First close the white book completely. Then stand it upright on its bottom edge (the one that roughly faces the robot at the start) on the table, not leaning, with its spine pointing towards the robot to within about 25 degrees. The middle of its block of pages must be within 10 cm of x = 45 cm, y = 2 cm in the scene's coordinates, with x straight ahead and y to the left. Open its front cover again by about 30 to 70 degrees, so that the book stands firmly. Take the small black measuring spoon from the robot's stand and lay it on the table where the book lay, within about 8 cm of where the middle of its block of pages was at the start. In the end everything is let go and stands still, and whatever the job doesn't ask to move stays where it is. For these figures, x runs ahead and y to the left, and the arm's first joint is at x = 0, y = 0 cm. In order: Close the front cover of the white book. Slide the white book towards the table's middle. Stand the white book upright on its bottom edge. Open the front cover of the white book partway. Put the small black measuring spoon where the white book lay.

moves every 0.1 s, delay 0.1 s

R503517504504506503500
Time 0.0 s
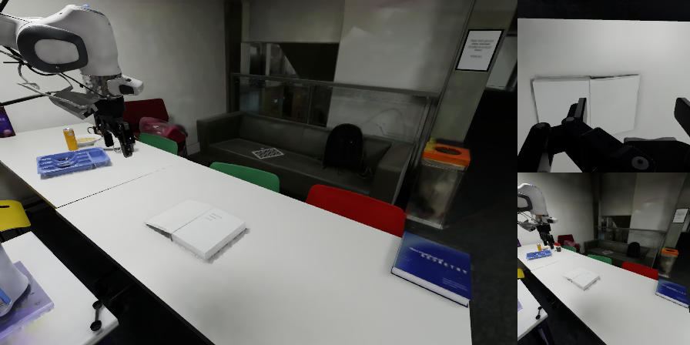C525 R406569418495599511418489556084e315493337

R507534508509513507500
R511555514515522511500
R514570517518527514500
R516578518520530515500
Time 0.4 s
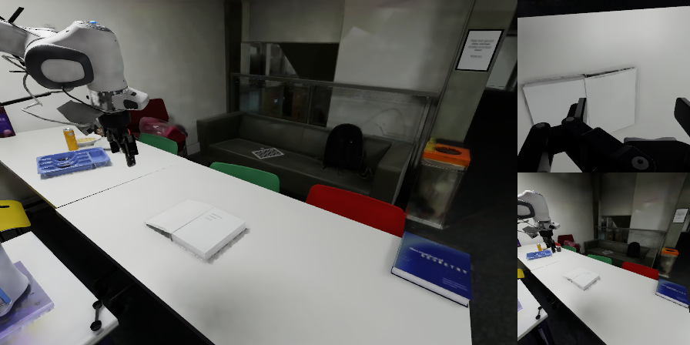C525 R407578421490597521426478563084e318492338

R517580518520532515500
R517580519520532515500
R518579518519530515500
R518579518519528514500
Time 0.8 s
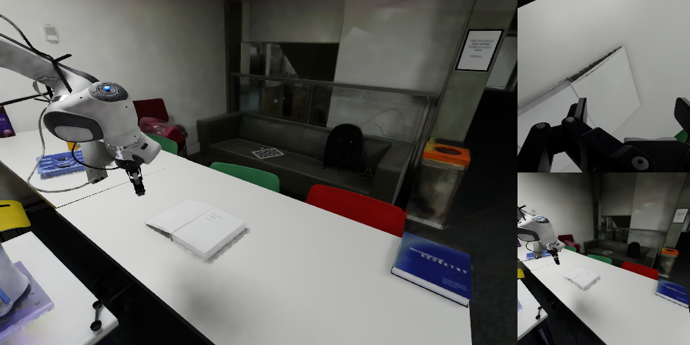C525 R411601427485587547455452575084e330489345

R520579517517526512500
R520579518516522510500e562504619
R522579520515519507500e556519649
R521578525515512505500e555537661
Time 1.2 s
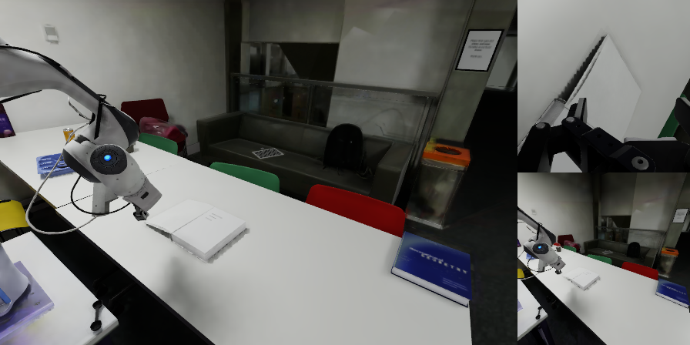C525 R412620433486572568484431570084e347488362

R522579529516507502500e558556657
R521576526513503499500e555566635
R516573520509500498500
R512554511505499499500
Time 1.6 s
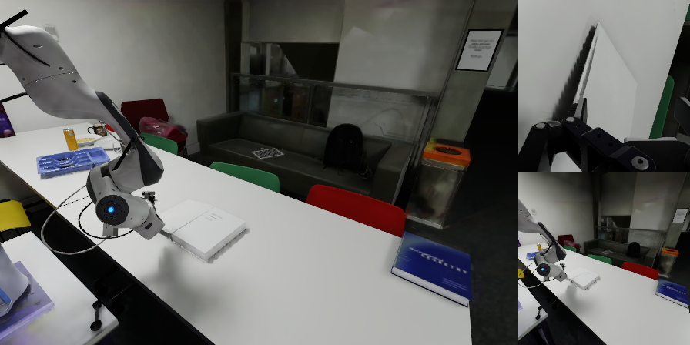C525 R413638442490558581495418558084e359496396

R511531506504499499500
R512510503503500498500
R512498503504501498500
R510493503504501498500
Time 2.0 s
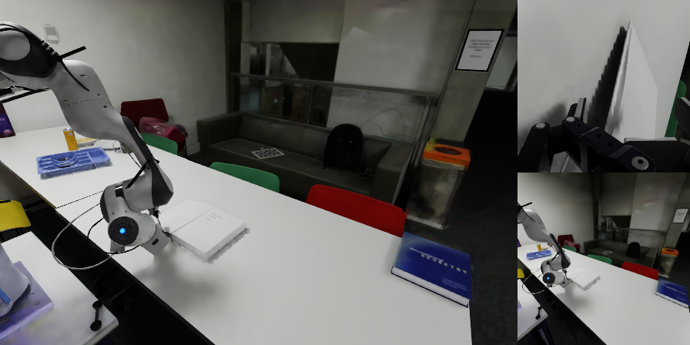C525 R414650444488557581494418557084e366508412

R508493503504501498500
R505495502503501498500
R502496501
R499497501
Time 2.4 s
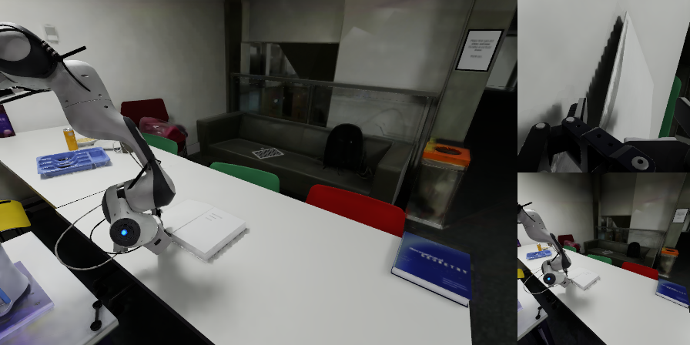C525 R417649444489555583494417555084e367509411

R498498502
R498498501
R498498501
hold
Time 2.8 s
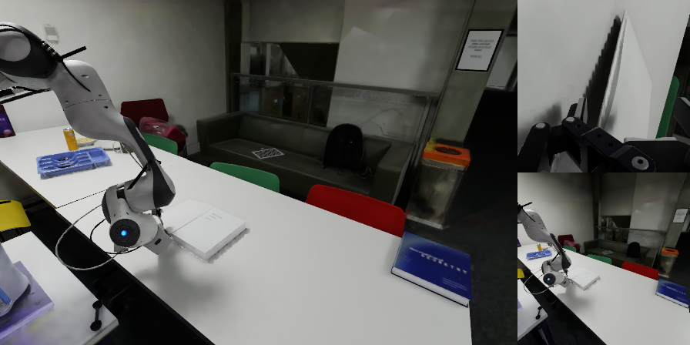C525 R417649444490555583493416554084e368509411

hold
R499500498
R499501498
R499501498
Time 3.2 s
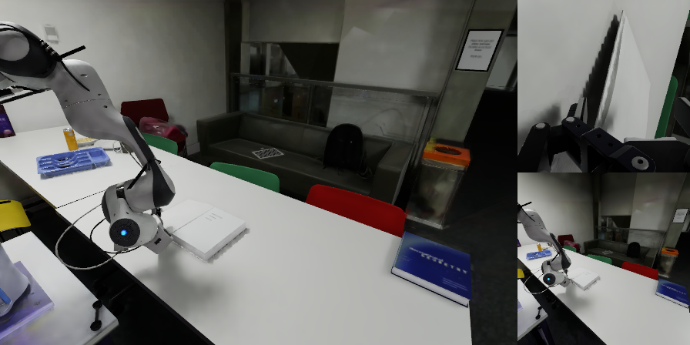C525 R416648445490554583493416554084e368508410

hold
hold
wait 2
R500508506
R498515513
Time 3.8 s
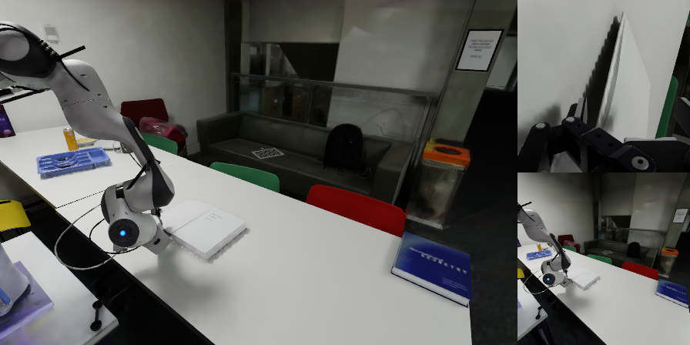C525 R416648445490554583494416554084e367508411

R497518521
R496521524
R497520525
R499518526497499500500
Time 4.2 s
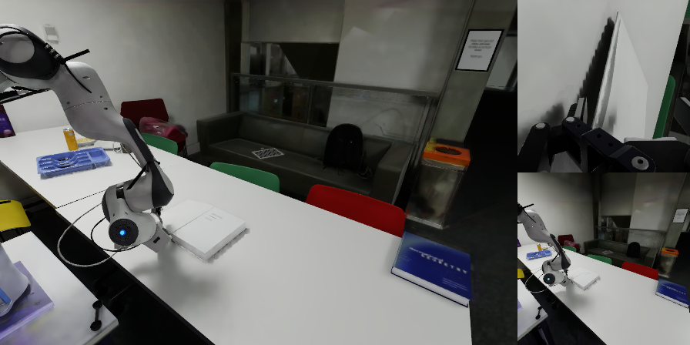C525 R415650450491553585494415552084e367509412

R500515519497498500500
R501514512497498501500
R504498507496502505500
R507483505496506509500
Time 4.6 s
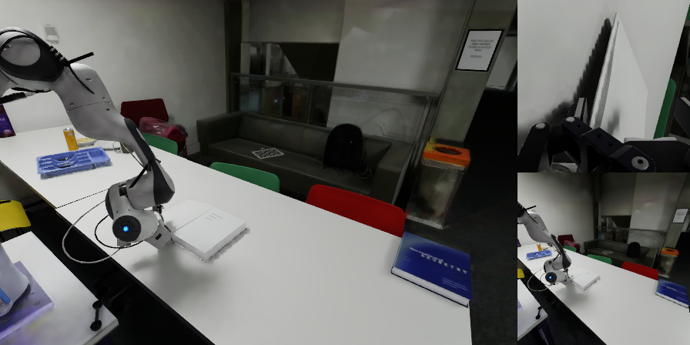C525 R414651454491553584493415553084e366510413

R511476505495512518500
R513470505495517524500
R516470502495521529500
R518472499496523531500
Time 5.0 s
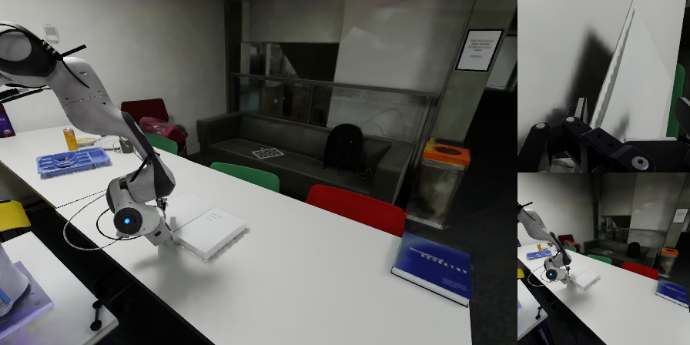C525 R417647455493555583513418556084e364507411

R518475497496523532500
R518479495496523532500
R518483493496524533500
R519485491497524533500
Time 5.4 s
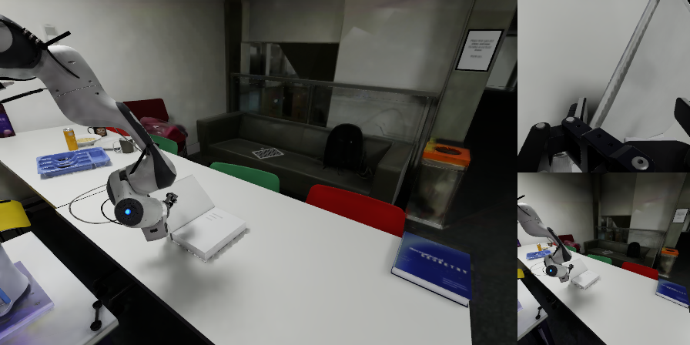C525 R423641454497556583550429550084e363502406

R521488488497524533500
R523490486497524533500
R525492484498524533500
R526494483498524533500
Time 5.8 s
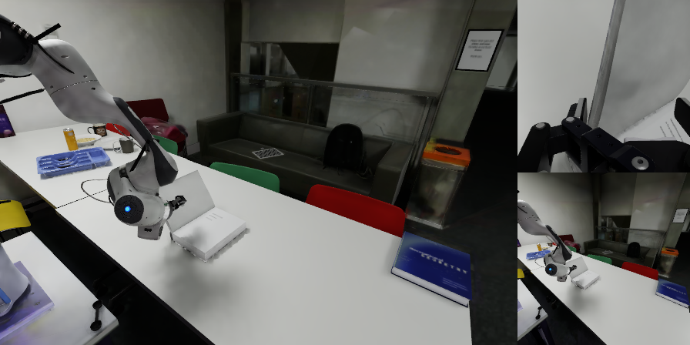C525 R428638450501557582580450534084e363501402

R526497481498524533500e511502492
R526499480499524533500e513503494
R528503477499524532500
R528506474498525531500
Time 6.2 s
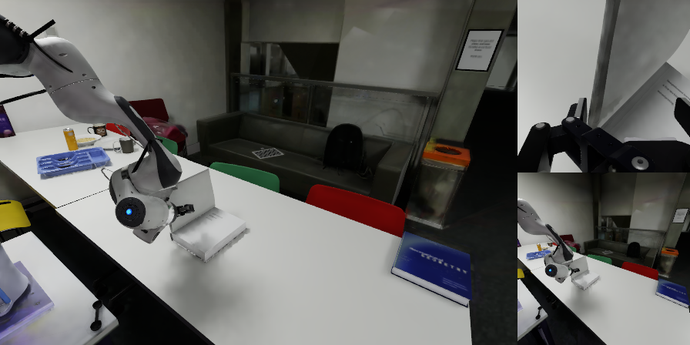C525 R436636443505558582597477510084e365500400

R521511467494516519500
R514516459490507508500
R511523456486497498500
R511528456484491493500
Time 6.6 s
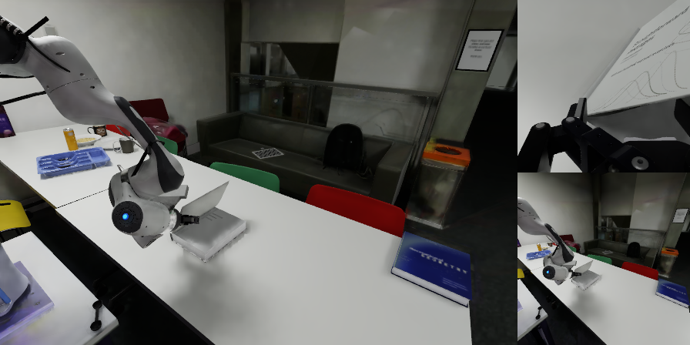C525 R443637432511561578599491493084e368501397

R514536461483485489500
R520543465481481487500
R521547466481480488500
R521550466480479490500
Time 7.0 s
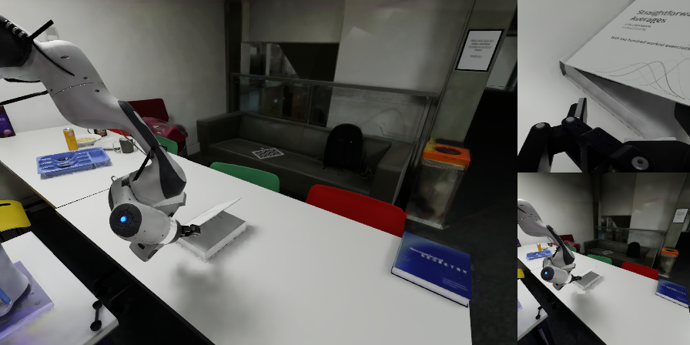C525 R446644420512571570597478505084e371503399

R520536463479478491500
R521522460479477491500e514521516
R535500475476476492500e504513515
R548484492474475493500
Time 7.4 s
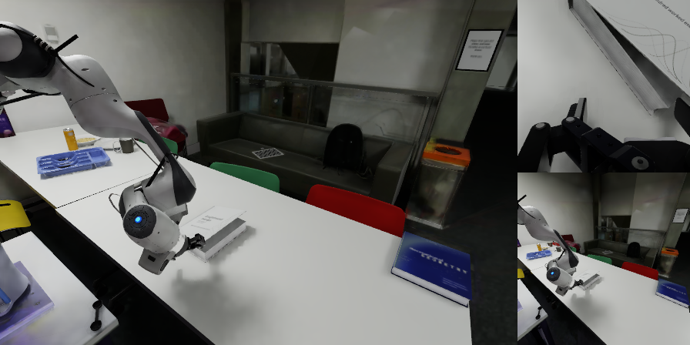C525 R451652409508582557591471529084e375509405

R559482516473476494500
R562487534472478495500
R560500546472480496500
R557512549471481497500
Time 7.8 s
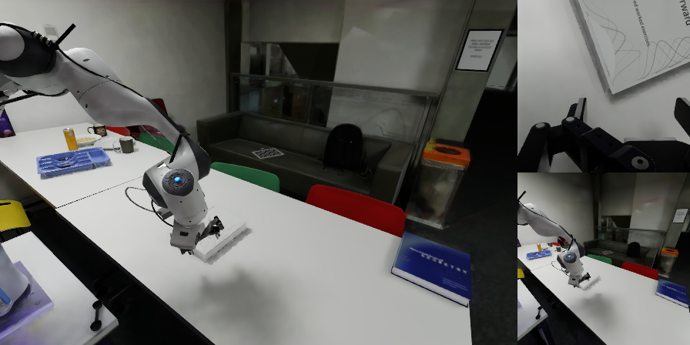C525 R467643413504591540579472555084e374511408

R557520548471482497500
R558524546470482497500
R553523541473484497500
R546522537475486498500e519563530
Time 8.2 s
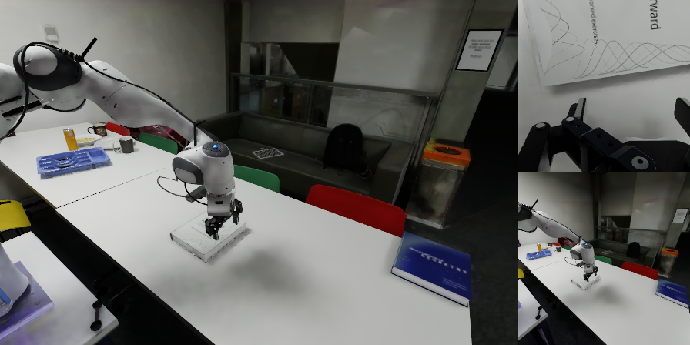C525 R483643428505598520565482574084e375522419

R529520525482491500500e515548520
R516517514488495502500
R506515505492498503500
R501512501494500504500
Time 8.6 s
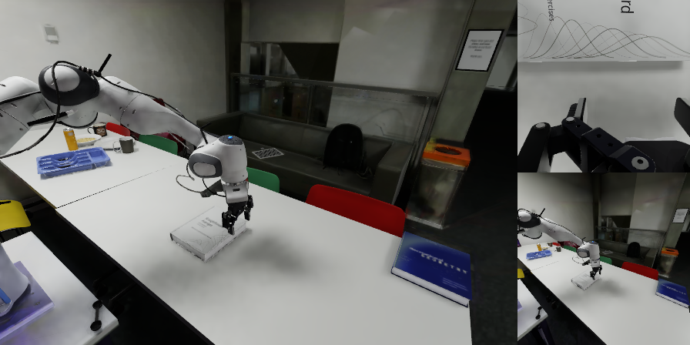C525 R492646435509599507557489581084e378532424

R498510501495500504500
R496510503495500505500
R496510504496500503500
R498508504497500502500
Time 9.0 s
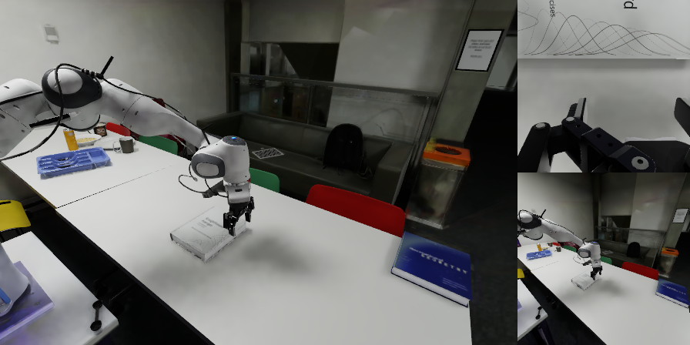C525 R492647435506600505557493582084e379534425

R499506502
R499502501
hold
R499497499
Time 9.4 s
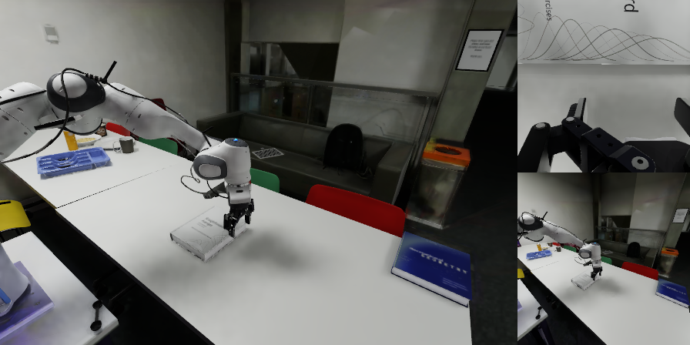C525 R492649435505600502558496582084e380537426

R499497500
R498497501
R498498501
R497498501
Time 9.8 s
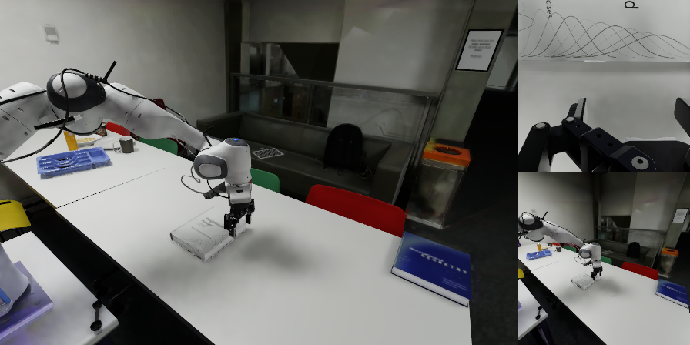C525 R493649435505600502558496582084e380537425

R497498501
R497498501
R498498501
R498498501
R498499500
R498499500
R498500499
R498501499
R498501500
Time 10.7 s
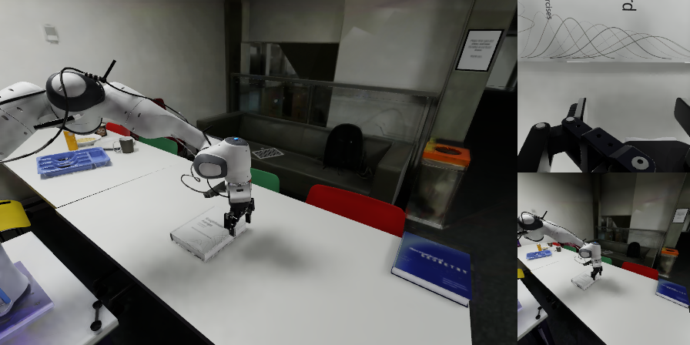C525 R492648435505600502558495582084e380537425

hold
hold
hold
hold
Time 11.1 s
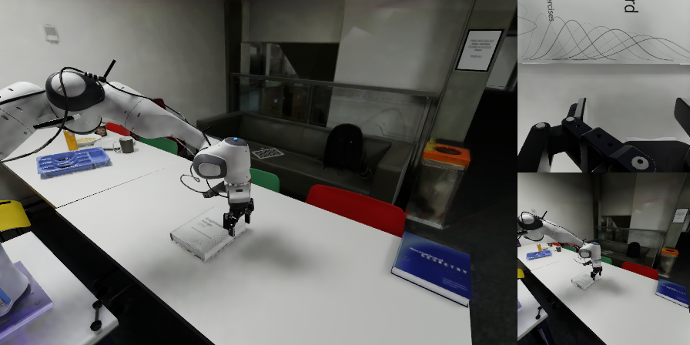C525 R492648435505600502558496581084e379536425

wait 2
R501517503
R501533507500501500500
R498543511
R499548512
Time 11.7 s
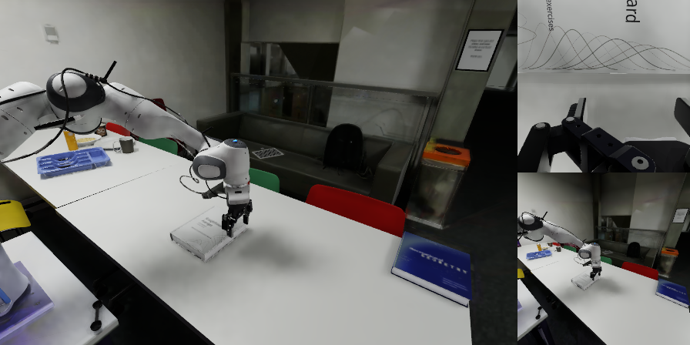C525 R489652437503600503557496582084e379537426

R497539521499497497500
R494528529499492496500
R484519543500484498500
R475514555500476499500
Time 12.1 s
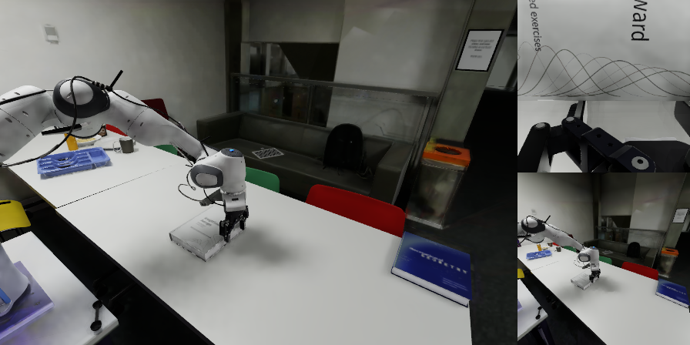C525 R486660441503600502554497584084e379541428

R468512558499472500500
R463510556498470501500
R458509550497469502500e483495509
R455507544497469503500e483492507
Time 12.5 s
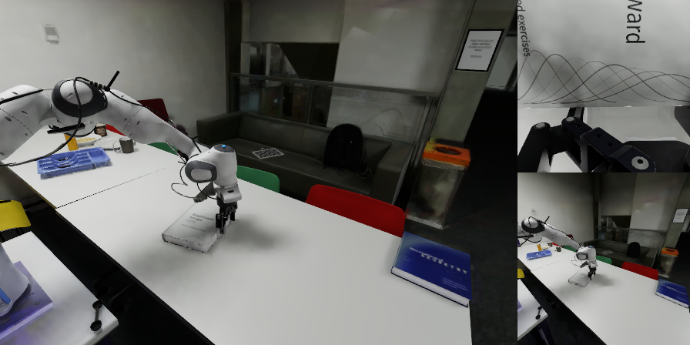C525 R477662458502600502530498595084e373541432

R451504538498469502500
R449502533499469501500
R444502526499468500500
R440502522499468500500
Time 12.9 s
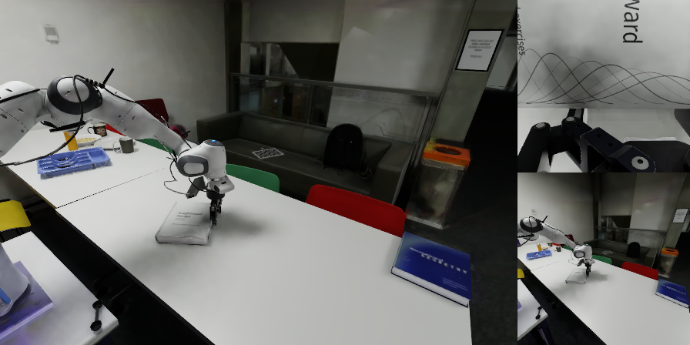C525 R463663471500600500500500600084e367538434

R437502515499469500500
R435502510499469500500
R434501502499469500500e474466491
R434501497500469500500e476465488
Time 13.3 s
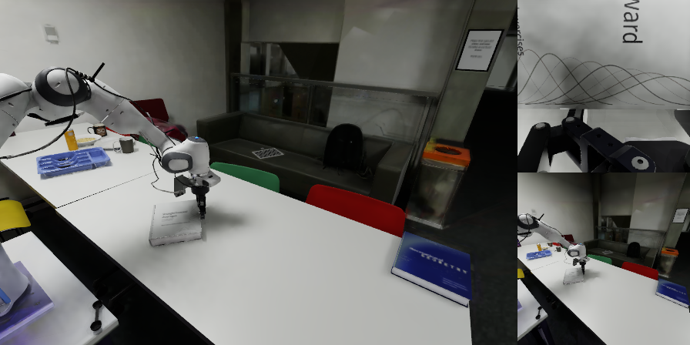C525 R445663479500600500469500595084e358532435

R434500491500469500500
R435498486500469500500
R436498479499470500500
R437498475499470500500
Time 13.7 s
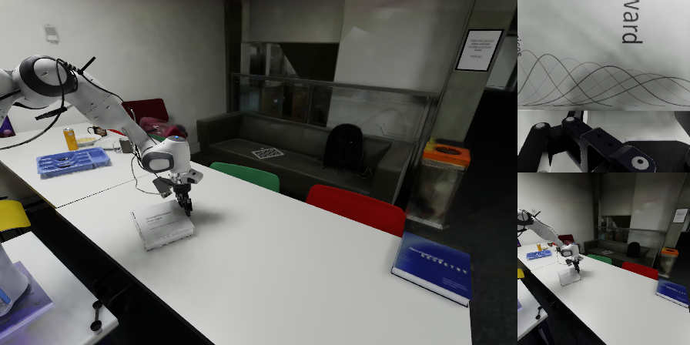C525 R425664481499600500441499580084e351523432

R440498469499470499500
R443498465500470499500
R449498459500473499500
R454498455499476499500
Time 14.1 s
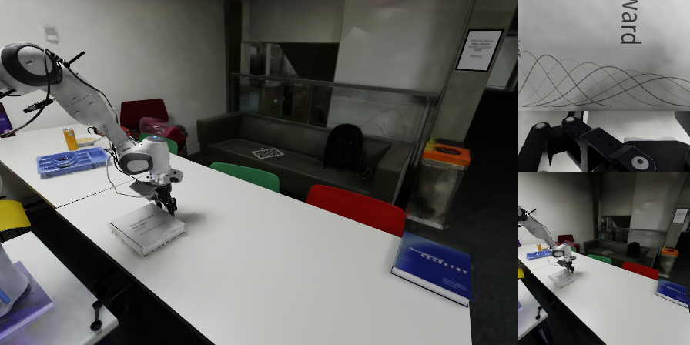C525 R408664477499600500421499561084e345516428

R464497453499483499500
R472497452499489499500e500477475
R478497456499491499500
R480498460500490499500
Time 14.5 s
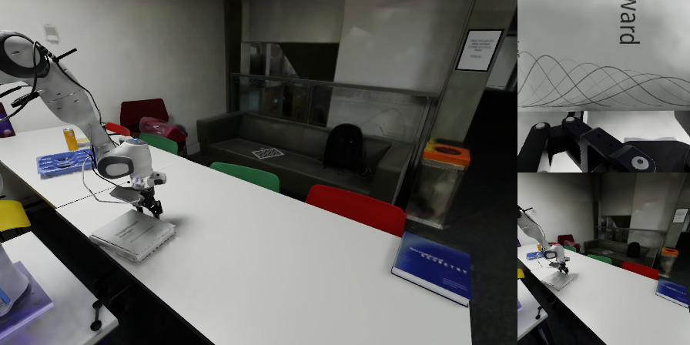C525 R393664467499600500409499542084e342508422

R482498463500488499500
R484498465500488499500
R486499466500487499500
R488499467500488499500
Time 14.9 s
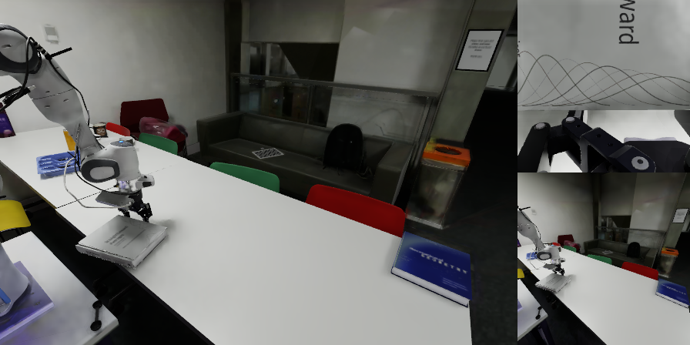C525 R384663459499600500404499529084e341504417

R495499473500492499500
R503500479500496499500
R503489492499500496500
R501478502498502493500
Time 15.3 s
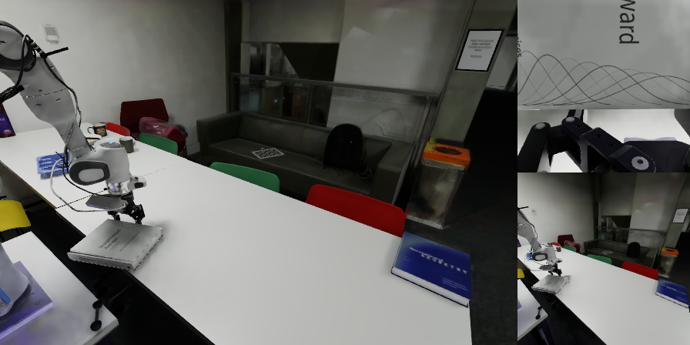C525 R379663454499600500402499518084e340501414

R486462501494504483500
R468451499492506476500
R459452488490508469500e394488452
R455454479489509463500e374500445
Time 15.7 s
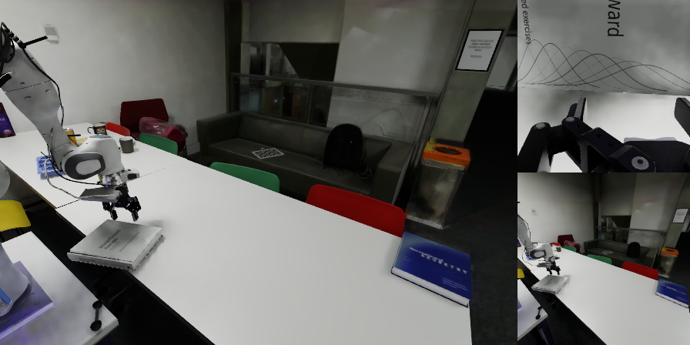C525 R377657455508600496402509516084e332498410

R457458470488509457500e359515440
R461459466488509450500e349531434
R467460465489508443500e344546428
R473459467490507438500e345558422
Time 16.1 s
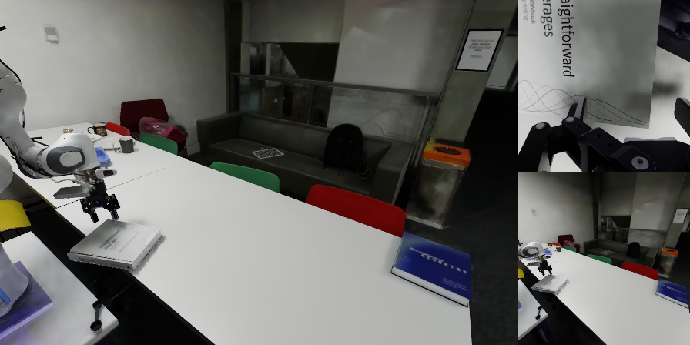C525 R361653445523596481405526515084e310498401

R478458471492505434500e354569420
R483459477495502434500e370576423
R495471487499500441500e393581441
R506488496501499452500
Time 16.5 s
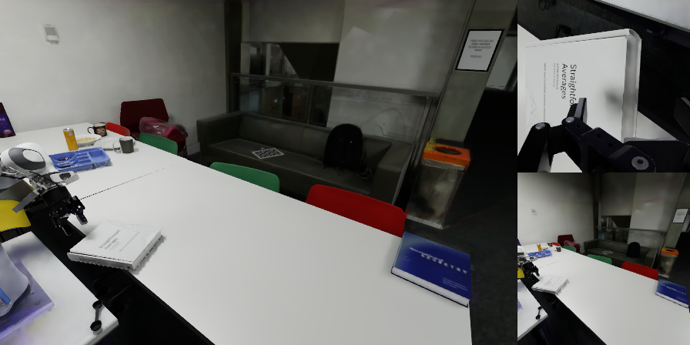C525 R349648427561571464427568508084e281507386

R521506505503501469500
R528520510504504482500
R522517515505505491500
R513513518506506496500
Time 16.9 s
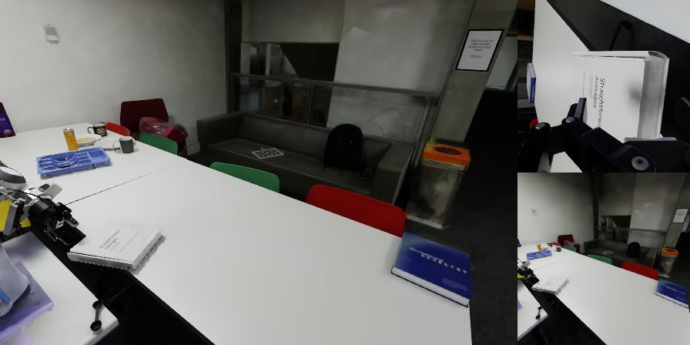C525 R352649421582546466452588502084e264524378

R504509521508504499500
R499507521508503500500
R497506519508503500500
R498506518507503500500
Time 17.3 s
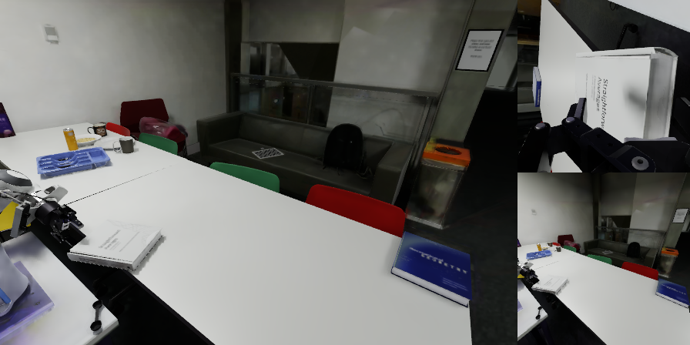C525 R355650422582544465454589503084e262528381

R500504516506502500500
R502502513504502499500
R503500508
R502499504
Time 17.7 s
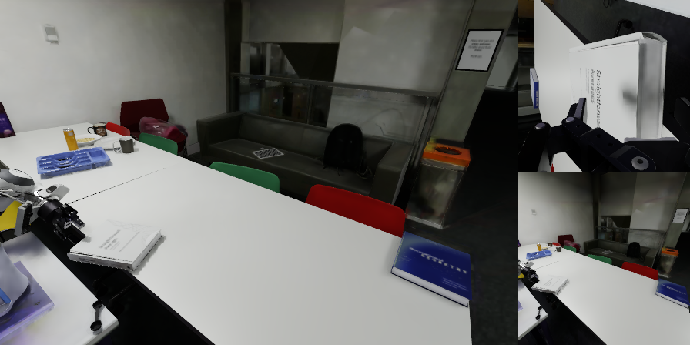C525 R354651426582546465454588509084e262529383

R500499500
R499499498
R498499498
R498499498
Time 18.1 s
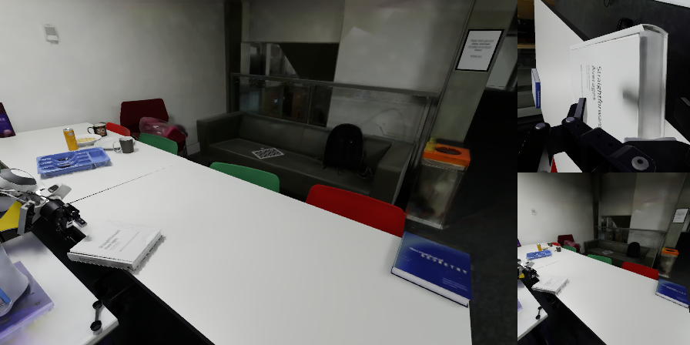C525 R355652427582546465455589510084e261531383

R498499498
R498499498
R498499498
R498499498
R498499498
R499499497
R499499497
R500499497
R500499497
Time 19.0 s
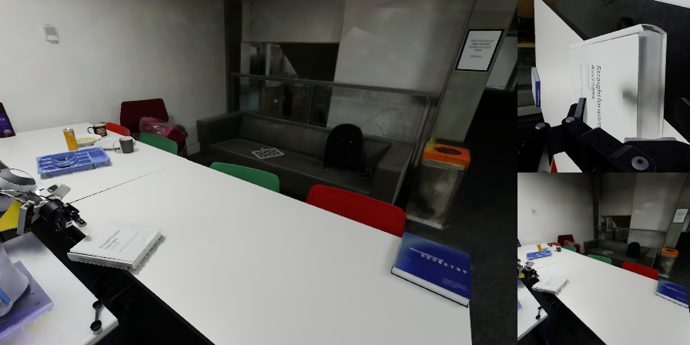C525 R355652427582546466455589509084e261531383

R500499497
R500499497
R499500498
hold
hold
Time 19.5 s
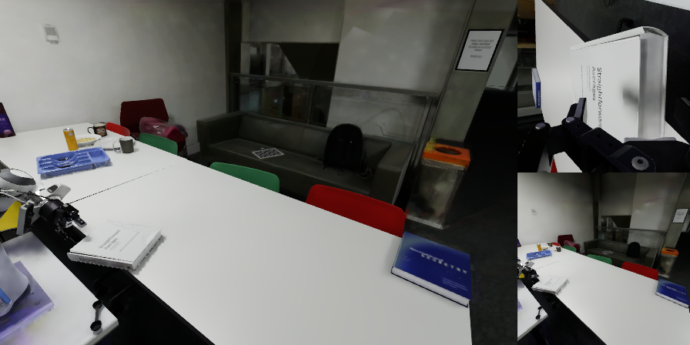C525 R355651426582545465455589509084e261530383

hold
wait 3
R507507498500499500500
R514514496500498500500
R520520495
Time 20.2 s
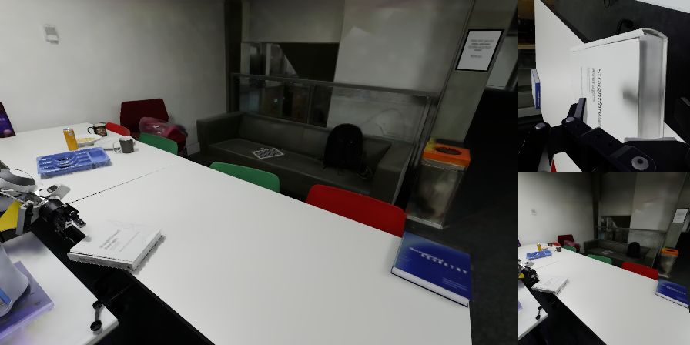C525 R355652426582546465454589509084e261530383

R526524496501497500500
R530523497
R532522497
R532520497
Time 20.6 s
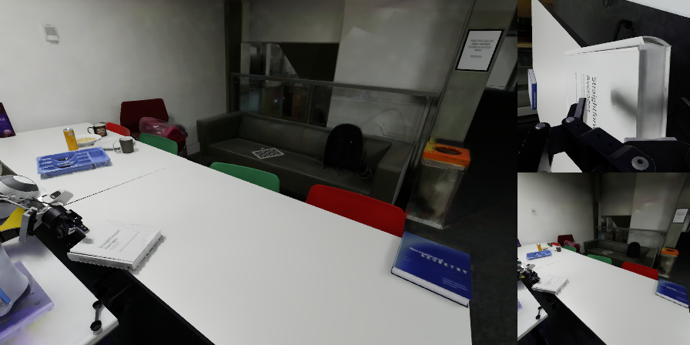C525 R359656422582546465454588508084e261533386

R531519498
R524515500
R517511503
R511495505
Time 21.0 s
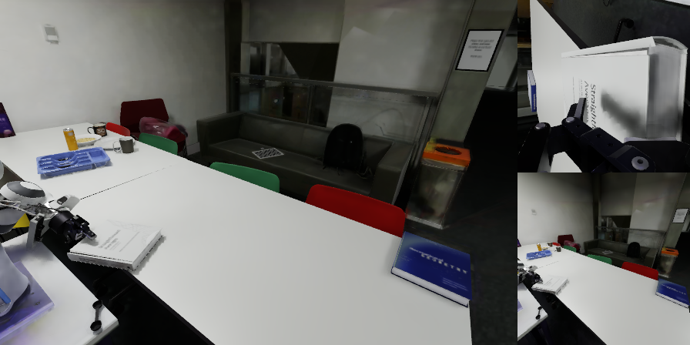C525 R366659420582546465455589509084e260537390

R508481505
R507467506500498501489
R506455504499498501489
R507447500498498501476
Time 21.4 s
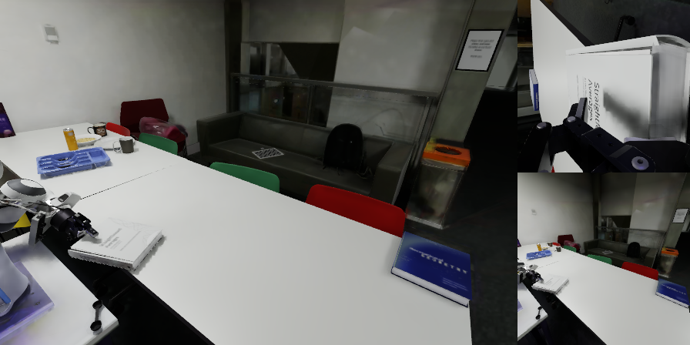C525 R367656422582546467455589511078e260535388

R509444496497498501486
R511449495497498501474
R514452495497498500484
R511468496496498500460e512478484
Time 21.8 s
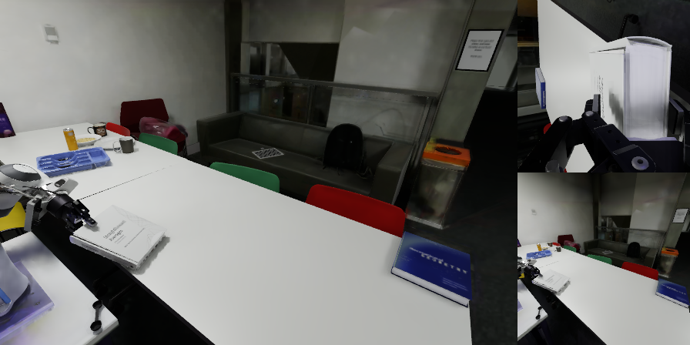C525 R368642422582547467454588512055e263526379

R507481499497498499460e508486492
R505489501497498499460
R504492503498498499460
R504492504498498498460
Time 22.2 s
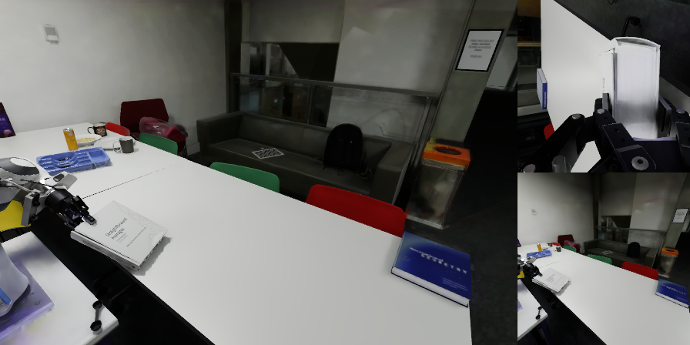C525 R369637421581548467453588510042e265522375

R504492504498499498460
R504492504
R504492504
R504493504
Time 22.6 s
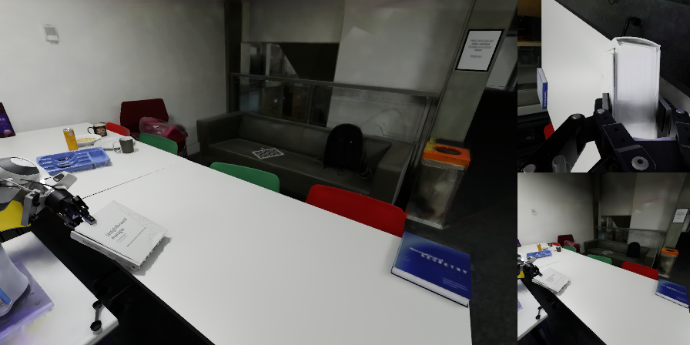C525 R369637421581547467453588510042e265521375

R504494504
R503495504
R502496504
R502497504
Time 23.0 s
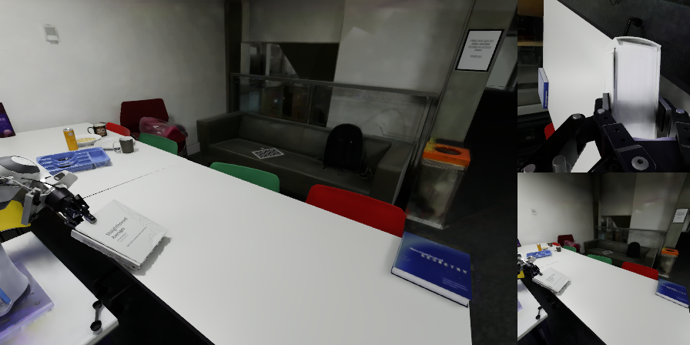C525 R369636421582547466453588509042e266521376

R502498503
R502498503
R502498503
R502499503
R502499503
R502499502
R502499502
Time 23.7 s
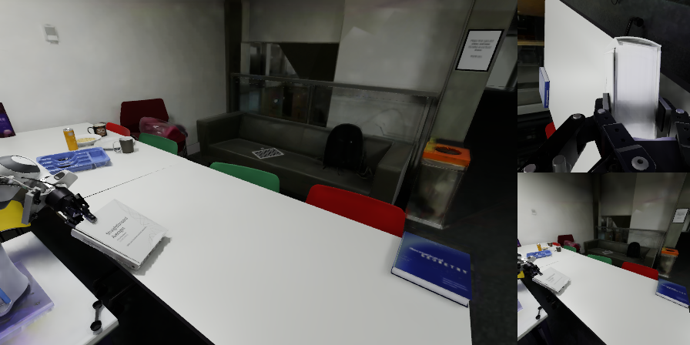C525 R369635421582546466454588508042e266521376

R502499501
hold
hold
hold
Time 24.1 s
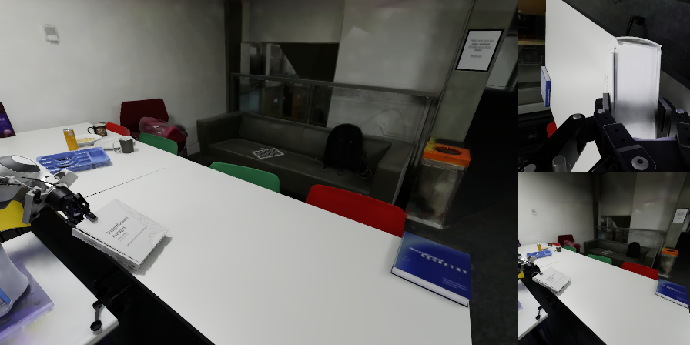C525 R370635422582546467454588508042e266521375

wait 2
R500501498
R500501498
R501485503501500506490
R502469508502501511490
R503455516504502520490
R501450518506503526490
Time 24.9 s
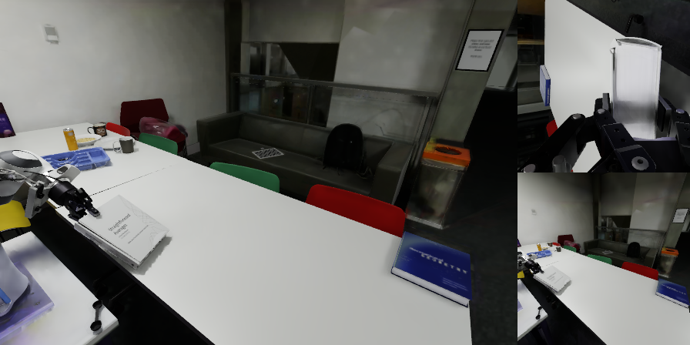C525 R372629425581549467451587510042e267519373

R499454519507503531490
R498460520507503532490
R498468524507503532490
R498472530508503532490
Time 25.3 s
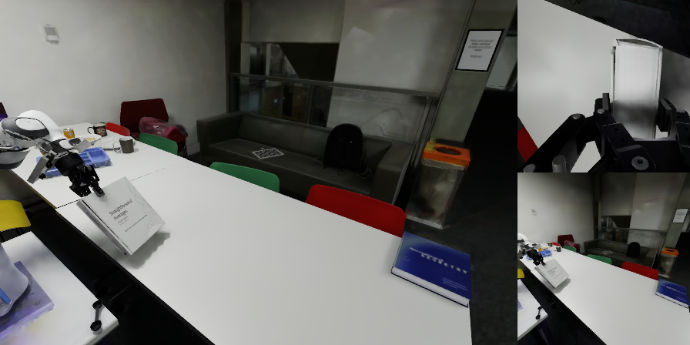C525 R374614431562572468430569518042e278506365

R497477537510503532490e537473511
R496481543512503532490e538475518
R497483547513503532490
R500484549514503532490
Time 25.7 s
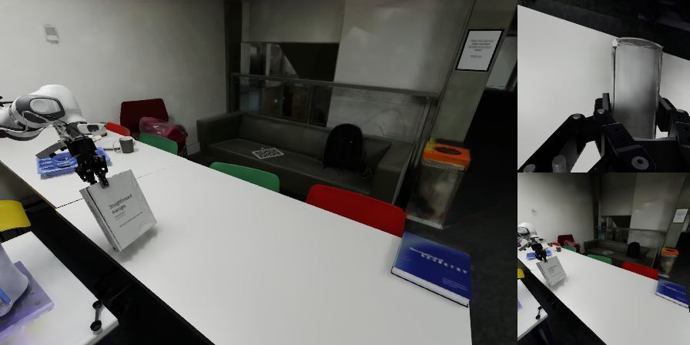C525 R375608436536589472414543526042e289498366

R502492551515504531490
R503500554515505531490e568474532
R502508546512504524490e558480529
R500513538509502517490
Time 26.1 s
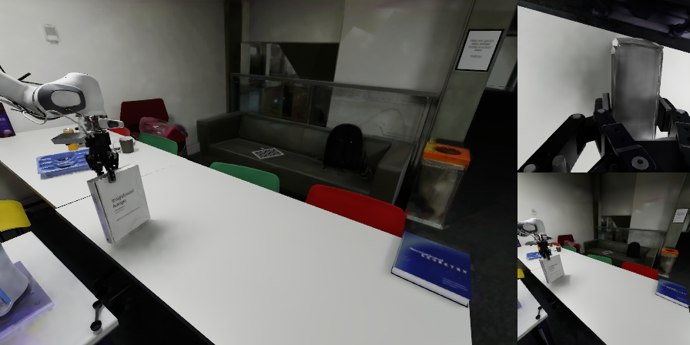C525 R376606444510597480407517533042e301492372

R497513530507501510490
R496513527507500506490
R496508526507499503490
R496507525507499502490
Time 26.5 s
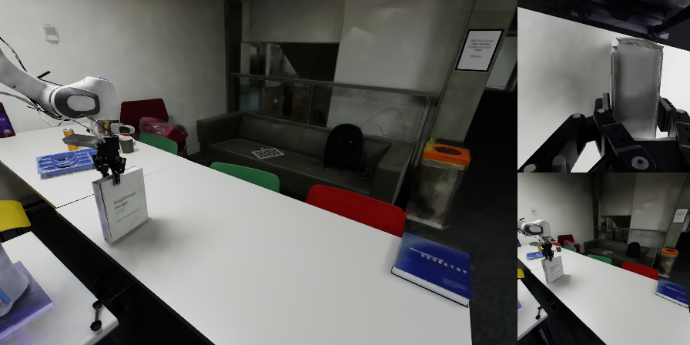C525 R377609447500598481407507535042e310489376

R496507524507499502490
R496507523507500502490
R497507523507500503490
R497507523507500503490
R497506521506500503490
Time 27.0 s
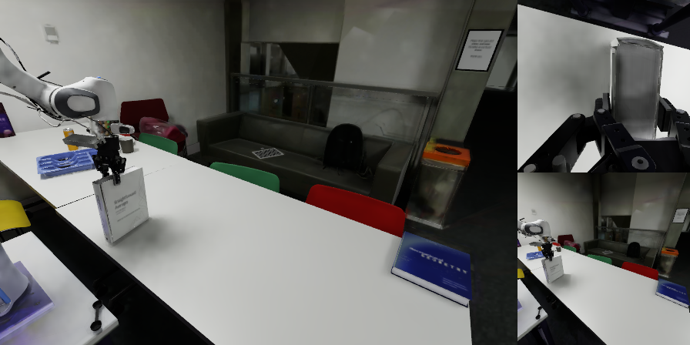C525 R377610448501598482406507535042e310489376

R500500500500500500490
hold
hold
hold
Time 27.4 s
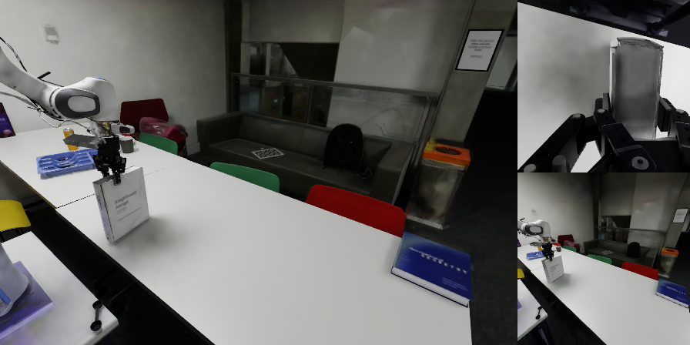C525 R376610448500598482406507535042e310489377

R500501499501500499490
R500502499502500499490
R500504499504500498490
R500505499505500498490
R500505499505500498490
R500505500504500498490
R500503501504500498490
R500502502504500498490
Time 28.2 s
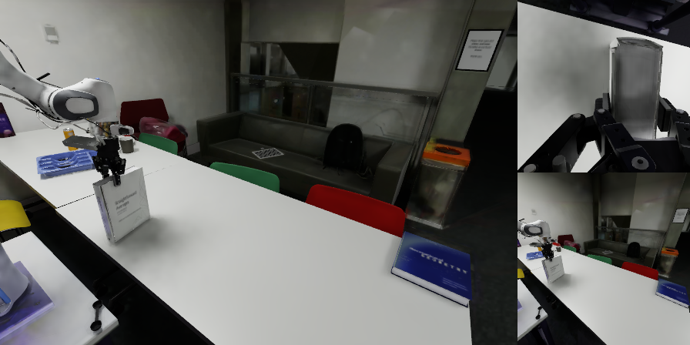C525 R377611448501599483407507535042e309490376

R500502502504500499490
R499501502504500499490
R499500502503499499514
R499498502502499499514
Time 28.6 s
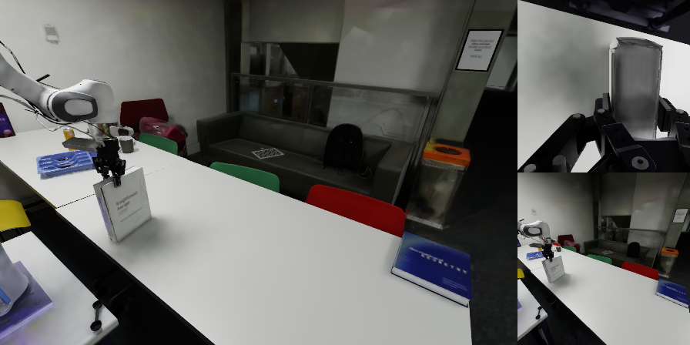C525 R377612448502599485407507535042e309490376

R501496507501499499530
R503494510500500500525
R507494522498500502529
R512494535496501504519
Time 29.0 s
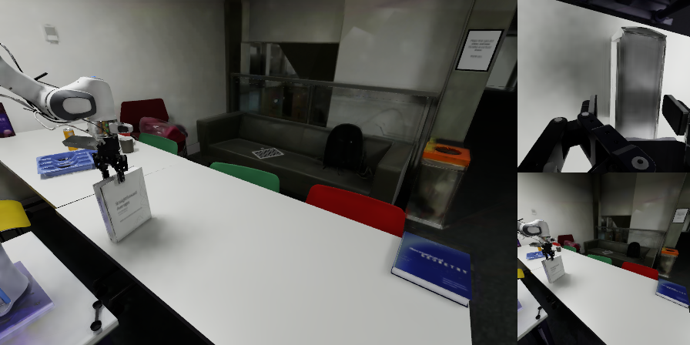C525 R378609451504599488406508534069e309490376

R521498552491502508510
R524503560487503512500
R521506553489504513500
R520510555490505516500
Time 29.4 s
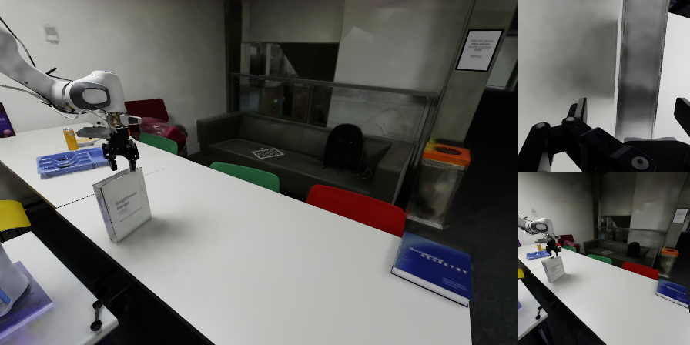C525 R383606463506598482406512532084e323489382

R519514543490506515500
R524516552486506515500e648555534
R527535544478506516500e643583554
R531554537470506517500e630611574
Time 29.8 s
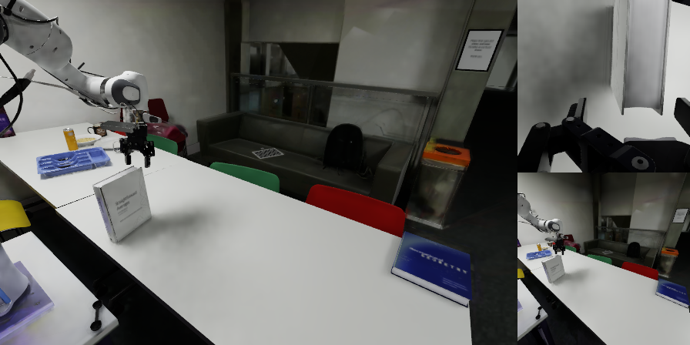C525 R390606475496597474405505532084e355494390

R532577523464507518500
R529599511460507520500
R524611504464507518500e559660588
R523610503469508514500e535661577
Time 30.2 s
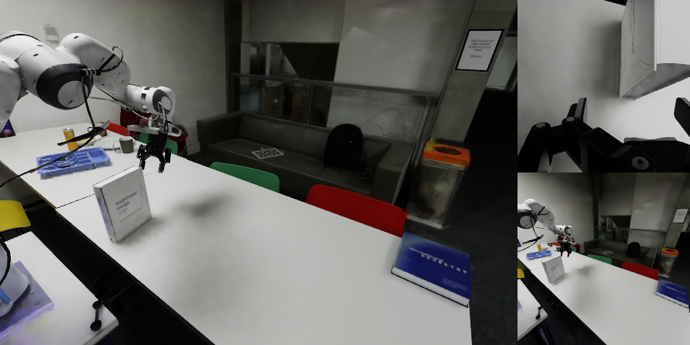C525 R397619480485583446405502530084e380517408

R521597503479509508500
R522581501488511503500
R520558496493510500500
R512544491494507498500e510553501
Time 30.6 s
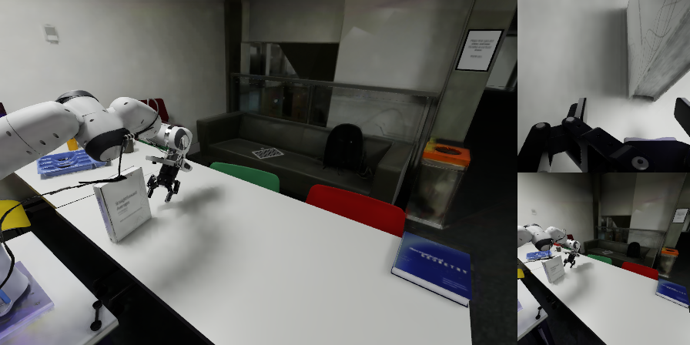C525 R399651480475569432405497532084e388551423

R507525492494504497500e507536499
R502513494495503497500
R501504494495504498500
R502500493495503497500
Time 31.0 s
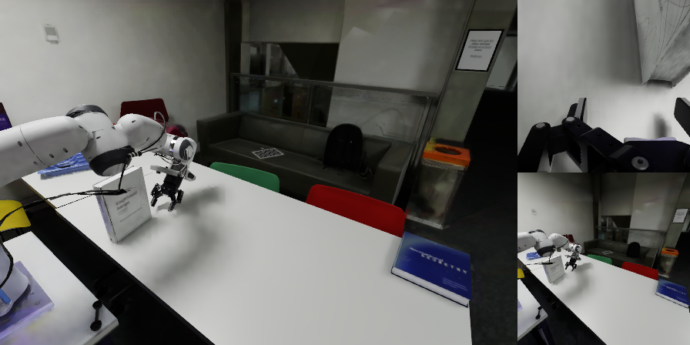C525 R401660479473569433406497534084e390560424

R503498492495503497500
R503499491495503497500
R501501492496503498500
R500503494497502499500
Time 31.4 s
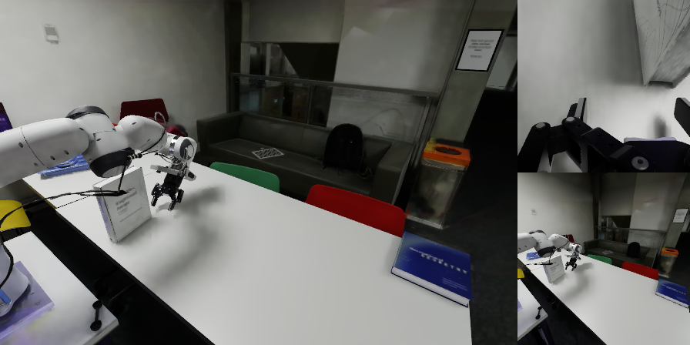C525 R402659479473568431406499535084e390562424

R500503496
hold
hold
R500498501
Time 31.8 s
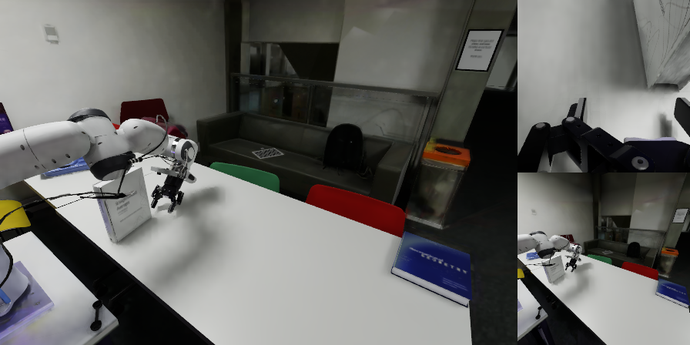C525 R402660477472566430407500537084e391563423

R500498501
R500498501
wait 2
R500499495
R499499490
R499499486
R499499483e517492480
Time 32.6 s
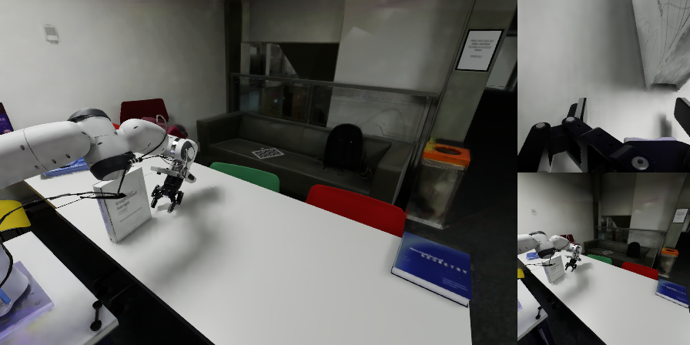C525 R401660477472566430407500537084e391563423

R499499484501500500500e519493478
R498499484
R496500485
R496502485
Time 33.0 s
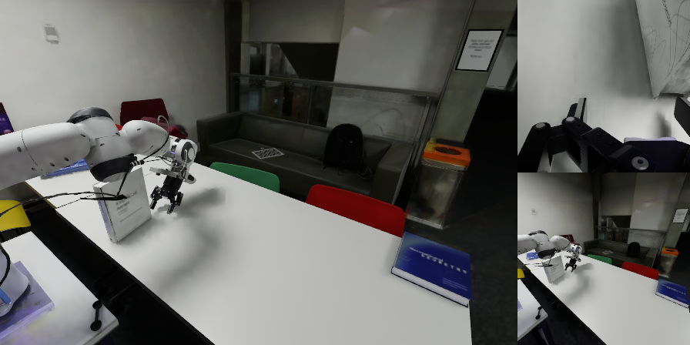C525 R402659474472566430407500537084e394562419

R495502488
R496502492
R497502495e508497489
R498501497e507497491
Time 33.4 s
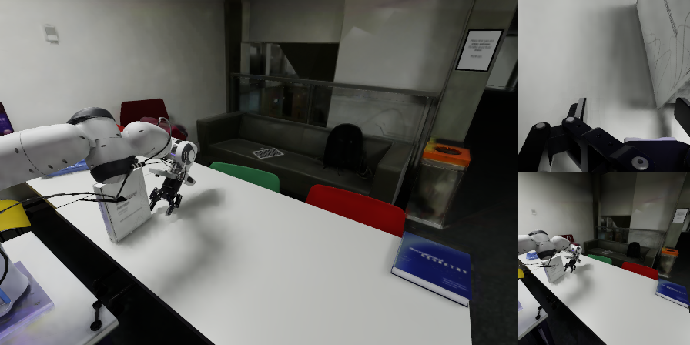C525 R401659471471565430407500538084e396562417

R498501497
R497503497
R497503497
R498503498
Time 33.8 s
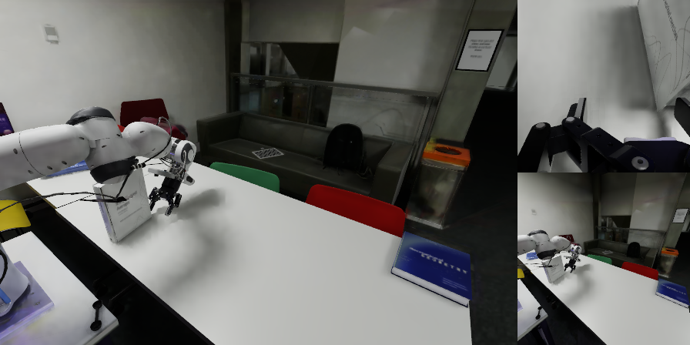C525 R401659470472566430407500537084e397561416

R499503501
R500502501
hold
hold
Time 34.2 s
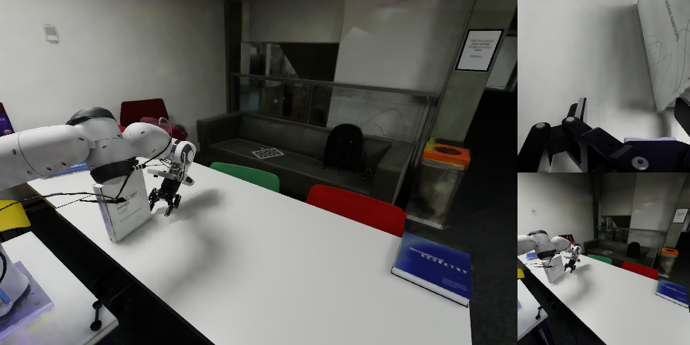C525 R401659470472566431407500537084e398561414

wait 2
R506500499
R511500497
R517500494
R522500493
R526500486500503500500
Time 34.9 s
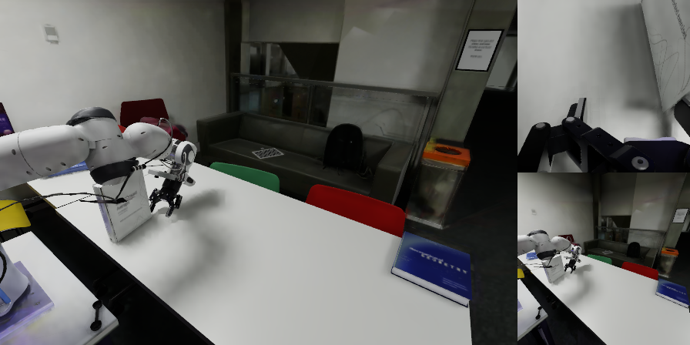C525 R402660469472567431407501538084e399561414

R531500479500505501500
R533500470500509501500e517501473
R534500464500513501500e520499465
R530500459500515501500
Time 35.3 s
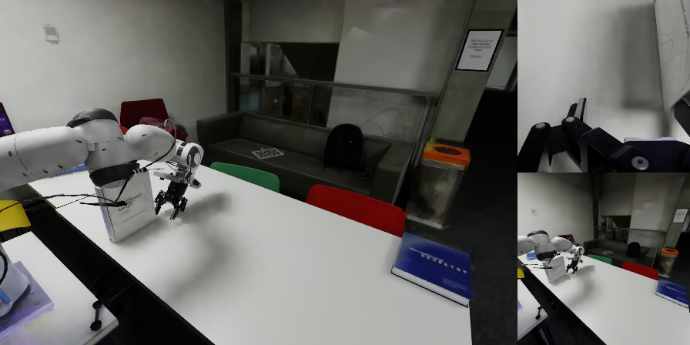C525 R410660464468567433410501544084e402561409

R524500458500517501500
R517499458500518501500
R512498459500518501500
R507496461500518501500
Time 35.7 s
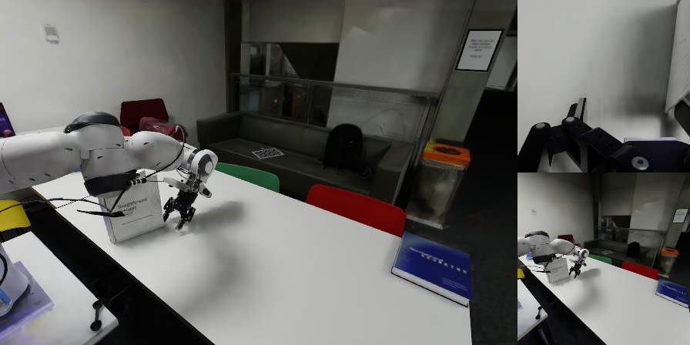C525 R420661451457567439419501558084e408561396

R505494462500517501500
R502493465500516501500
R500493466500515501500
R498493468500514501500
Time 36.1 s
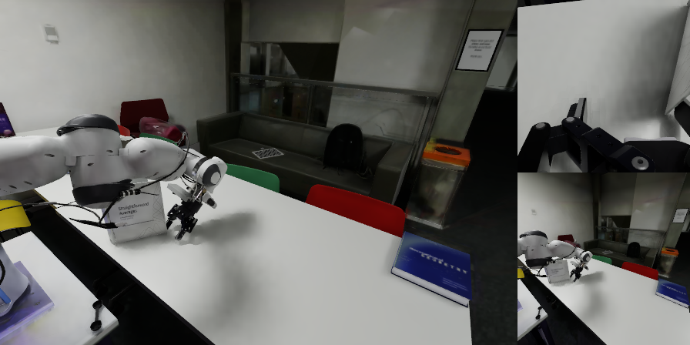C525 R423661439448567448430501571084e412559383

R497493469500514501500
R507488482500510501500
R516483495500506502500
R526475507501504500500
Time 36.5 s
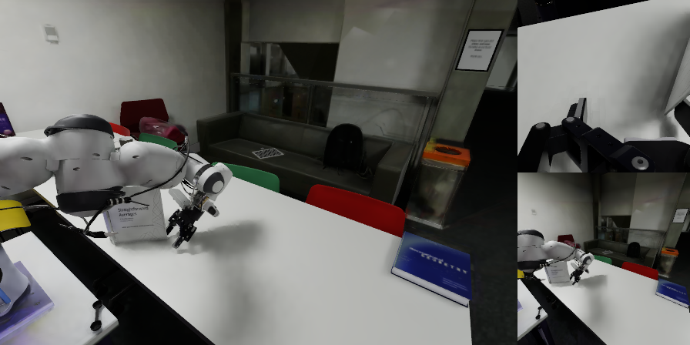C525 R425661431442568455439501579084e413556373

R533468513501503499500
R534457511503505497500
R534448506505506496500
R528449502505507496500
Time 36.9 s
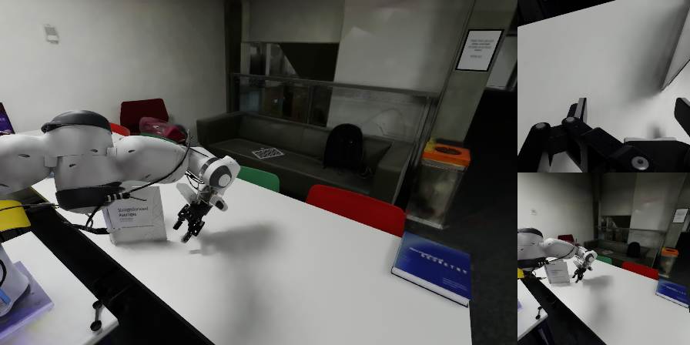C525 R433656433443571459443502582084e413554373

R523453498505507496500
R512468497503505499500
R503482498502503501500
R496492500
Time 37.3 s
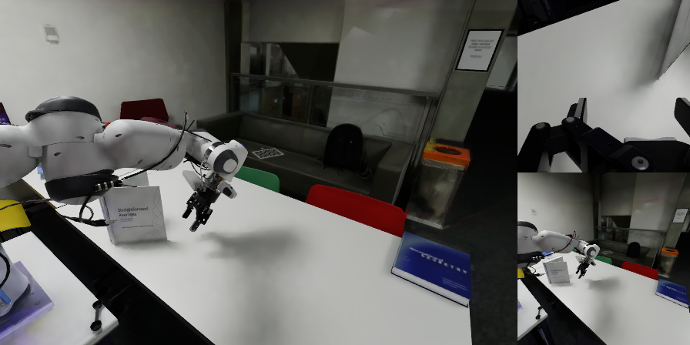C525 R443642433446577466448502586084e411547369

R493497502
R493497503
R495496503
R497497502
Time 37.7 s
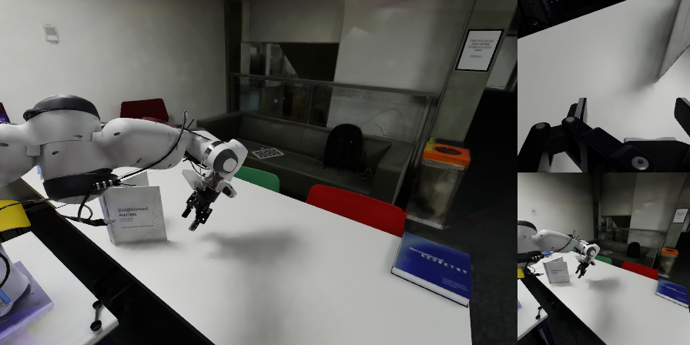C525 R442642433446577466449501586084e411546369

R499497500
R501498499
R502498498
R502498499
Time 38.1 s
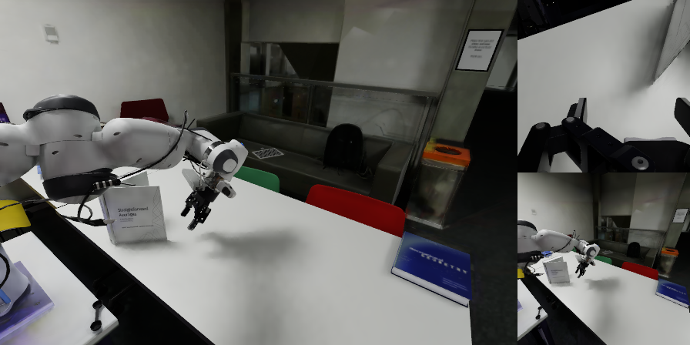C525 R441641433444576468450500586084e411546369

R502499500
hold
hold
hold
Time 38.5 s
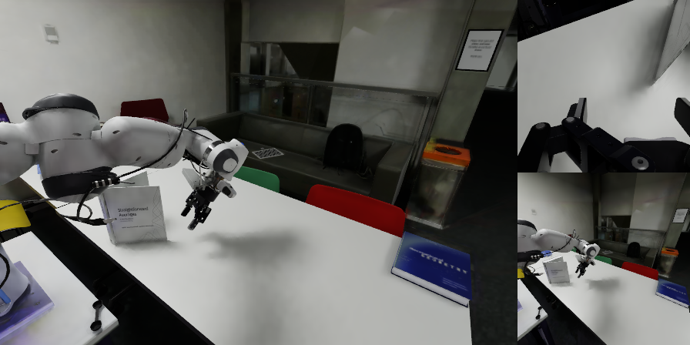C525 R441641433444576467450500586084e411545369

hold
R511493488499505498500
R522486475497512495500
R532476456496522492500
R536469441494529490500
R525470429494535488500
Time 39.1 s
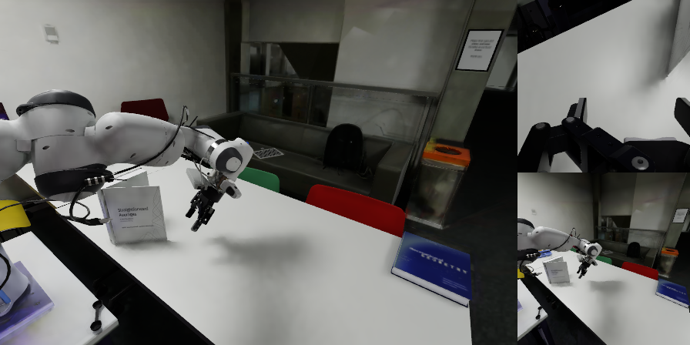C525 R448637426444578471459505591084e410542364

R510474423493538486500
R487480421492538486500
R470484421491537486500
R457487423490537486500
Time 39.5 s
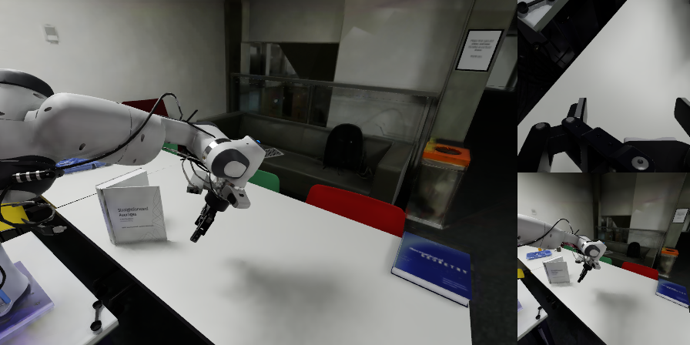C525 R456629403446583487497513599084e402531346

R450490425489537486500e418438441
R443493429489538486491e409437455
R439497434489538486491
R431502442489538486481
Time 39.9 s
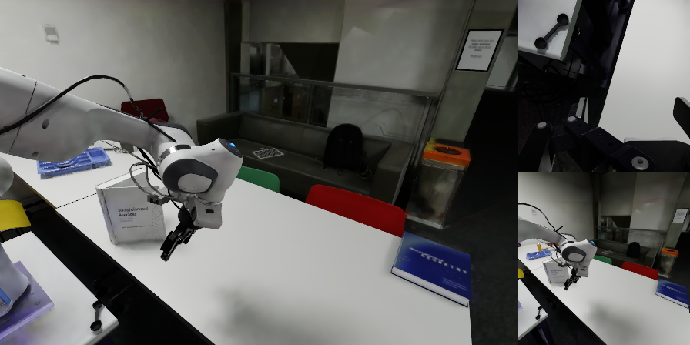C525 R447625380455589500536518592079e381515328

R425507448488538486489
R423512457488536487475
R437513472489527490485
R435516476490527491485
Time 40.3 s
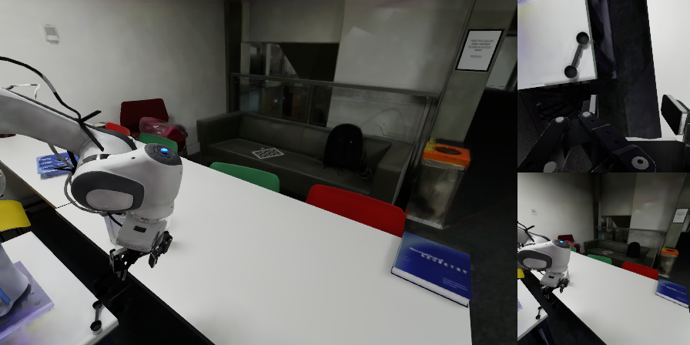C525 R429626363469595507569518570059e354501324

R444514483492525491486
R449512484493524490491
R466507489495516491494
R483502497498509492500
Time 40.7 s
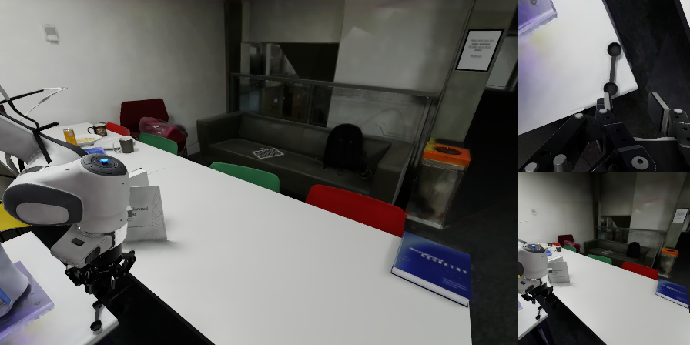C525 R412631355475597506585519550039e337495328

R498496505499504493500
R505493507500501494500
R506493507500500495500
R506494506500500495500
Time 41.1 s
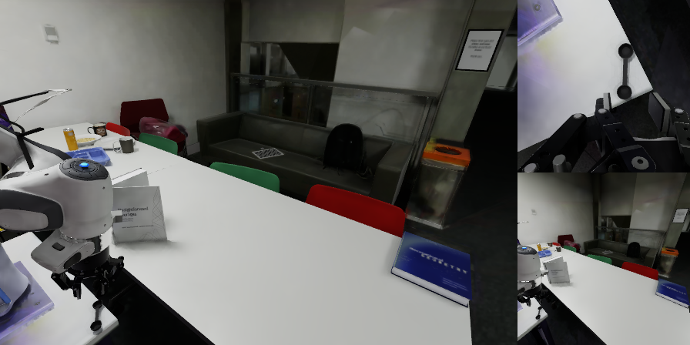C525 R408632354477597505587518545041e332495328

R504495505500500495500
R502496503501500497500
R500498502
hold
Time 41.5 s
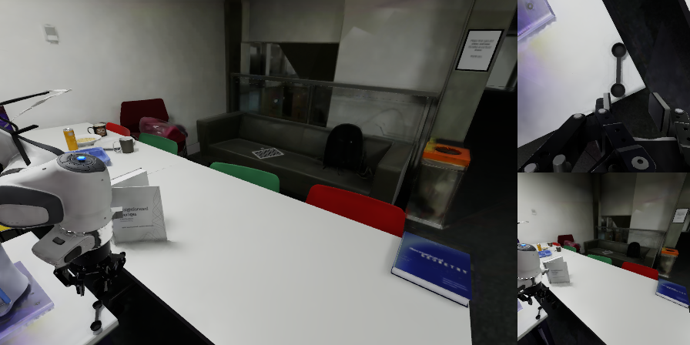C525 R410631355481598505588515545041e329496327

hold
hold
R499501498
R499501498
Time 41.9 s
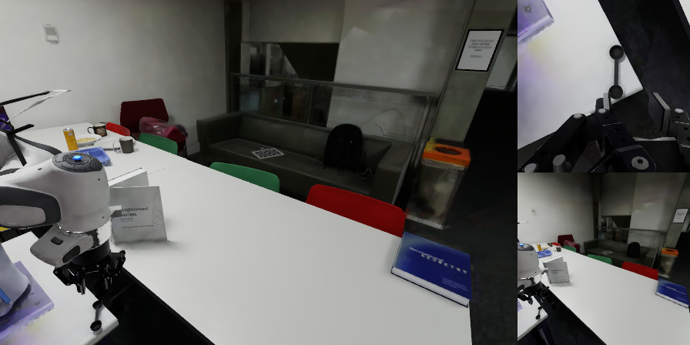C525 R410631356482598507588513545041e328497325

R499501498
R499501498
R499501498
R499501498
R499501498
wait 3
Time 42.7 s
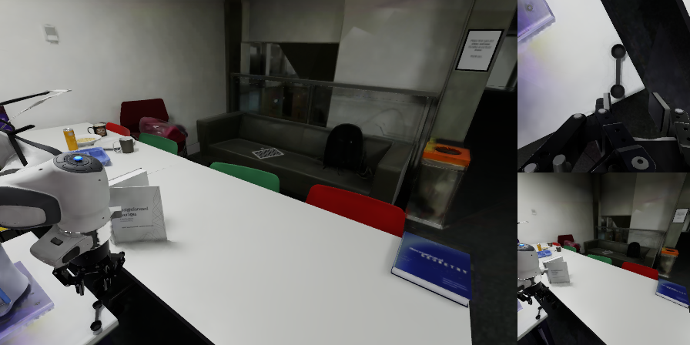C525 R409631355481598506588514545041e329497326

hold
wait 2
R497514502500500500495
R494528502500501500495
R493533502
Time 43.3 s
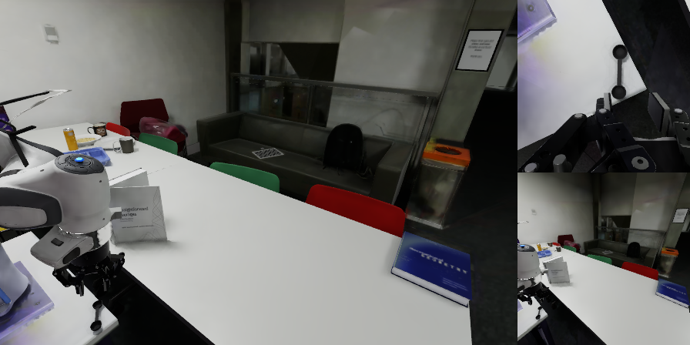C525 R409632356480598506588515545037e330496326

R492540502
R492544501
R493541500498500498500
R494538499497500498493
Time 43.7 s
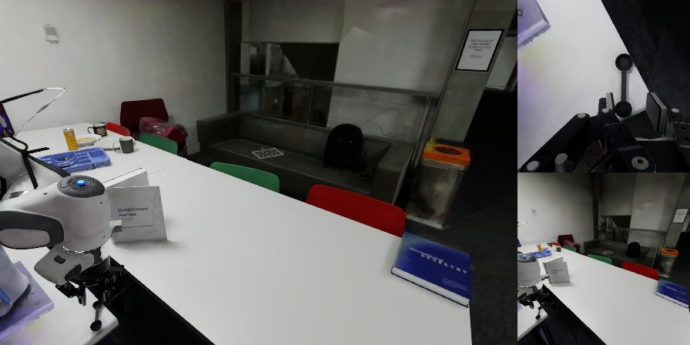C525 R405644357479597508589515544035e340495329

R497535498497500497493
R499529498498500497494
R500523500499501497500
R503513501500501497500
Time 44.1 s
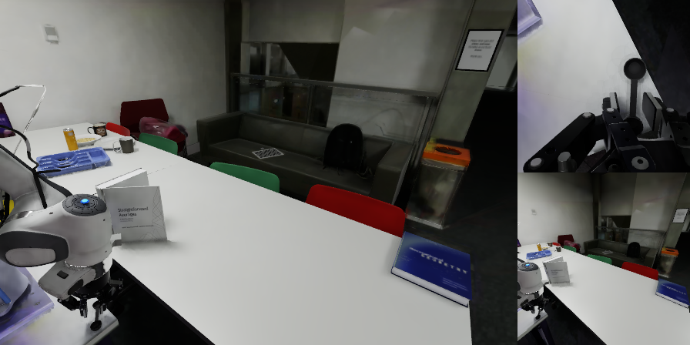C525 R402654357479598505588517545028e352496332

R506507502500502497500
R508502503501502497472
R508501503502502497472
R508500503502502497474
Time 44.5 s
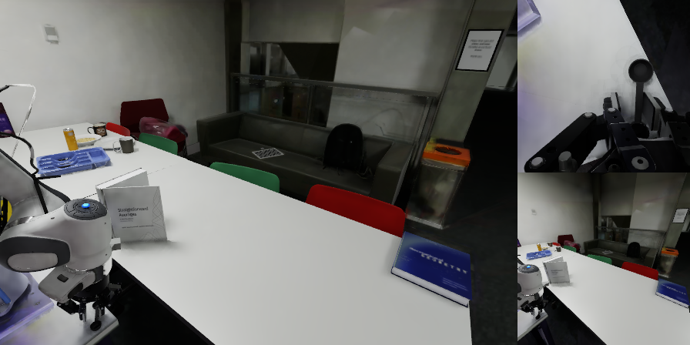C525 R401657356478598503588518545026e355497332

R507501503502502497484
R506501503502502498493
R504501503502501498494
R503500503501501499494
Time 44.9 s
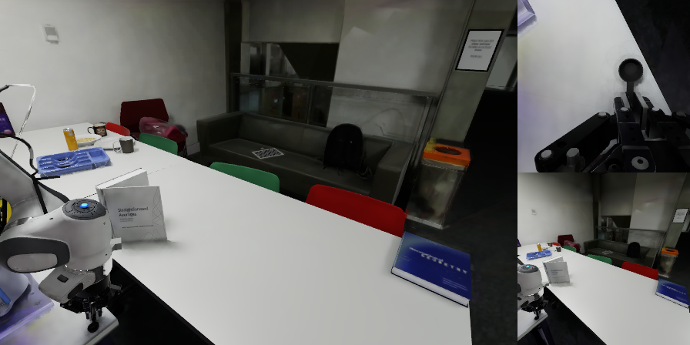C525 R403657356480598504588516544006e355497332

R503500503
R502501503
R502501502
R501501502
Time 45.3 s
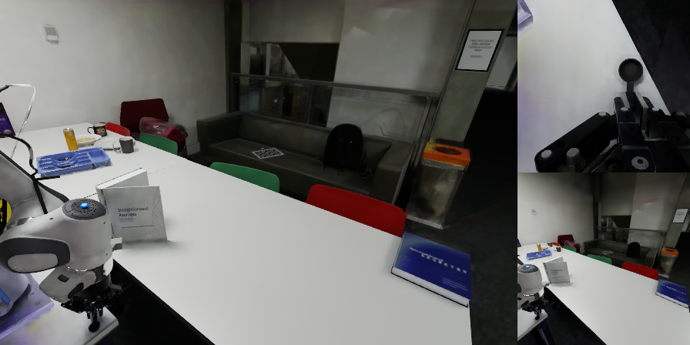C525 R403657356481598504589516544006e355497331

R502488502
R503475503
R510461504
R509454500
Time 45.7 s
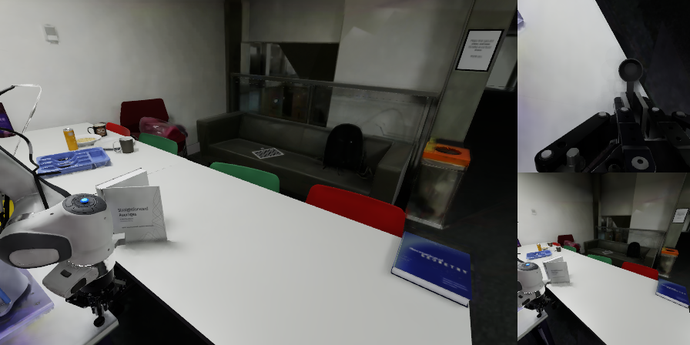C525 R407653359484598507590512542006e352496332

R506458497498497504494
R505464497498497504494
R499477499500497505494
R493487502501498505494
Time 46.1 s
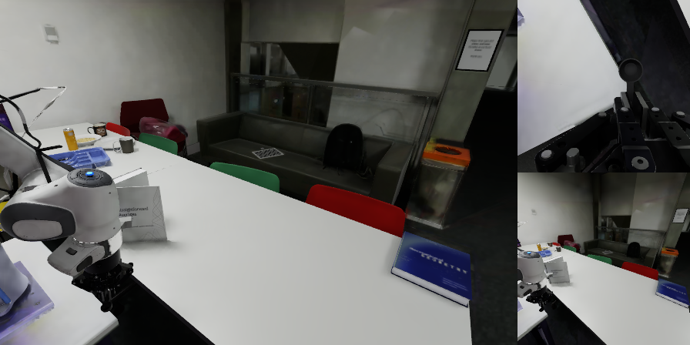C525 R414640359486599504590511542006e343493334

R487495502502498506494
R485498503502498506494
R485499502502498506494
R485499502501498506494
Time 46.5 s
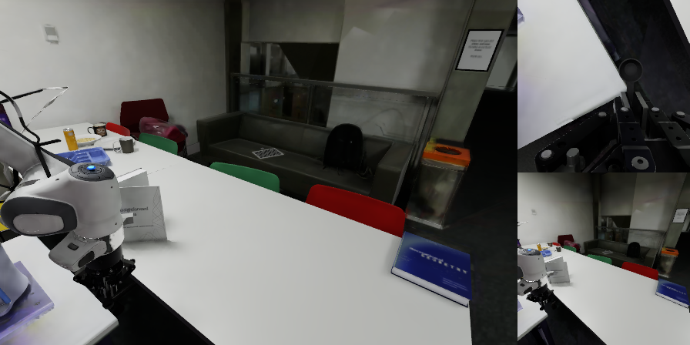C525 R414638359486599504590511542006e341493333

R488500501501498504494
R492500501501498503494
R495501500
R496502500
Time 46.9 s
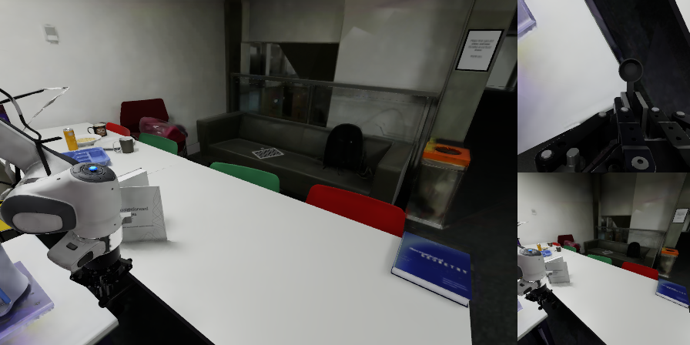C525 R412638359481598505589514544006e340493333

R498502500
hold
hold
hold
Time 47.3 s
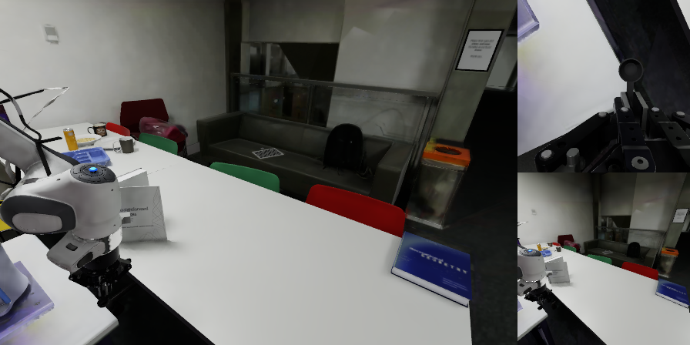C525 R411638359481598506588515544006e340493334

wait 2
R519496506499499499494
R537492513499497499494
R559488525499495499494
R552489520498495500494
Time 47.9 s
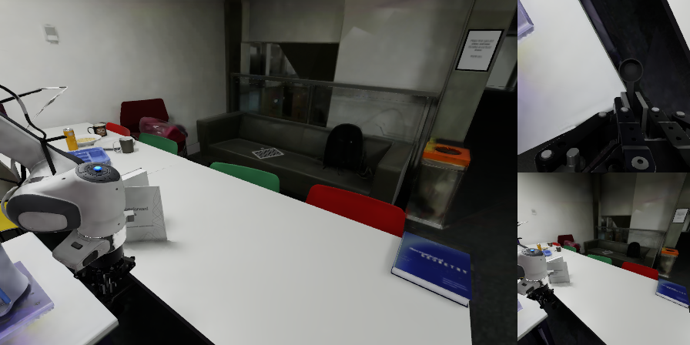C525 R415637362481598507588514545006e343493334

R559488524497494500494
R543490515496495500494
R548494528497495501494e541509513
R553498542498495501494
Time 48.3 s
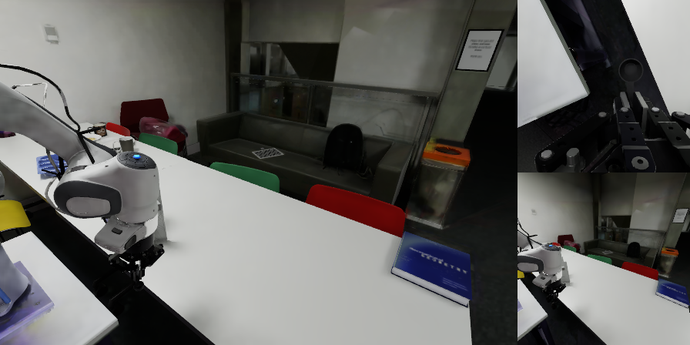C525 R430635370482598505586513550006e356494339

R557504559499496501494
R558508573499497502494
R555515579499498502494
R553522578499498502494
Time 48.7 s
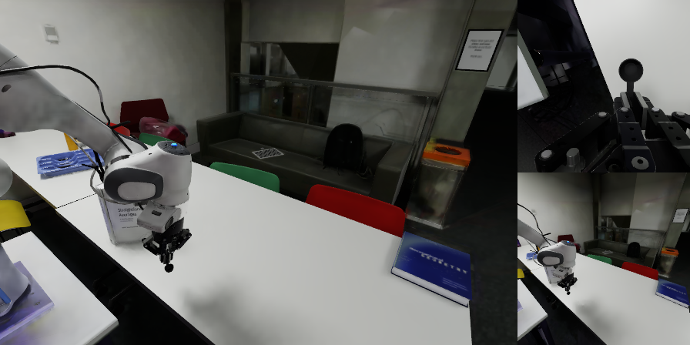C525 R444634386482598503583513555006e370499342

R552527578
R552529577500499502494
R549531578
R547532578499500502494
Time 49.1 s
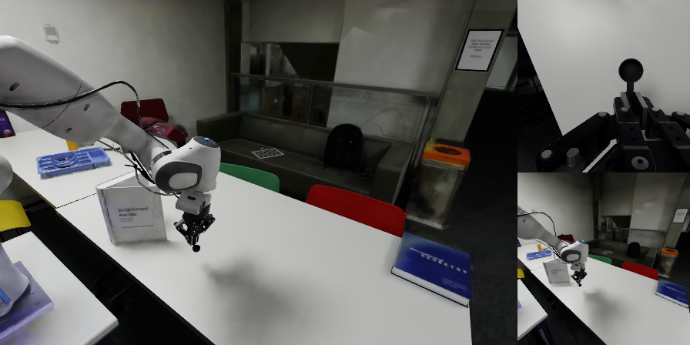C525 R457639410481598504580513558006e387511347

R534534574498500501494
R522536571497501500494
R507538564497501500494
R498537559496502499494
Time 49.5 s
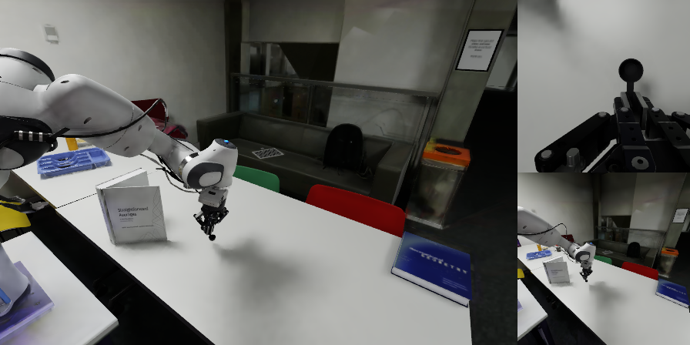C525 R463646429480598505579514560006e400523356

R497535545496502499494
R499534534496502498494
R505530521497502497494
R509527512498503496494
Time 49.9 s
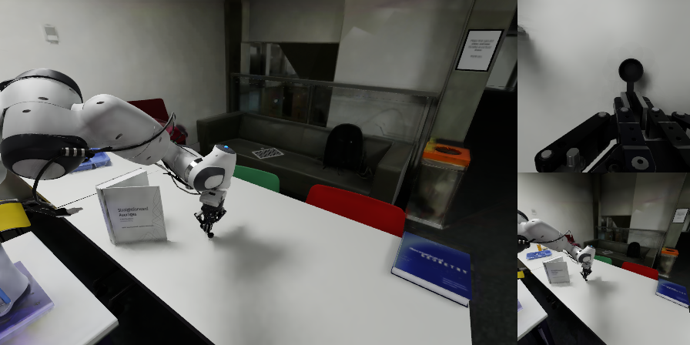C525 R459656444477597503578516561006e406532364

R512519507498503496494
R512513506499503496494
R512507507499502496520e504510504
R511505507498502495520
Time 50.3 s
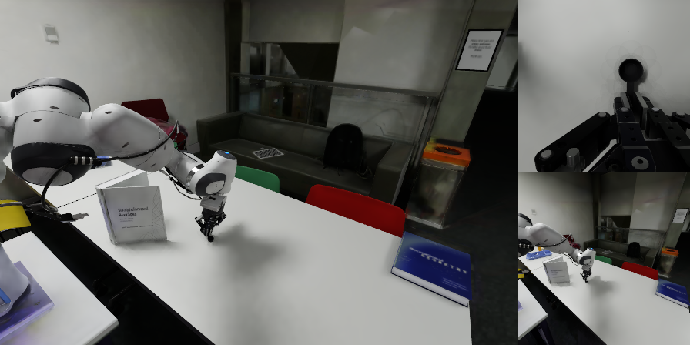C525 R459661445476597503578517560006e408536366

R509505507498502496519
R508505508498502496510
R506504508499501497500
R505503507
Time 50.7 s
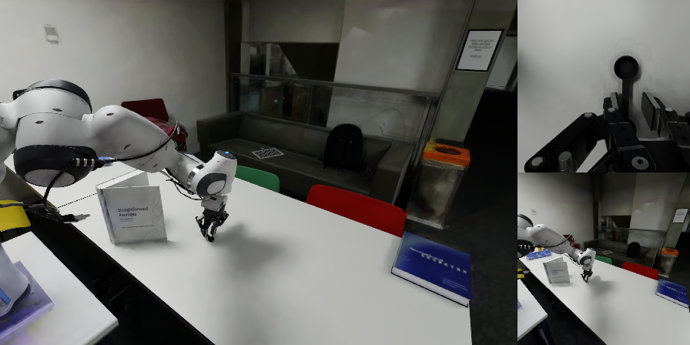C525 R460662446479598502579516559026e408536366

R503501504
R501501501
R500501500
hold
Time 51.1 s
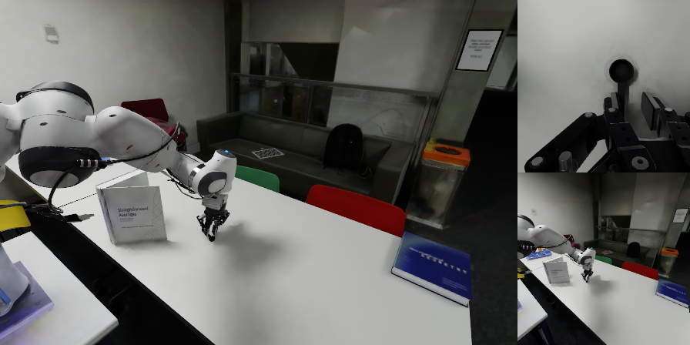C525 R461662447480598501579515559026e408537368

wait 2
R503486499500500500510
R506471499500500500510
R510446498500500500518
R511425495500500501509
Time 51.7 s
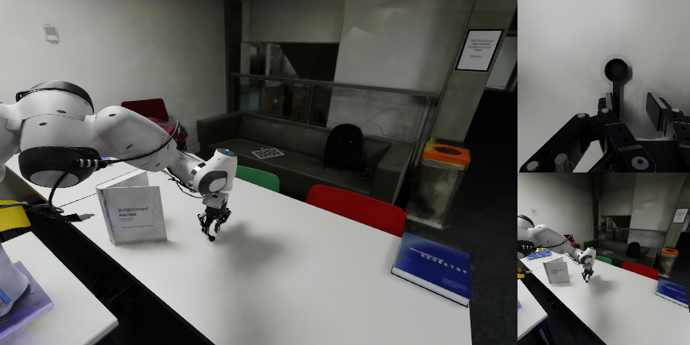C525 R463660449481598503580514558036e408536367

R508421490498500502513
R504426489498499502505
R497449489498497503500
R491470491498497503500
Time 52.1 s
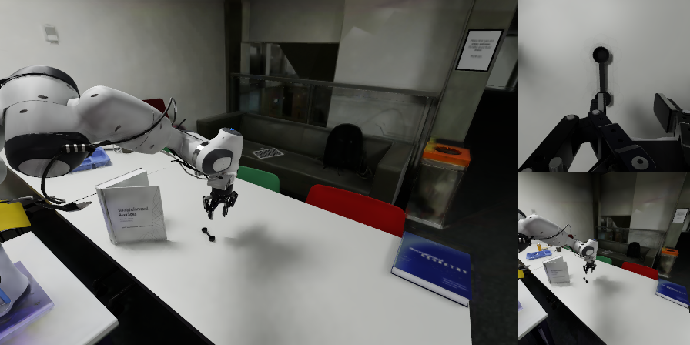C525 R469641449484599504582512556050e405530365

R488485493499497504500
R487491494499497505500
R486492494499497505500
R487492494499497505500
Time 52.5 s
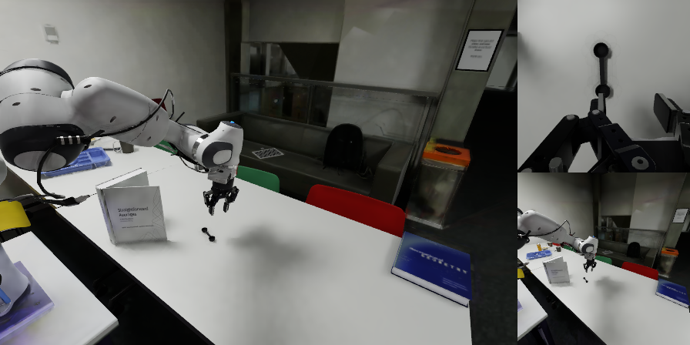C525 R470638448484599503582512556050e404528365

R490491495499497503500
R494492495
R497493496e497496496
R497496497
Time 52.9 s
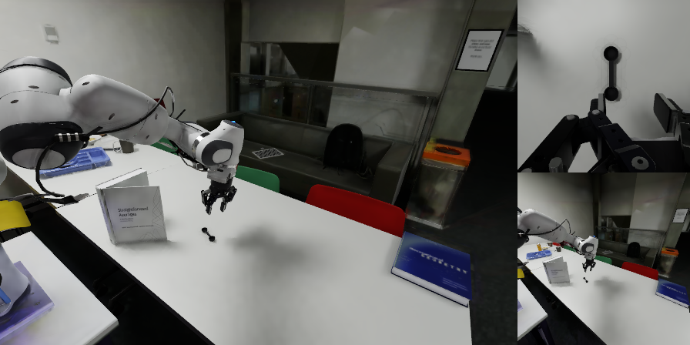C525 R467636447480598502580515558050e403527365

R498499498
R499502499
R500503499
R501502500
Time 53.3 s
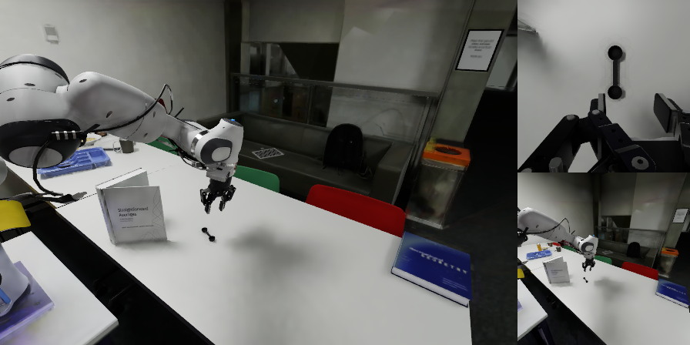C525 R466635447479598501579516559050e403526365

R502501501
R503501501
R503501501
R502502501
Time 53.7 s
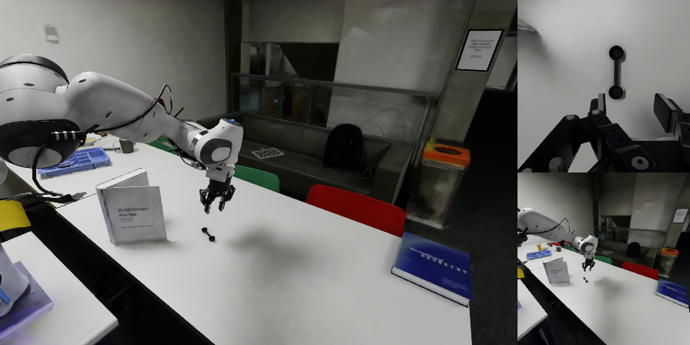C525 R466635446480598501579516559050e403526365

R502502501
R501502502
R501502502
R501502502
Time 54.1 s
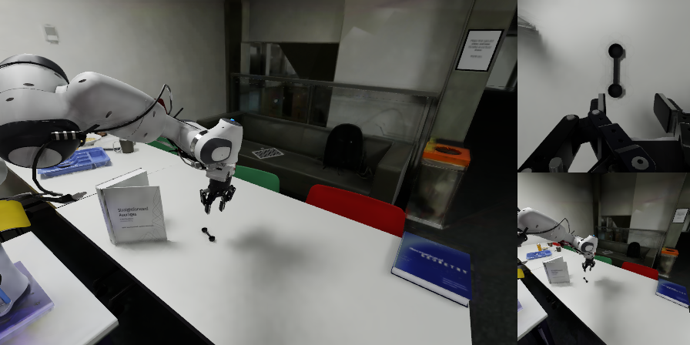C525 R467635446480598501579515559050e403526365

R501502502
R501502502
R501501502
R501501502
R501500502
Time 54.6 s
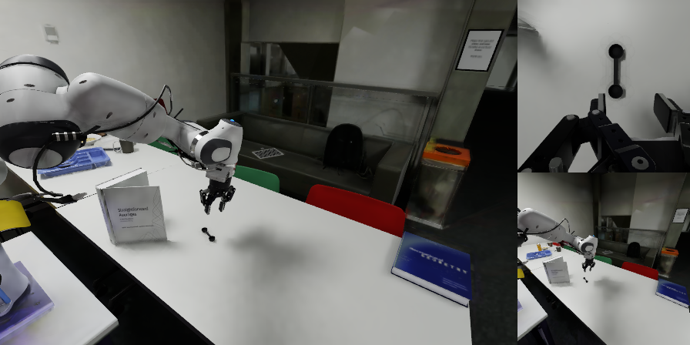C525 R466636446480598501579516559050e403526364

R502500502
R502499501
hold
hold
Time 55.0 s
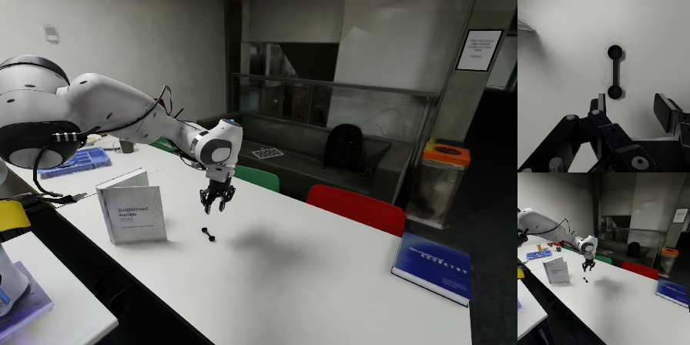C525 R466636447480598501580515559050e403527364

hold
hold
hold
hold
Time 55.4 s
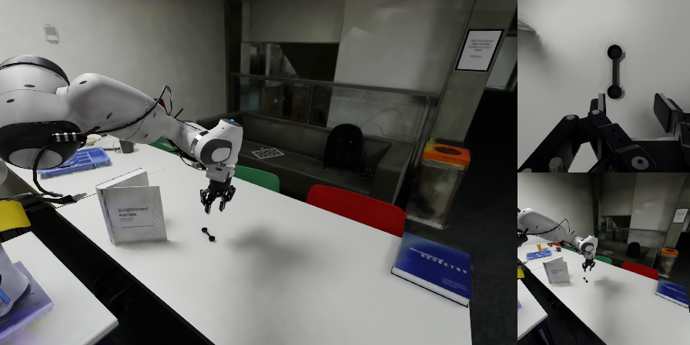C525 R467636447480598501580515559050e403527364

done
